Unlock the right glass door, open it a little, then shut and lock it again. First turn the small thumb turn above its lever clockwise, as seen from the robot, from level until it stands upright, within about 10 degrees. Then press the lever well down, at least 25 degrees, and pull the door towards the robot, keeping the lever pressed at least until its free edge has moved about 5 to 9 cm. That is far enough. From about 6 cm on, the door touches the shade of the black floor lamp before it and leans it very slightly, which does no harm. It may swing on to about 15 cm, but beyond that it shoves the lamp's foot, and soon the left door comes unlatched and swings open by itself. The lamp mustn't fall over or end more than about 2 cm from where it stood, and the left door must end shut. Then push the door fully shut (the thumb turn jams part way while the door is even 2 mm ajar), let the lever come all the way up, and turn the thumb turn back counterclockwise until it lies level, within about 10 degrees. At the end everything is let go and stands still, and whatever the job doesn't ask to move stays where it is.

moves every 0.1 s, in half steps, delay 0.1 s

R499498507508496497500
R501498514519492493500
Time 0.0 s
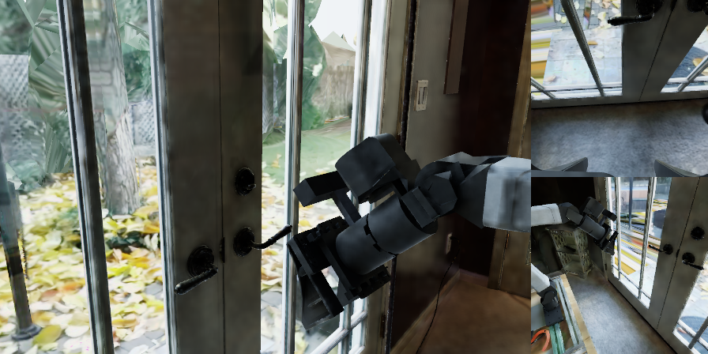C514 R515580376447569549569503572073

R500496534532486488500
R504496551541482483500
R504502572544480477500
R507510587543480474500
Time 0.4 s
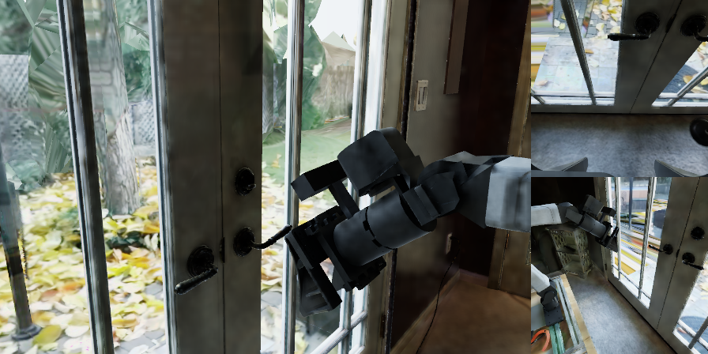C514 R514576381444563555564491576073

R509518576534486476500
R505526583531486476500
R501528585531482474500
R500532577525484477500
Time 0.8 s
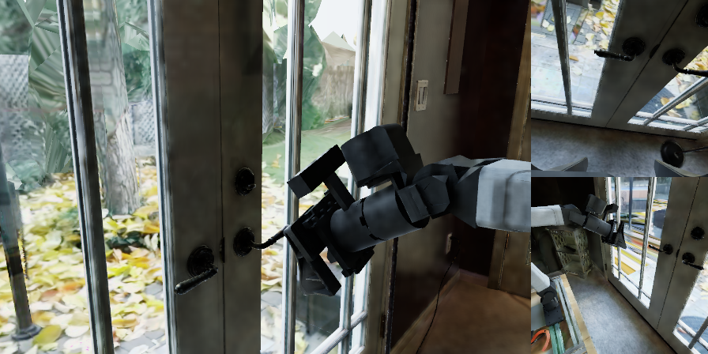C514 R514573391444555562559474577073

R496530578526482475500
R489524580530478478500
R488522572527480481500
R488520579528480479500
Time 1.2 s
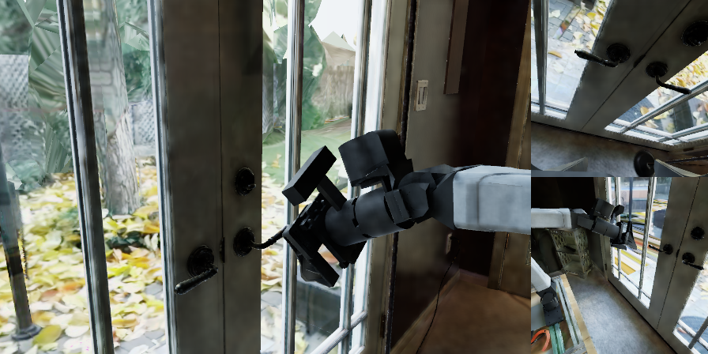C514 R515573405445549568551456574073

R484516584531478479500
R484516574527480481500
R482512579530480481500
R480500585534478482500
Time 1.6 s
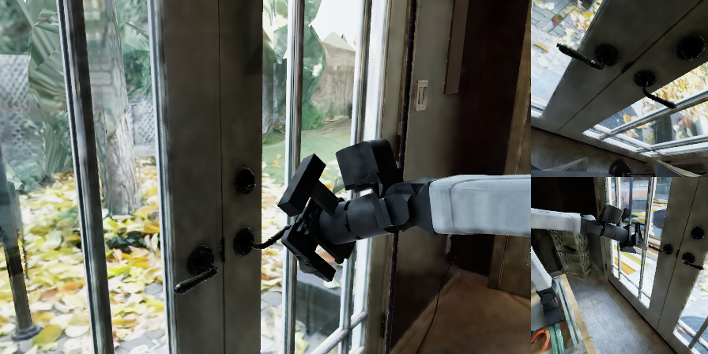C514 R515575415444545570543444571073

R479494580531478485500
R481496584534478485500
R478498587536478483500
R477502575531480485500
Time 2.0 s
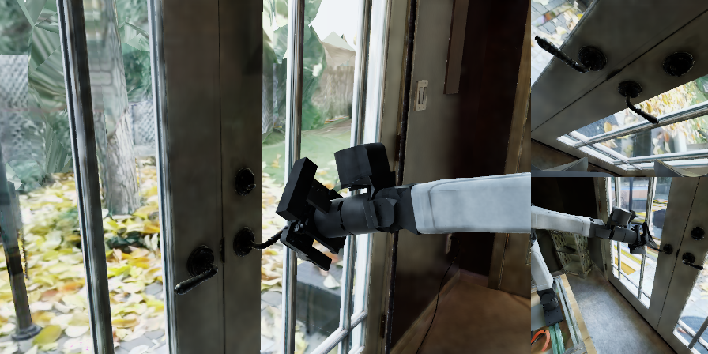C514 R514573428441537572533430563073

R476504580534478482500
R478504581535476480500
R480504567530480484500
R482508564533480483500
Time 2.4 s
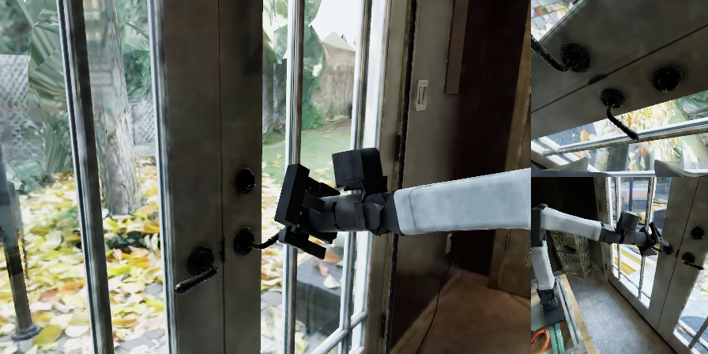C514 R511571440438529572523418553073

R482510555531480482500
R480510551529480485500
R482514548529482485500
R485516542529482485500
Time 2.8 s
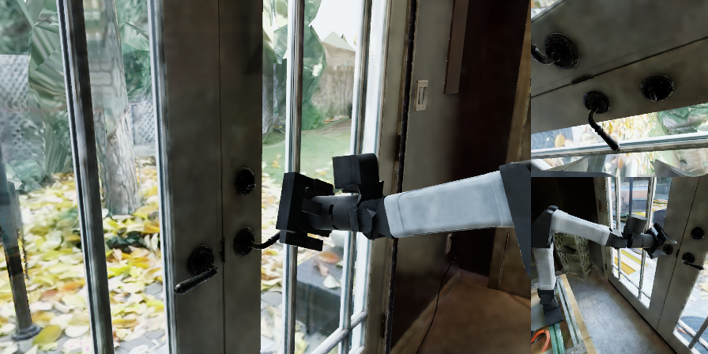C514 R510570448434522571515410542073

R486516538527484484500
R485518532522486487500
R487518528522486487500
R488518526523484485500
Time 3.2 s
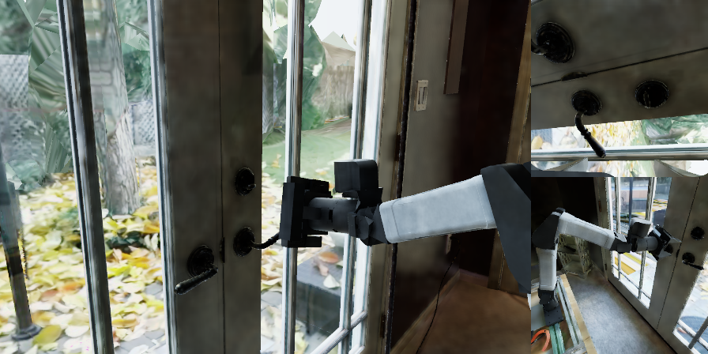C514 R509570452431517570509406532073

R489522528524484484500
R492526525520486486500
R492528522521486484500
R490528518523484485500
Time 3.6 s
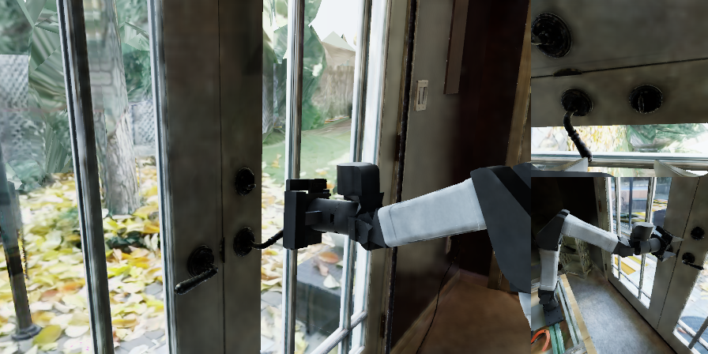C514 R508568455427512568502402520073

R490528515519488487500
R492532512511490491500
R493536508504494493500
R493538508498494493500
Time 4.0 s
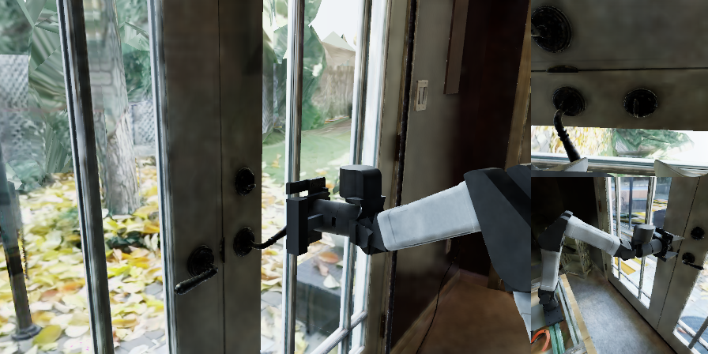C514 R508566456425508566499401510073

R496544507495496493500
R496546507495496493500
R498542509495498493500
R500532506
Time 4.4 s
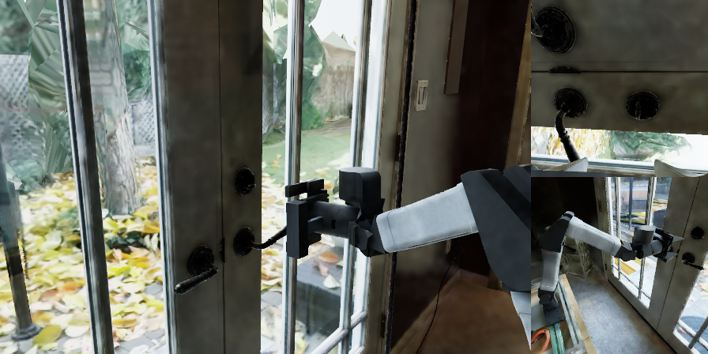C514 R507569457424508564497400509073

R500516503
R501504498
hold
hold
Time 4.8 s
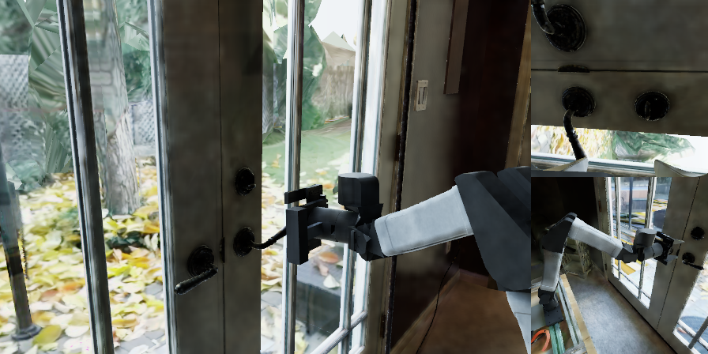C514 R507571458424510564495401510073

hold
hold
hold
hold
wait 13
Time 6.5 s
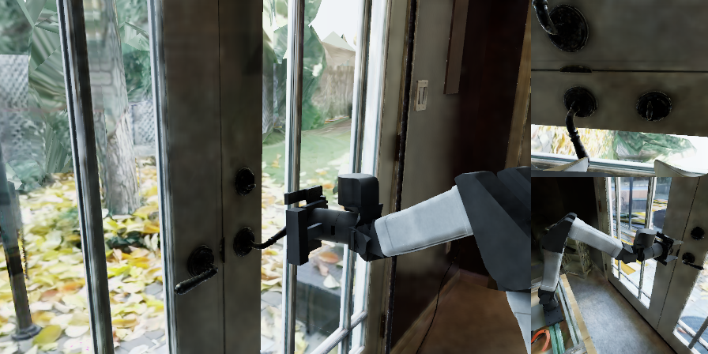C514 R507572457424511564495401511073

hold
R500496500
R489494501500494503500
R477492502500488503500
R461488511500484503500
R448482524500482503500
R436476537502480504500
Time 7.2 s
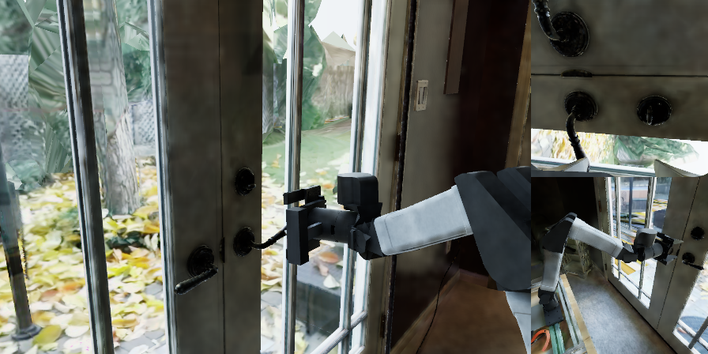C514 R506572457422511562495401511073

R431484538502480504500
R430494535500478506500
R430502532499478504500
R431504528499478504500
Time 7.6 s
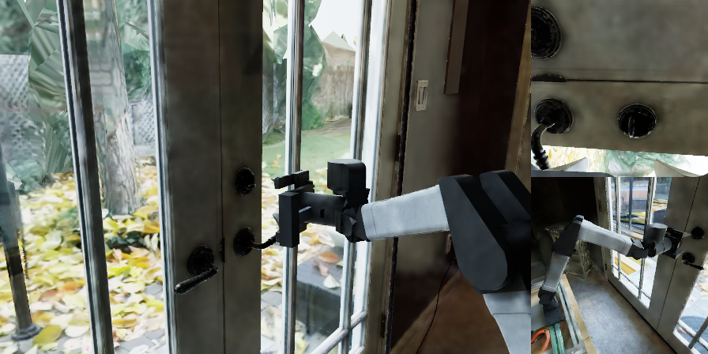C514 R499565465417506556497400506073

R432502524499478504500
R446506511499482504500
R450508509499484502500
R452510509499484502500
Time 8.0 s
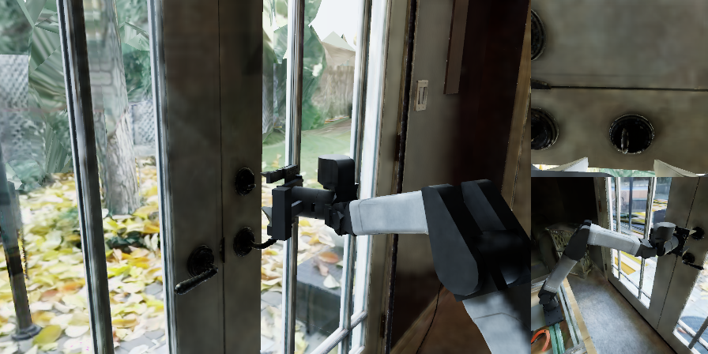C514 R494563469414503551498400504073

R455510509499486502500
R458512506499488502500
R459516505499490502500
R462514504499490502500
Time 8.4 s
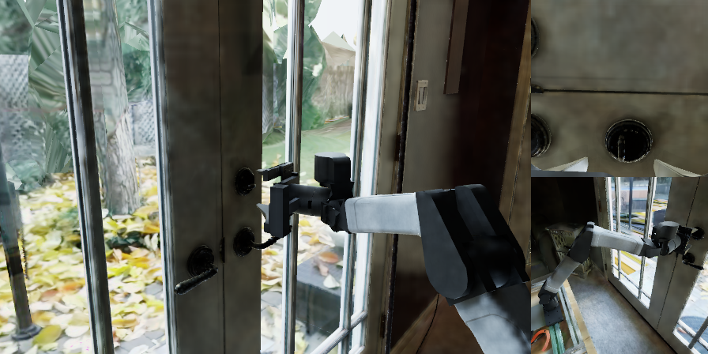C514 R491562471412502547499400503073

R468514507499496502500
R474514509497500500500
R475506508500498503500
R475500505505498504500
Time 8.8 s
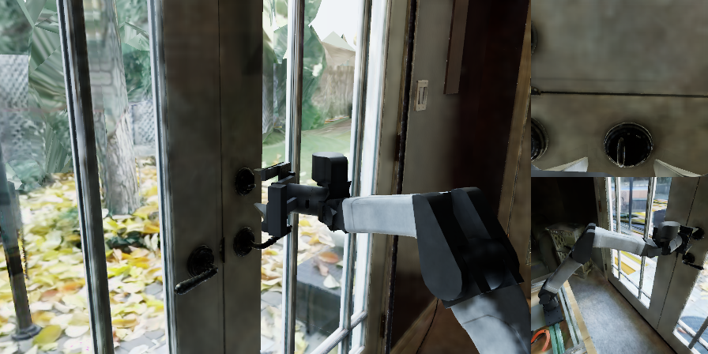C514 R490562472411502546499400503073

R476504503
R476506503
R476506503
R476506503
R476506503
R476506503
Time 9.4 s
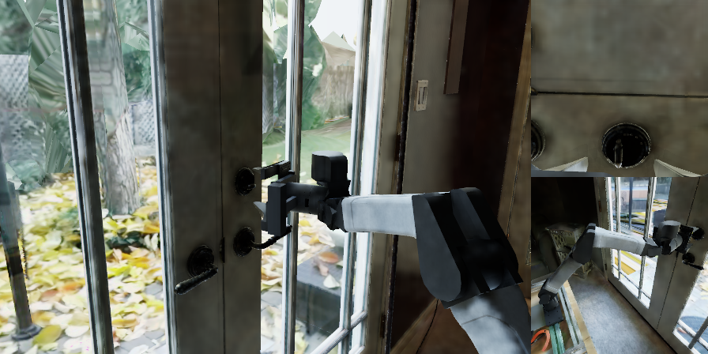C514 R489562472411502546499400502073

R479504503
R487498502
R499486502
R506480502
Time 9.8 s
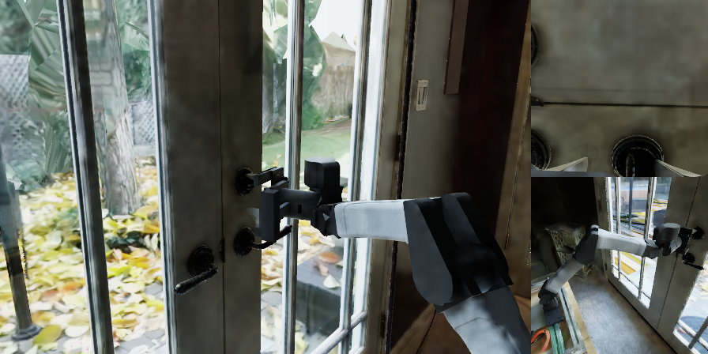C514 R486565472411502545499400503073

R507482504
R506490502
R506496502
R504500501
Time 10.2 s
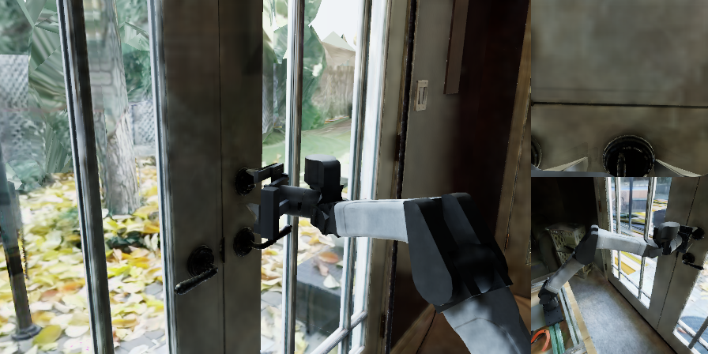C514 R486562472411499545501400500073

R504502501
hold
R501502498498500499460
R501502498498500499460
R501502498498500499460
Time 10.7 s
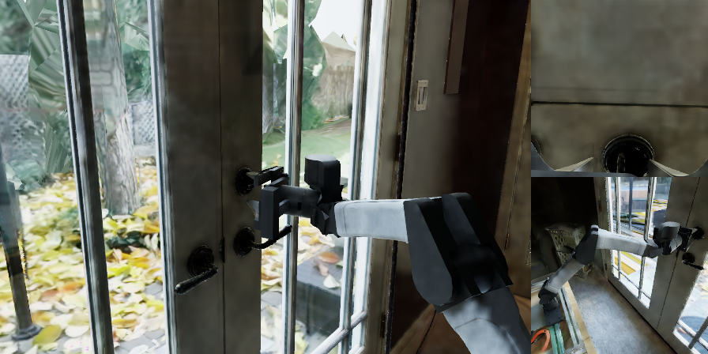C514 R486562472411499545501400500049

R501502498498500499462
R500502497498500499484
R500502497498498499494
R501502498498500499494
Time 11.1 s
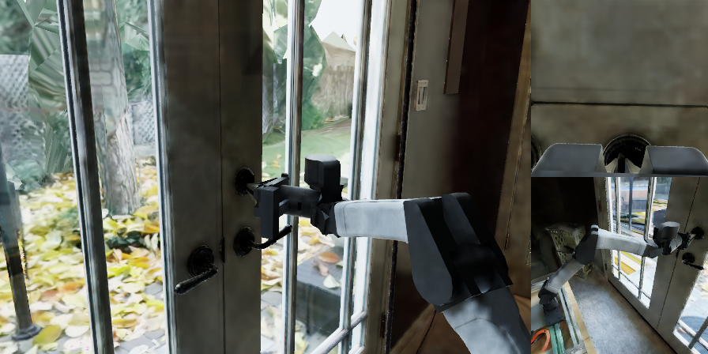C514 R486562472411499545501400500007

R501502498498500499494
R500502497489498506494
R500500497481498513494
R500500497469498524494
R500500497461498530494
R500502497454496535494
R500502497453496536494
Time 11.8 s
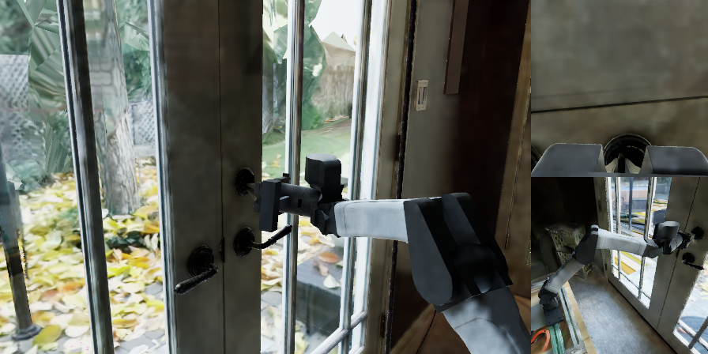C514 R486562472411497545510401512007

R498502499452496538494
R498502499452496541494
R498502499452496541494
R498504499452496541494
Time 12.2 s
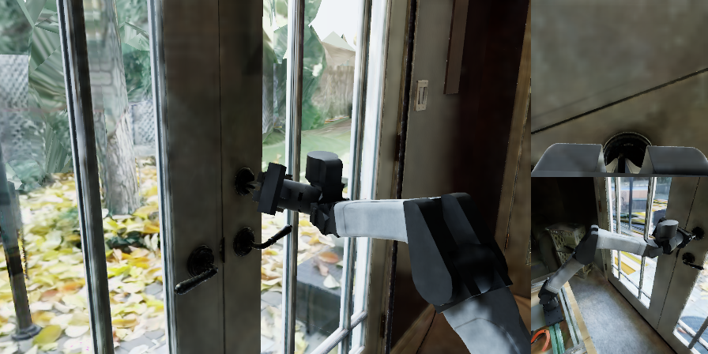C514 R486562472412492547526409533007

R498504499453494539494
R498504499453494539494
R498504499455494540494
R498506499454492542494
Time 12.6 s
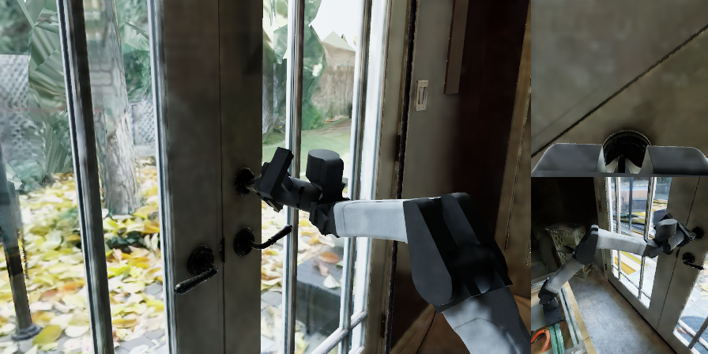C514 R486561472415487551542424550006

R498506499454492542494
R498508499452492541494
R497508497452490541494
R497508497452490541494
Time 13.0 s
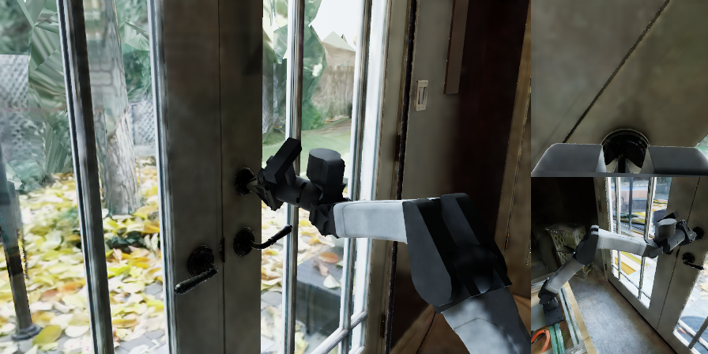C514 R486561472419483555555445564006

R497508497452490541494
R495508496452488541494
R495510496452488541494
R495510496452486541494
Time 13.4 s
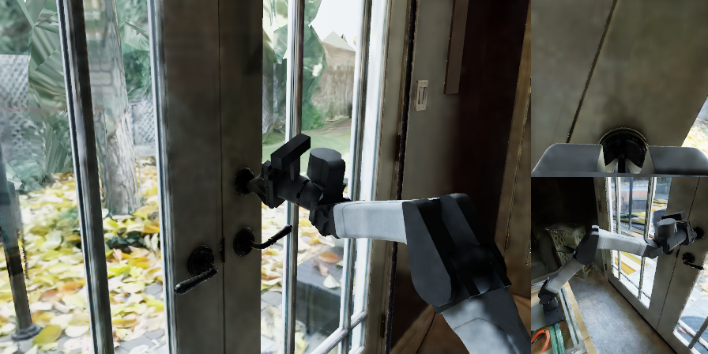C514 R486560473423480560563470571007

R495510496457486537494
R494510495461486533494
R494510495472488523494
R494510495481488516494
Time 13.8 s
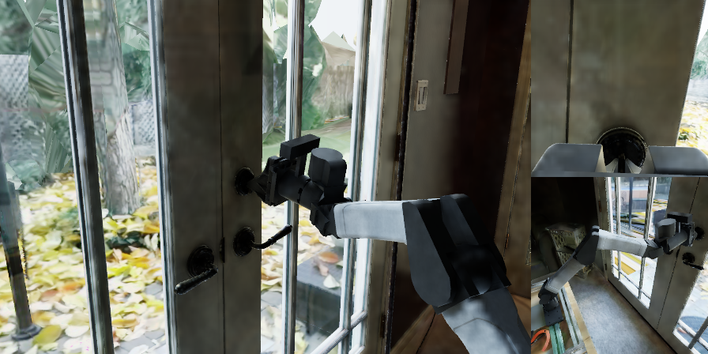C514 R486560473426479564566494574007

R492510493488488508494
R492512493492488506494
R492512493493488505494
R492512493495488503494
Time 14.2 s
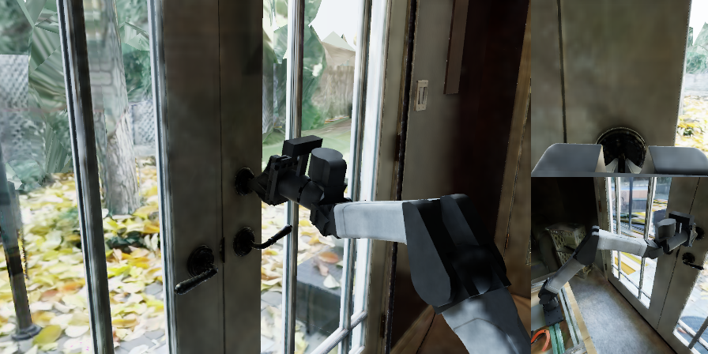C514 R486560473427479565567500574007

R492512493495488503494
R492512493495488503494
R492512493496488502516
R492512493496488502516
R492512493496488502515
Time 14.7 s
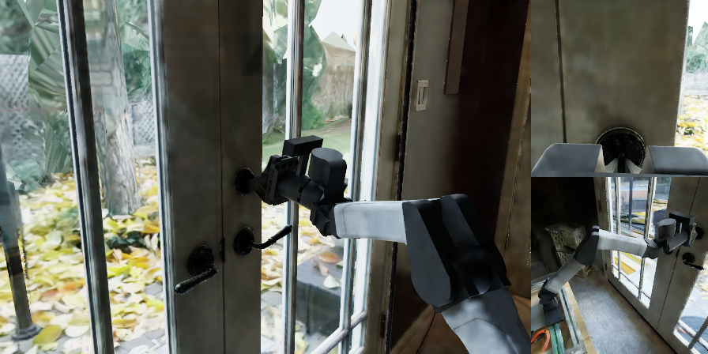C514 R486560473427479565566501575016

R495510496497490500500
R497510500499494502500
R500510503
R499508504
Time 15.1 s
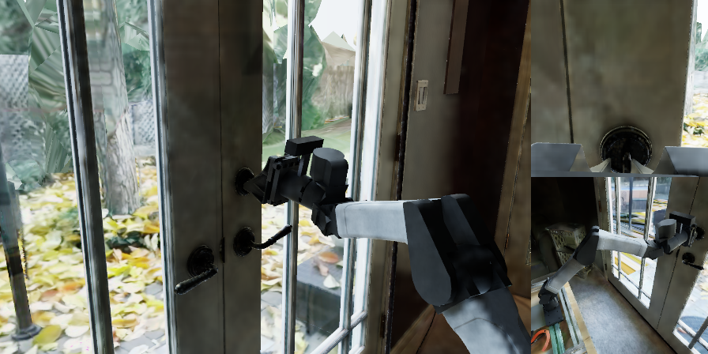C514 R486560471424479562563503578022

R497506503
R501494493516498493540
R503482484529496488540
R518480473543496481539
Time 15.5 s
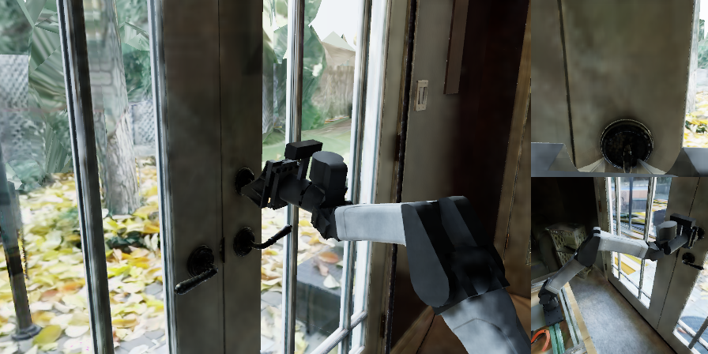C514 R485562471423479561562502579045

R533488468549500474518
R551498465550502469505
R562474461557504470500
R565450461564504471500
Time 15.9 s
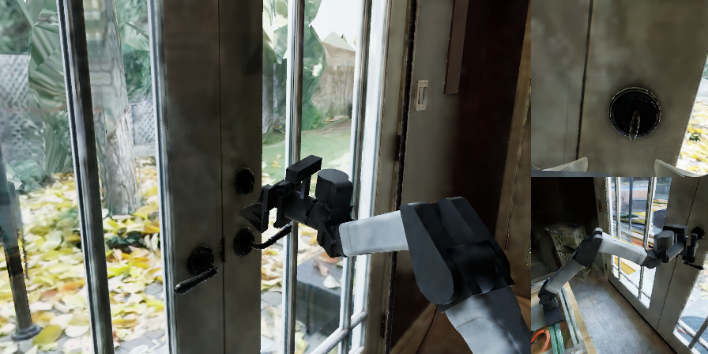C514 R489573469419483556558485580074

R564440463569504472500
R554448468569502472500
R550468472564502471500
R545488481560502470500
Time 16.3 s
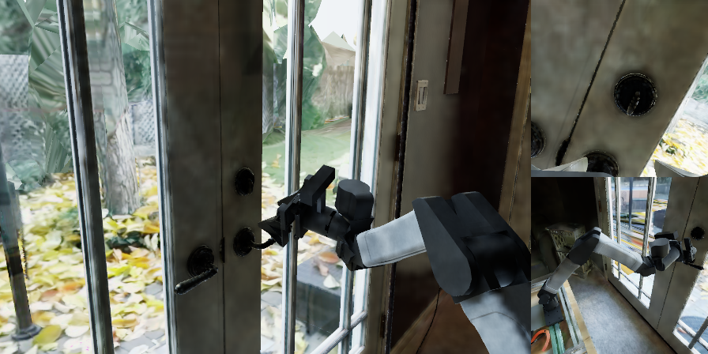C514 R498576467416482552554459574074

R544498485559502469500
R541500493559504469500
R535510499559504469500
R527524505554504468500
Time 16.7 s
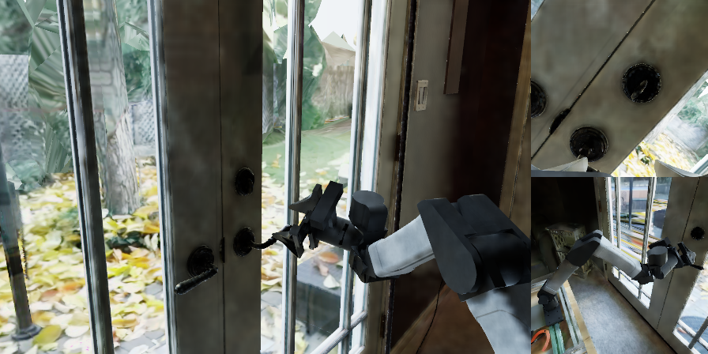C514 R504579467414483548547436561074

R521542513550504466500
R513566519541504464500
R508576525535504462500
R498562530535504462500
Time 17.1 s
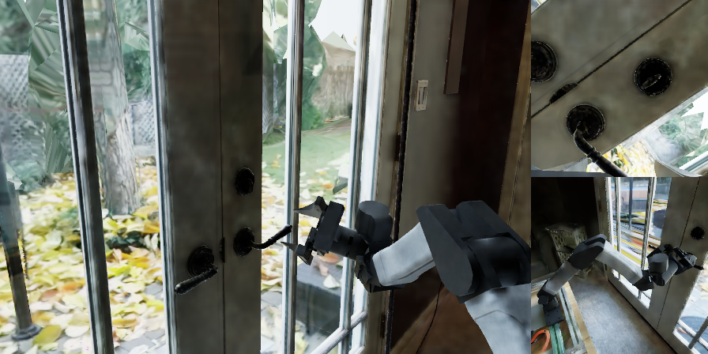C514 R508586469412486545537419545074

R493546533535504462500
R489532538535506462500
R486530538534508461500
R484528534534510461500
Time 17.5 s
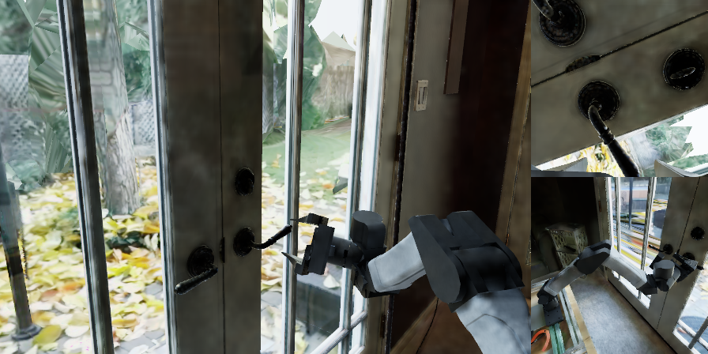C514 R507592475411492544523407529074

R482526530534510461500
R482524524534510461500
R479520521535508459500
R476518516534508461500
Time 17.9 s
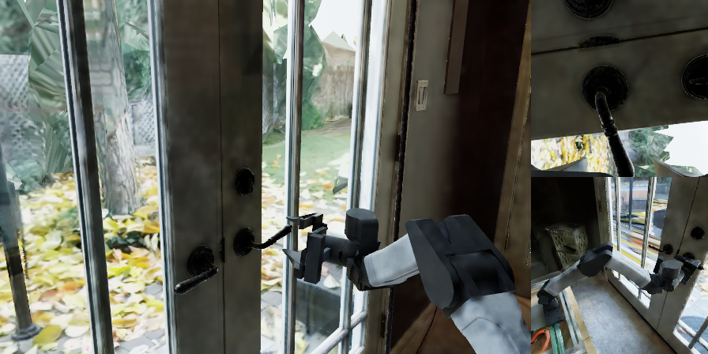C514 R507592479411497545510401513074

R477516515533506465500
R481518510526506470500
R482520508522506474500
R483520504513504482500
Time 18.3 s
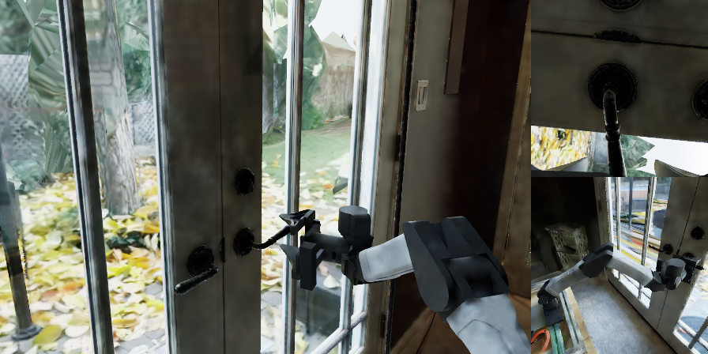C514 R504591482411501545495400493074

R483514501508502488500
R484508500504502493500
R484500497505502494500
R487502497504502495500
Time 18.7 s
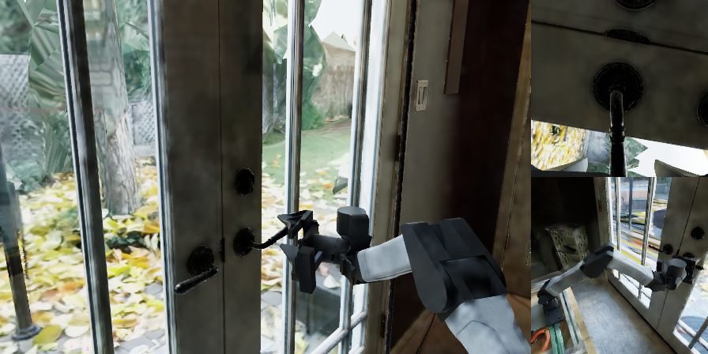C514 R504591482411502545491401488074

R485504495
R487504497
R487504497
R487504497
R487504497
R489504498
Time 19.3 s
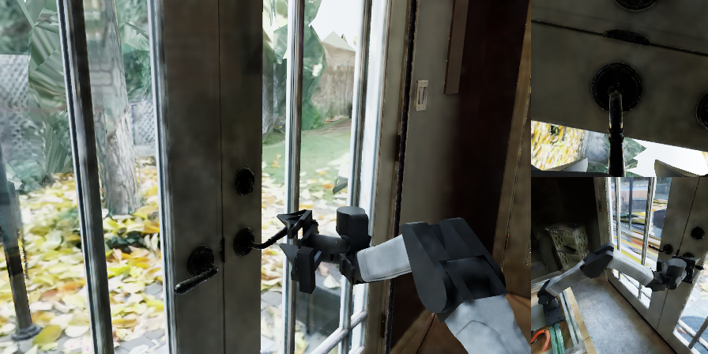C514 R503591482411502545491401487074

R493506499
R500506503
R507506504
R507506504
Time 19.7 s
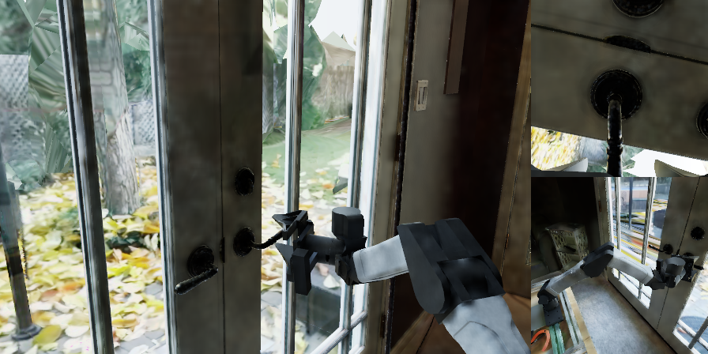C514 R501591481411503545490402485074

R506504502
R504502501
R504500501
hold
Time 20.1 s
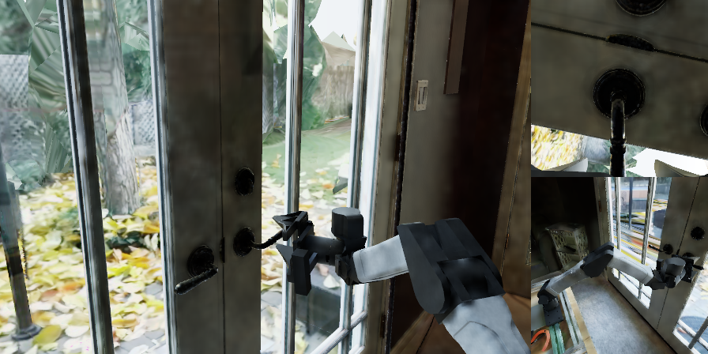C514 R501592482411503545489402486074

hold
hold
R500498497500500500460
R500500497500500500460
R501500498500500500460
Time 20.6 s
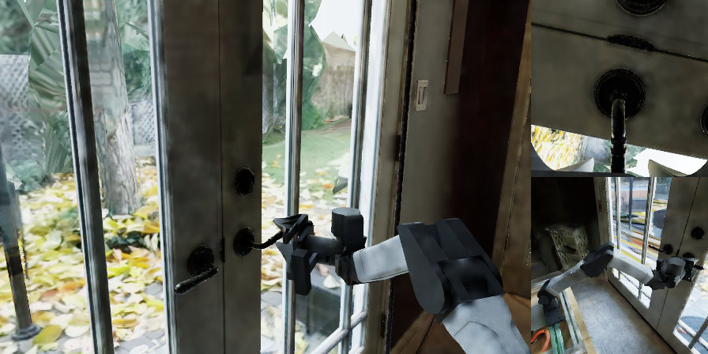C514 R501592482411504545489402486060

R501500498500500500462
R500496497502498501483
R498492496504498501485
R498494496504498501486
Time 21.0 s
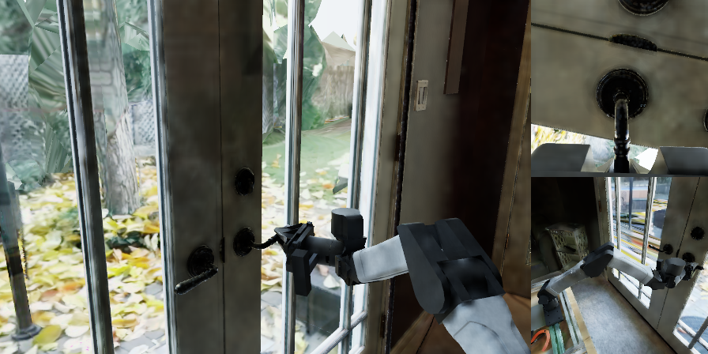C514 R501593482411505546489401488015

R498492499504498501486
R500502500492498509490
R500508500483498517490
R500518500471498528490
R499528502462498536490
R499536502453496539490
R497538500451496542490
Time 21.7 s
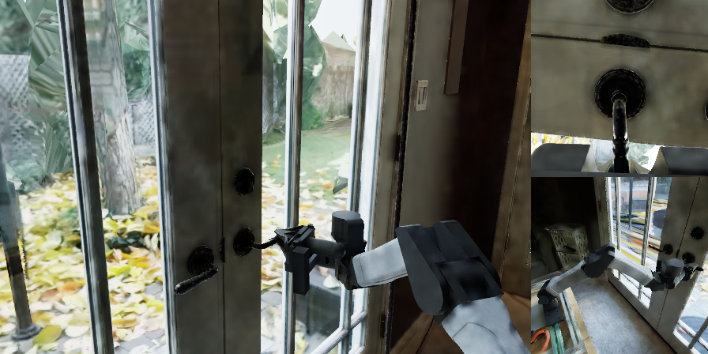C514 R501594482411502546496400495015

R495540496448496542490
R494540495447496544490
R492538493449496541490
R492536493453496539490
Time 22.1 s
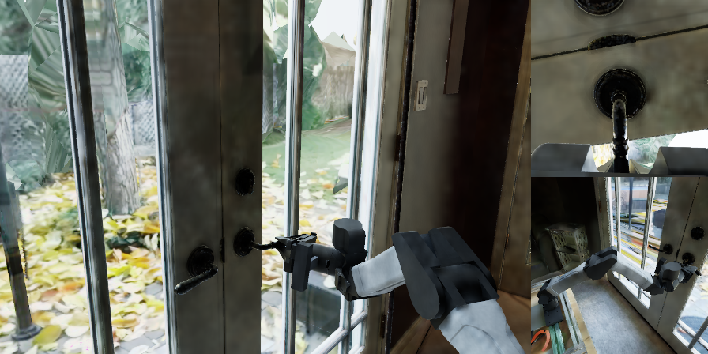C514 R501599481411495546515403518015

R498528493464496530490
R502522494473498522490
R513516488480496514490
R523512480487494510490
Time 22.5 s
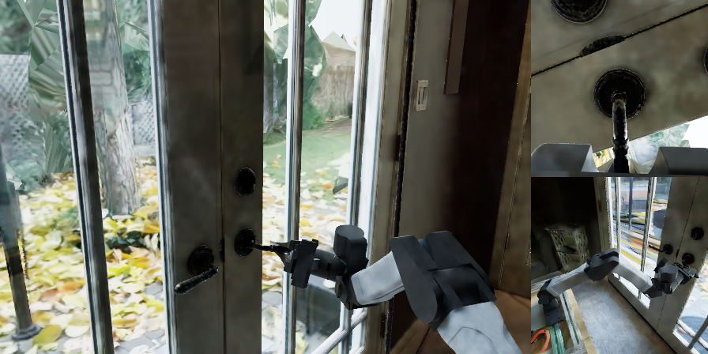C514 R501601480412491546525408530015

R531512474488492508490
R535512469486488504490
R530512471485486503490
R526512475486486501490
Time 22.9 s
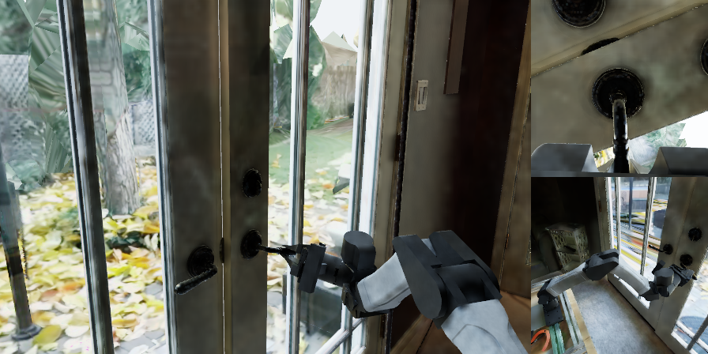C514 R505601477412488546528408529015

R523512480483488501490
R518512482483490501490
R517512483482492500490
R512512486482492500490
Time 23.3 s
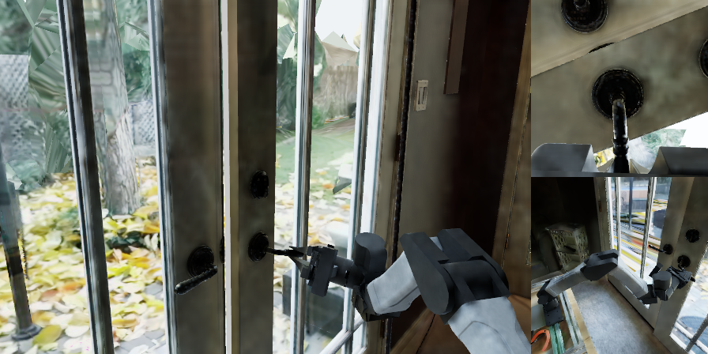C514 R509601475411487543527408528015

R512512486482492500490
R512512486482492500490
R513514485480492502490
R512514486480492502490
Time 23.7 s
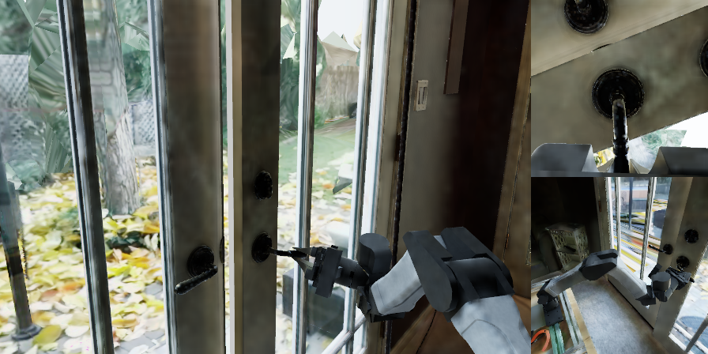C514 R511601474410487543527408529015

R509512489483492501490
R505512491483492501490
R502512494482492500490
R501512493482494500490
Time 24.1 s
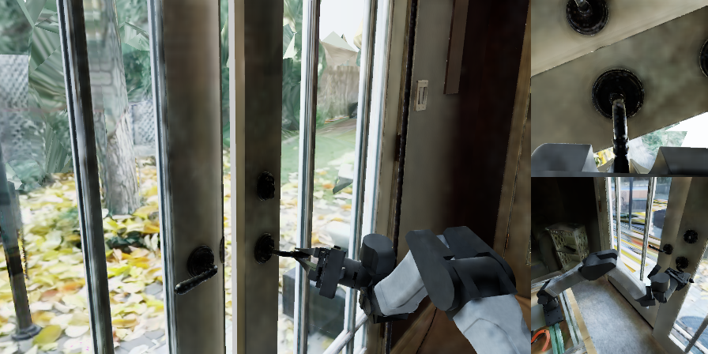C514 R512601473410487542526408529015

R501512493482494500490
R501512493483494501490
R500512494483494501490
R498508496487494500490
R498508499490496499490
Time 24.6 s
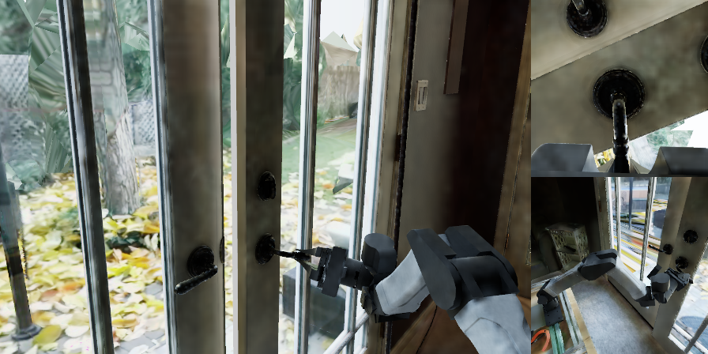C514 R512602472409489541527410533014

R498504499
hold
R492502503
R485500508502502501490
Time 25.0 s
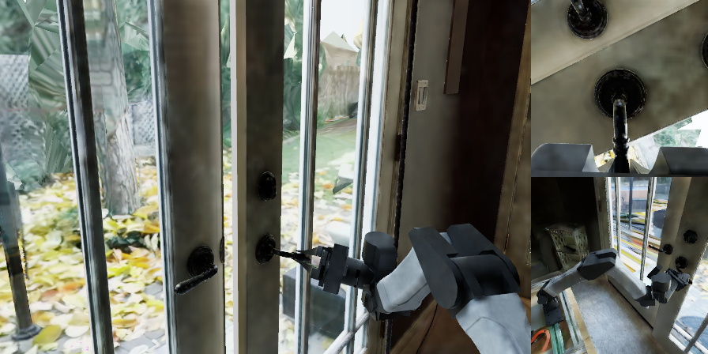C514 R512603472409490540526411537014

R473500516502504501490
R462498526502508501490
R457498534503510500490
R449496541504514501490
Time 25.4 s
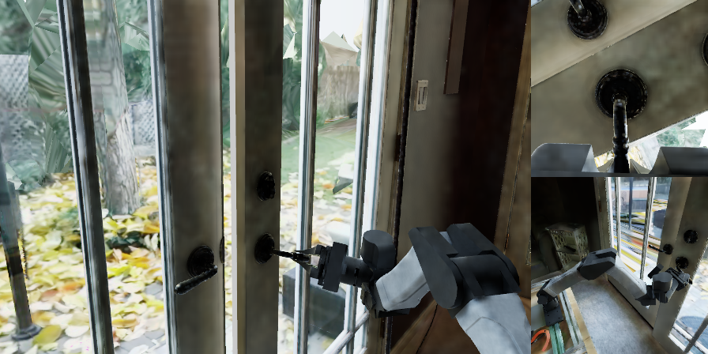C514 R511603473408492539525412540015

R447494544509516502490
R448494545513518503490
R454492542514518502490
R459492539517516502490
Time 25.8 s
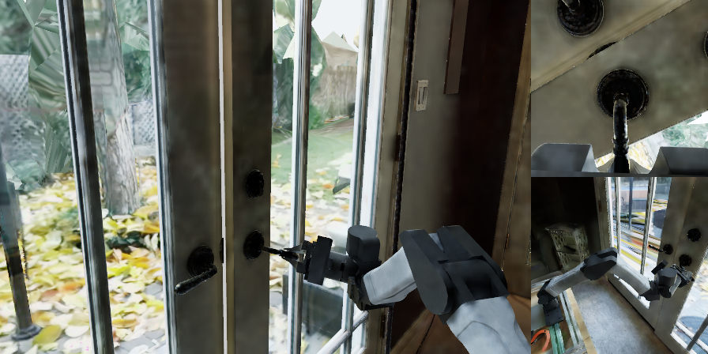C514 R505603476409494541525413543015

R467492532517514502490
R472492529517514502490
R483486525529512494490
R490478523539512486490
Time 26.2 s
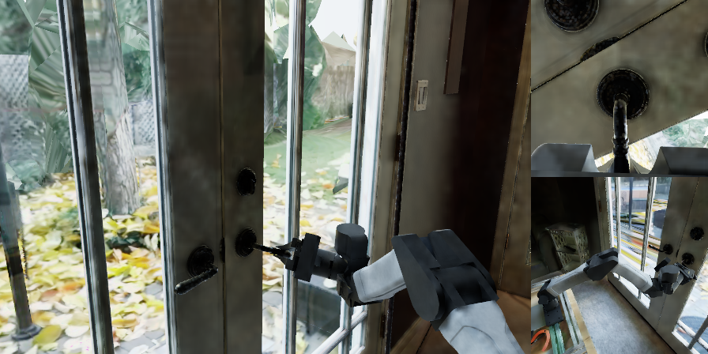C514 R501603479410495544526413543015

R495470522551510478490
R497462521557510470490
R497460519561510466490
R498458517563510464490
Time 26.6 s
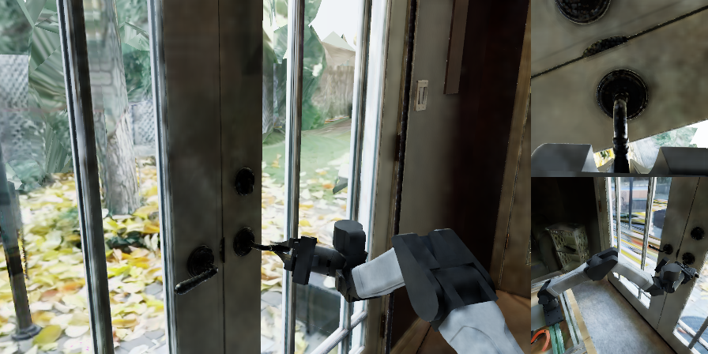C514 R501601481410496544520407532015

R495456515562510461490
R495454512564510460490
R494456510559510461490
R492458509557510464490
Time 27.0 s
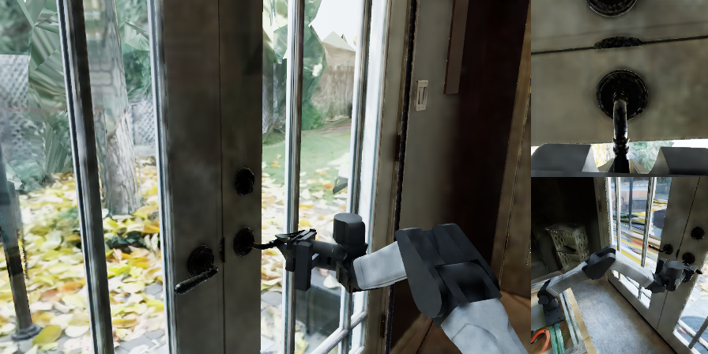C514 R501596482410501543503400508014

R492468509543508474490
R492476509533508483490
R494482510525508490490
R494484510522508493490
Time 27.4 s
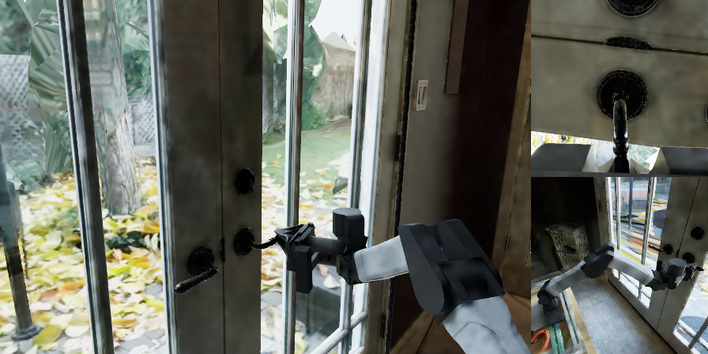C514 R501594482410504543493400495014

R494484510519508493490
R494486510518508494490
R492488509515508495490
R492488509514508496490
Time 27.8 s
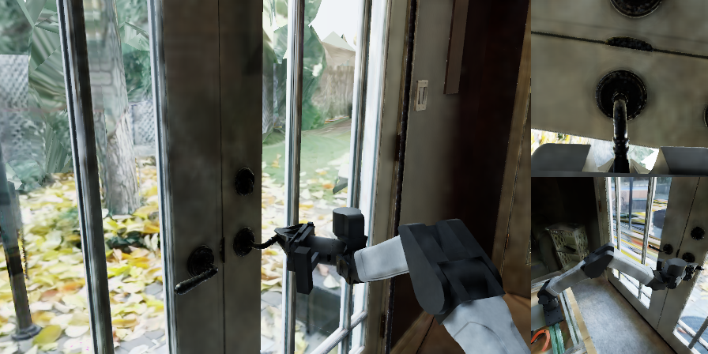C514 R501593482410505543491401492014

R494490510514508496527
R494490510513508498527
R494490510513508498525
R494482510515508497500
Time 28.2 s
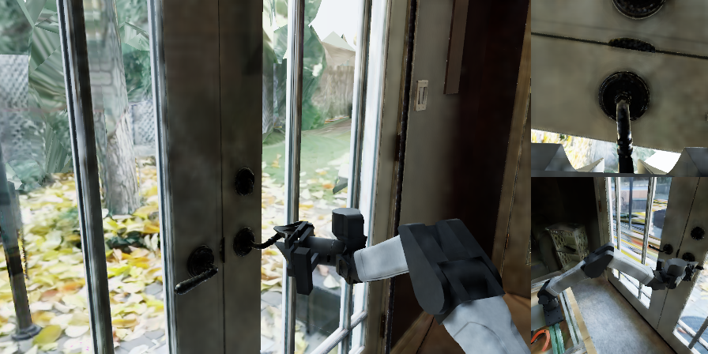C514 R501594482410506543490401494040

R495476509520506498500
R496478507517504499500
R500484506513504500500
R502492504510502501500
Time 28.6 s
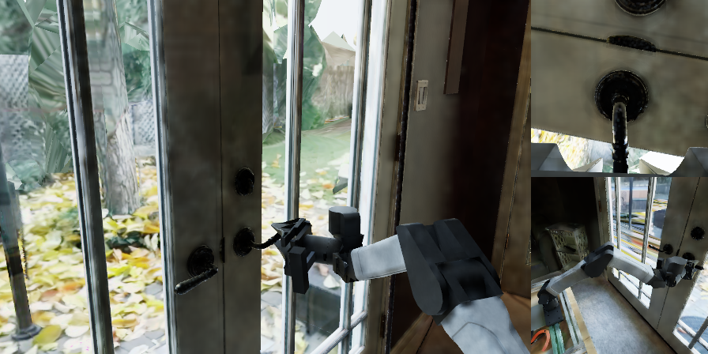C514 R500592482411506546489401490041

R506498500498500509522
R510500495487498515522
R520502483474498525513
R530508471460496531500
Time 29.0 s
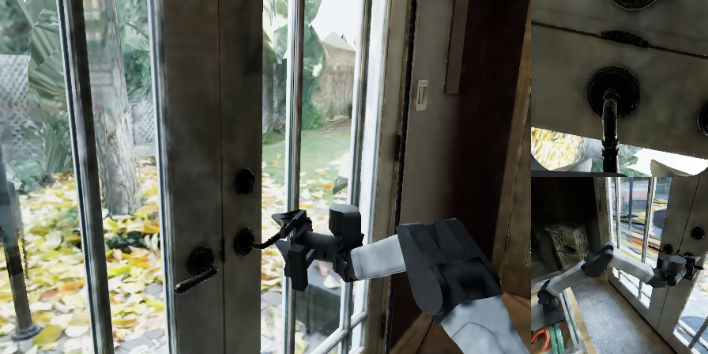C514 R500590483412503547490401487065

R535502456452496535500
R539462449453496539500
R538410446461496543500
R537404448458496543500
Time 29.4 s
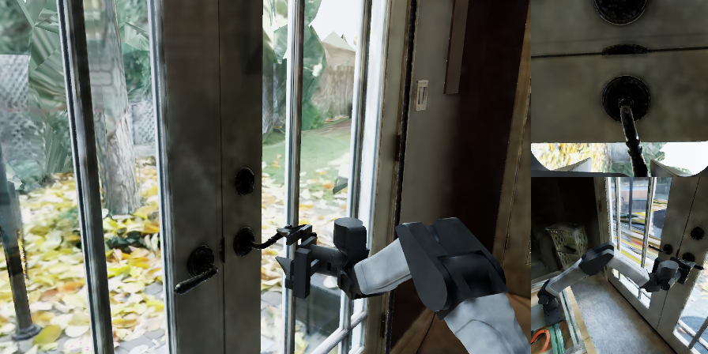C514 R503597477412501547505401510064

R525404450458496543500
R515408449456494542500
R502412452456494542500
R497414455455494540500
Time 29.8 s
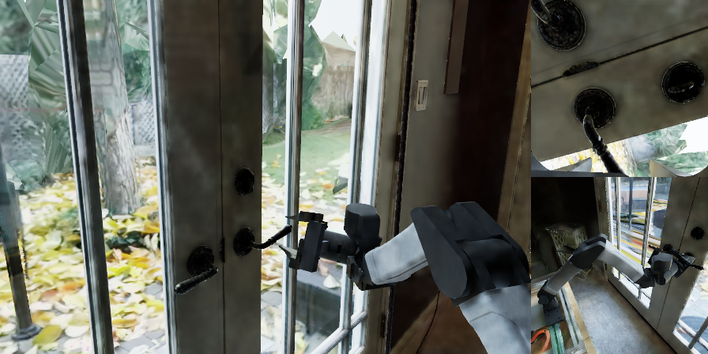C514 R505587471412494548522407529064

R490418460454496542500
R481422460452496541500
R470426464452496541500
R466426469452496541500
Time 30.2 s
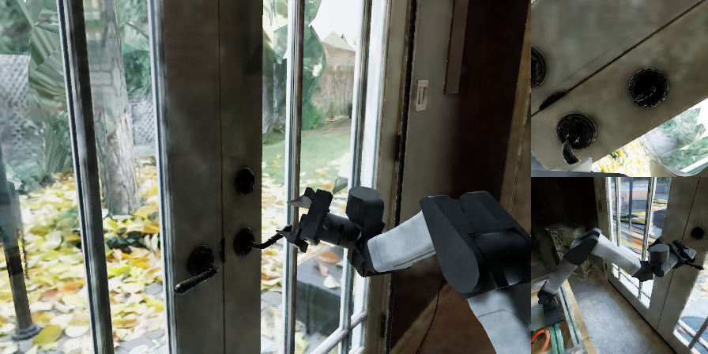C514 R504577468414488549538420546064

R466428478449496541500
R465422488449496541500
R467422495449498541500
R466436500448498539500
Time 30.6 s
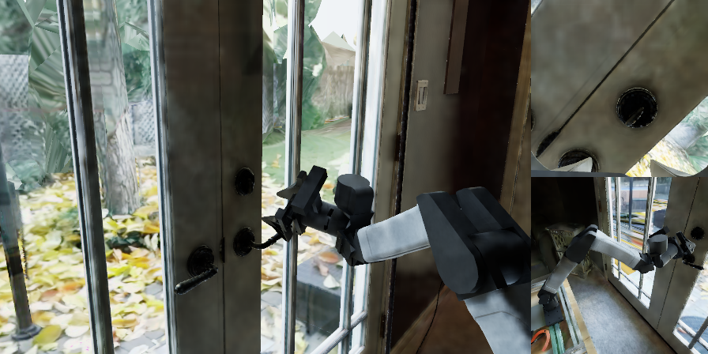C514 R497569467416482551550438560064

R468464504443496538500
R468490510442496537500
R478518513449496525500
R479544519446496523500
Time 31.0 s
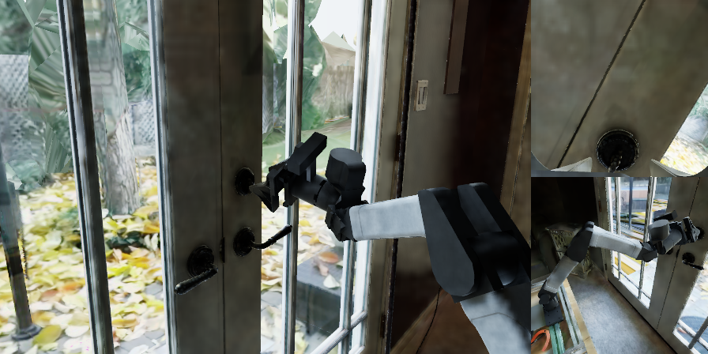C514 R492556467419474553559456568064

R480558520445494521500
R480554517449494519500
R480546514452494519500
R480536511455494522500
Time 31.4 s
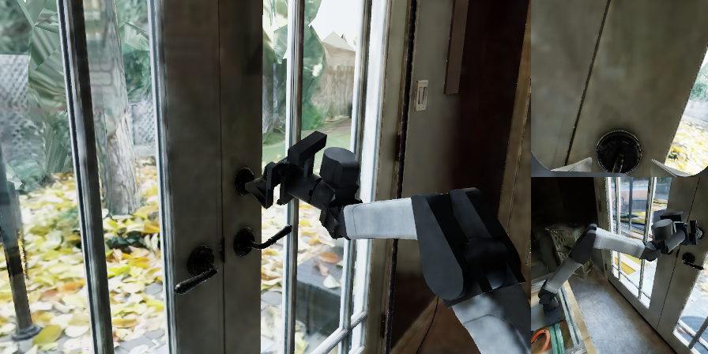C514 R490557470422475557562474574064

R482530508460496519500
R484532510462496517500
R484536510463496516500
R487536510470496511500
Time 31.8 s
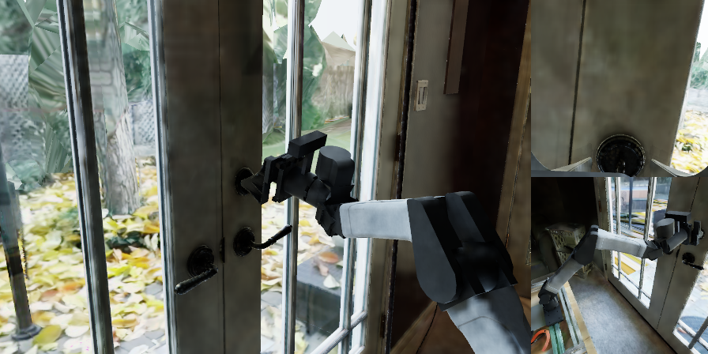C514 R488556471424474560564491577064

R488540508474496506500
R490540505477496502500
R492538503480496502500
R492534501482496500500
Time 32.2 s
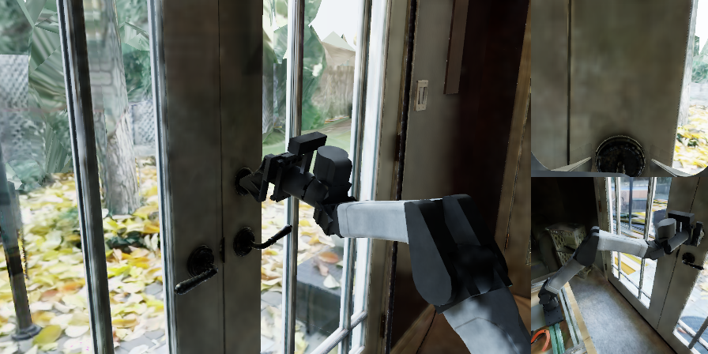C514 R487557472425474561564497577064

R493534502484496500500
R493530502486496498500
R494524500490498499500
R496514499493498499500
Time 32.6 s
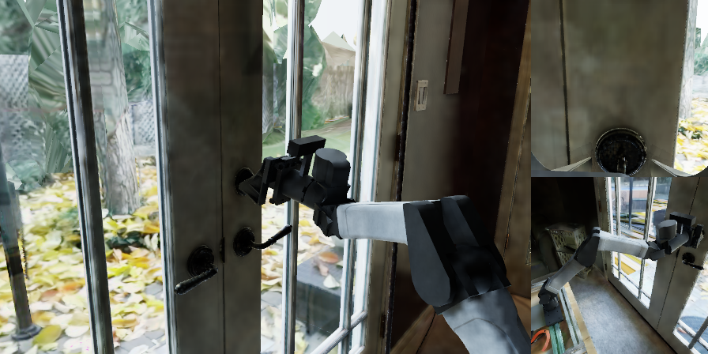C514 R487559473425477562563501577064

R498502496
R500496497
R500494497
R501494498
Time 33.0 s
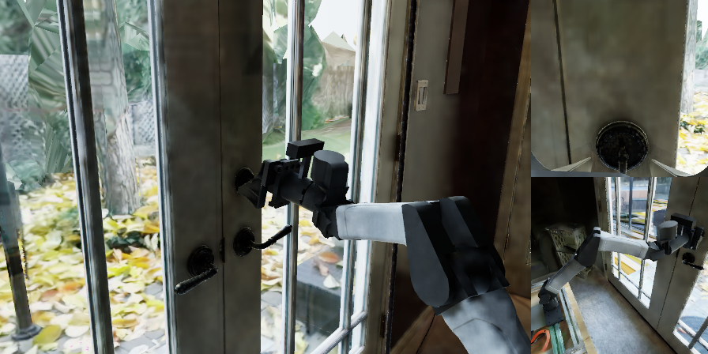C514 R486562473424480562563504578064

R500494497
R501494498
R501494498
R500494497
R501494498
R501494498
R501494498
R501496498
R501496498
R501496498
R501496498
R501496498
R501496498
R501496498
R501496498503500500460
R501496498503500500460
R501496498503500500460
R501496498503500500472
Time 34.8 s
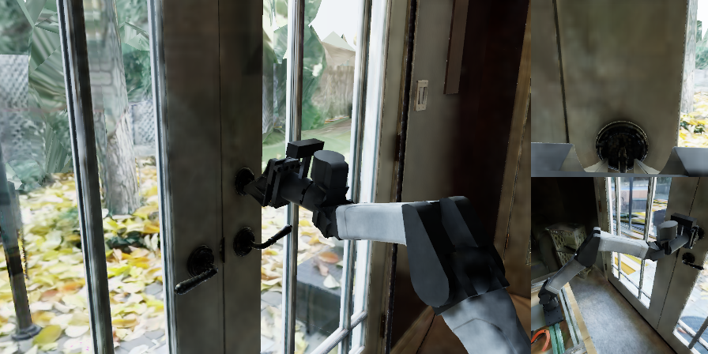C514 R486562473425480562563504577018

R500496497502498501493
R500496497502498501494
R500496497502498501494
R500496497511500494494
R500496497520500486494
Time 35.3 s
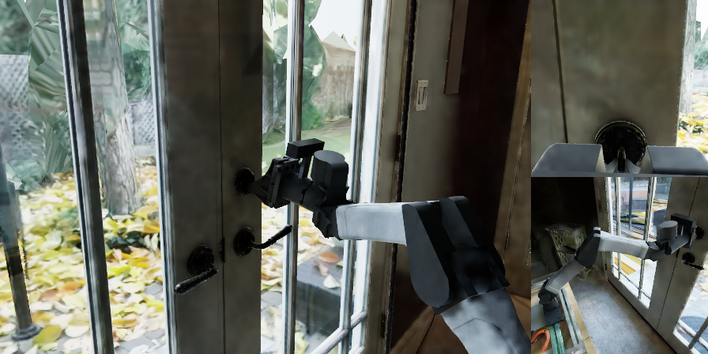C514 R486562473425480563563503577007

R500496497531500476494
R498496496540500469494
R498496496544500464494
R498498496548502462494
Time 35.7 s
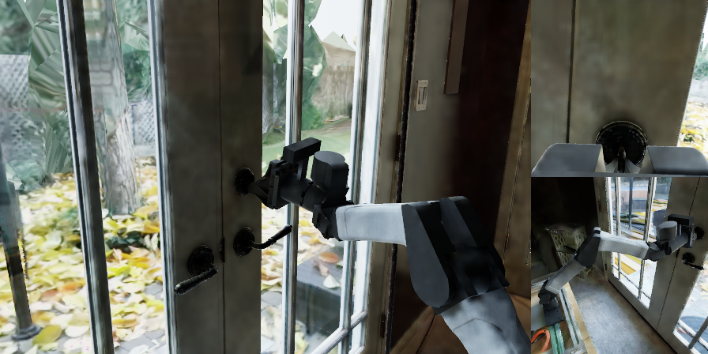C514 R486562473423479560563488577007

R498498496549502461494
R498496496551502459494
R498498496549502458494
R498498496549502458494
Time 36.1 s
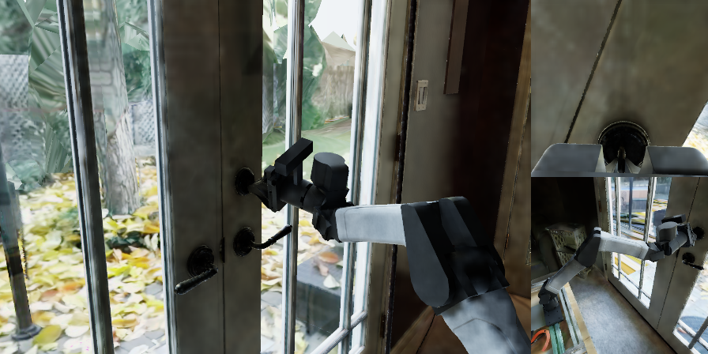C514 R487562473419480555558460571007

R498498496546502458494
R497498495546504458494
R497498495546504458494
R497498495546504458494
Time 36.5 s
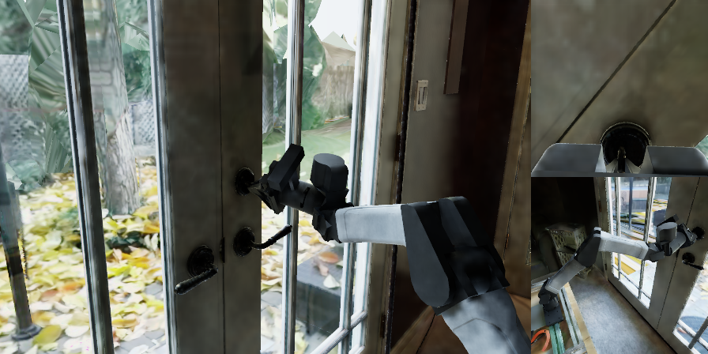C514 R487562473416482551550438561007

R497498495545504457494
R497500495545504457494
R495500493545504457494
R497500495545504457494
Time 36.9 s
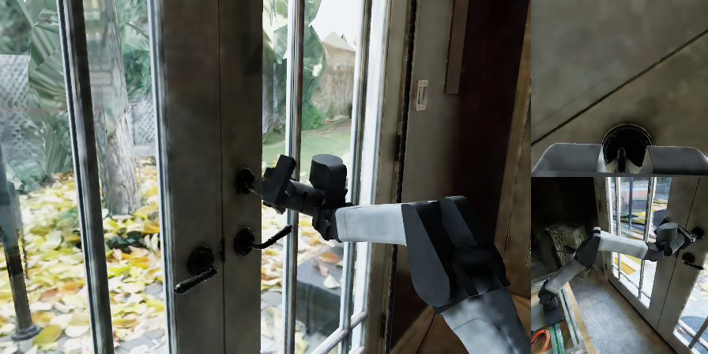C514 R487562473413487548535416541007

R495500493545504457494
R495500493545504457494
R495502493545504457494
R495502493545504457494
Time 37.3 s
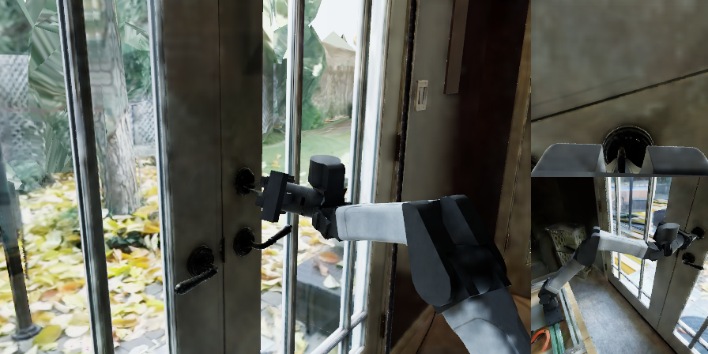C514 R487562474412492546519404520007

R495502493538502462494
R495502493533502465494
R495502493522502474494
R495502493510500482494
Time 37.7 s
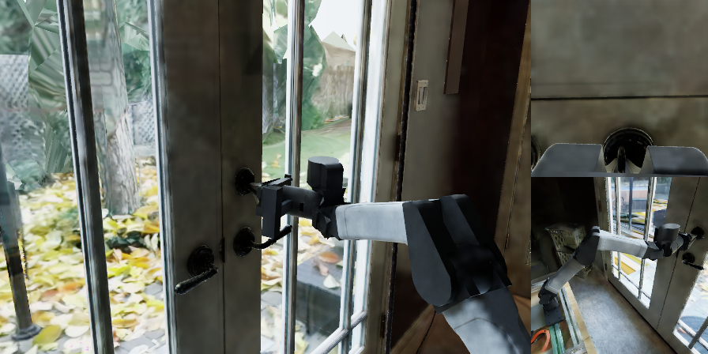C514 R487562474411497546504400500007

R495502493503500487494
R495502493501500490494
R495502493499500492494
R495502493499500492494
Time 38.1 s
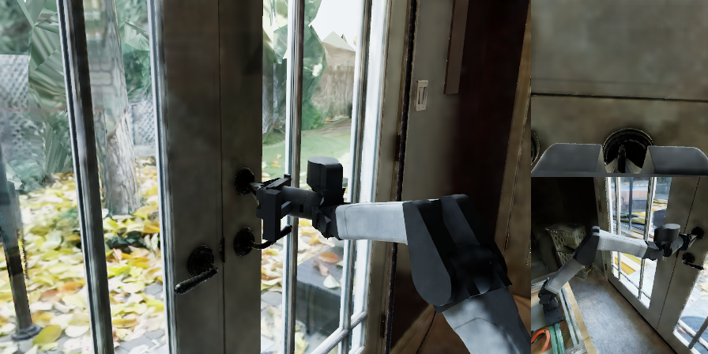C514 R487562474411497546501400497007

R495502493499500492494
R495502493499500492494
R495502493499500492523
R495502493499500492523
R495502493499500492521
R498496493
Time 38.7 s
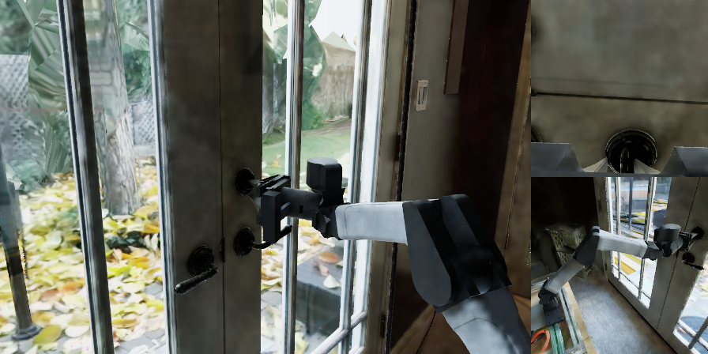C514 R487564474411499546499400496030

R501490496
R504484498
R504486498
R503492500
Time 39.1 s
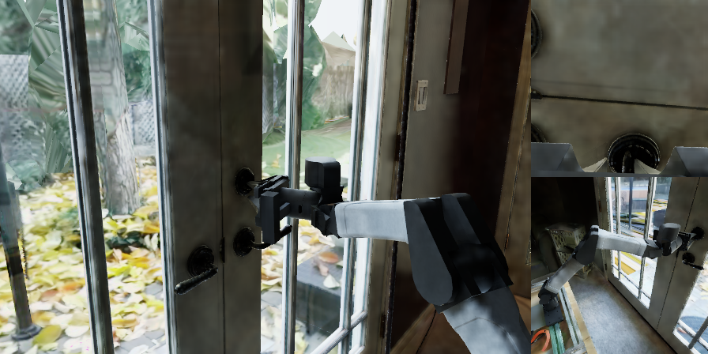C514 R486564473411502545497400497030

R511490491503498503540
R517486480505496504540
R538482462505496504532
R556472453509496505510
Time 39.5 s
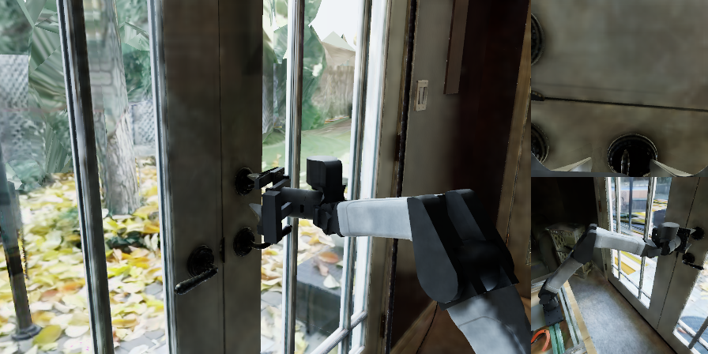C514 R487564470411503545496400499068

R555464460510498506500
R559454471513500509500
R555458479512500508500
R547474479509500505500
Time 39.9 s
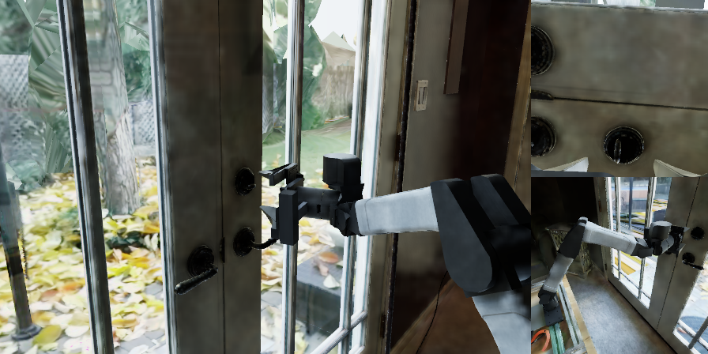C514 R494560462410502543496400498073

R538482483506500505500
R532486488505500504500
R524490494
R523496498
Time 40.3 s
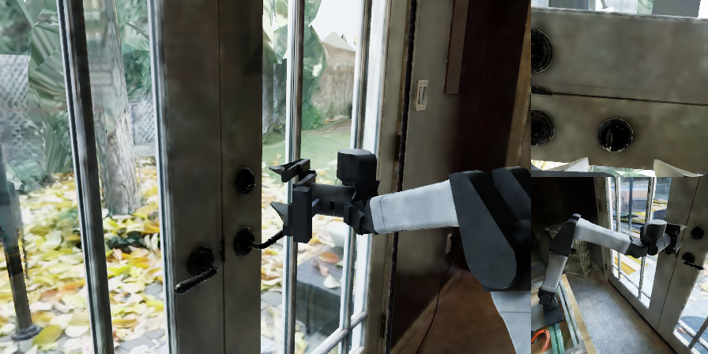C514 R498558459410501543497400497073

R524500500500500503500
R527504497497500500500
R528502498
R524500502499504502500
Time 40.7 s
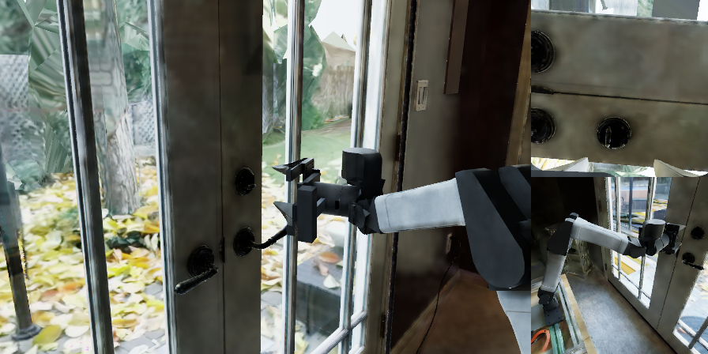C514 R500556457410501543497400496073

R519504508
R516512512
R515516513496504502500
R515516513496504502500
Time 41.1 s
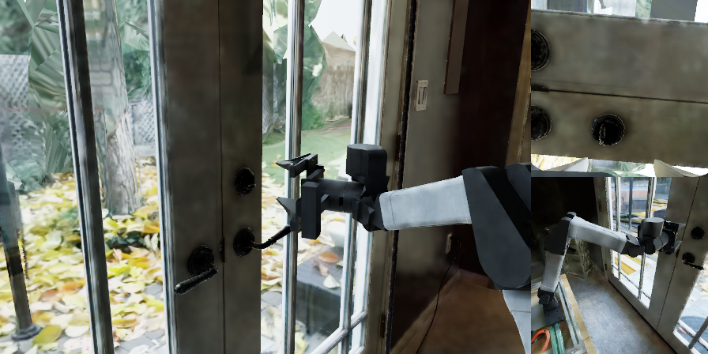C514 R502554456410500543497400495073

R515516513496504502500
R515516513496504502500
R515516513496504502500
R512516513
R508512509
R500508506
R497506503
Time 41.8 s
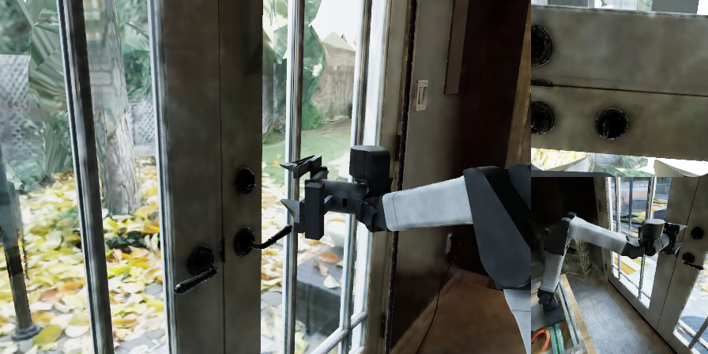C514 R504556457411501545497400497073

R497506503
R497506503
R497508503
R497510503
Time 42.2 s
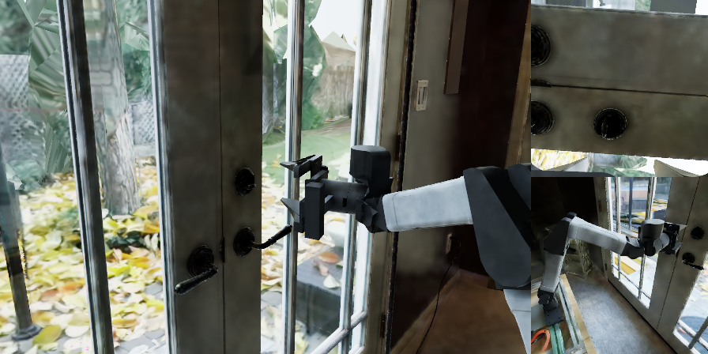C514 R504555457411500545498400496073

R497510503
R497512503
R497512503
R497512503
R497510503
R497510503
R497508503
R497504500
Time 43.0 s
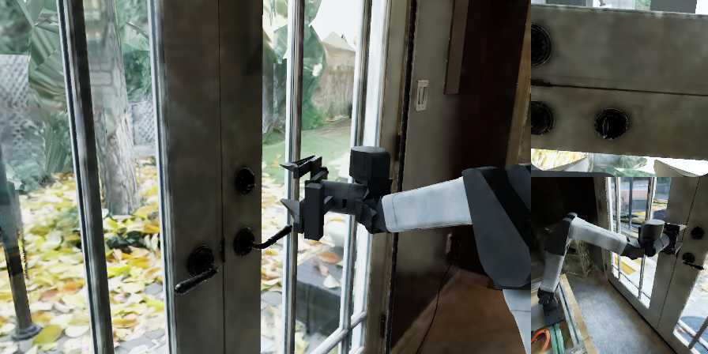C514 R504556458411500545498400496073

hold
hold
hold
hold
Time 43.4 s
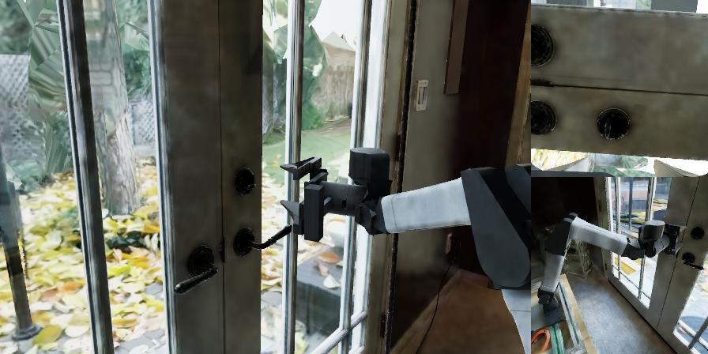C514 R504556458411500545498400497073

hold
hold
hold
hold
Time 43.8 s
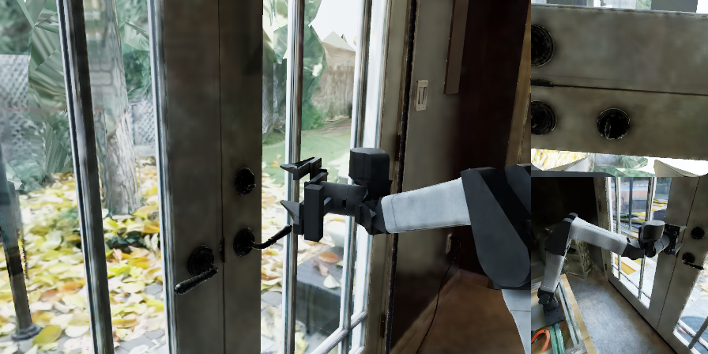C514 R504556458411500545498400497073

hold
hold
hold
hold
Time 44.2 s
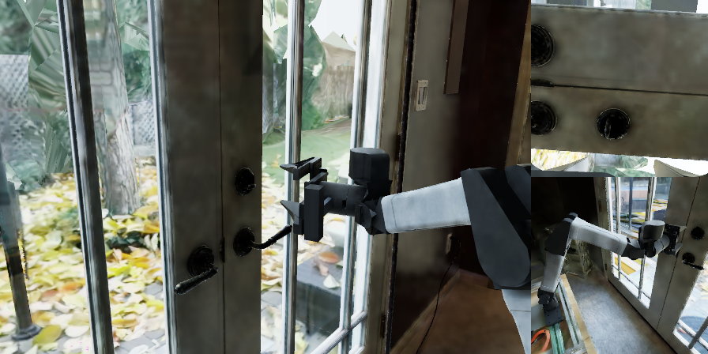C514 R504556458411500545498400497073

hold
hold
hold
hold
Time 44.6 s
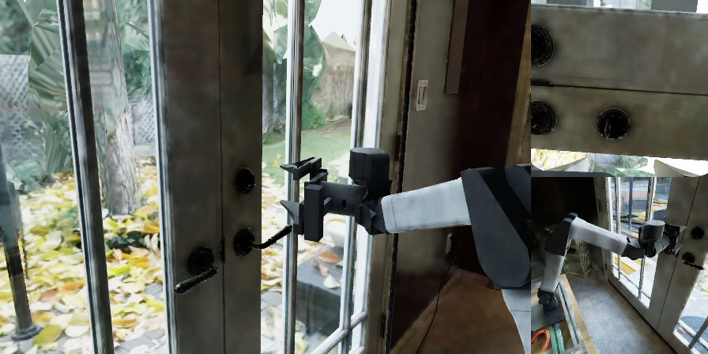C514 R504556458411500545498400497073

done
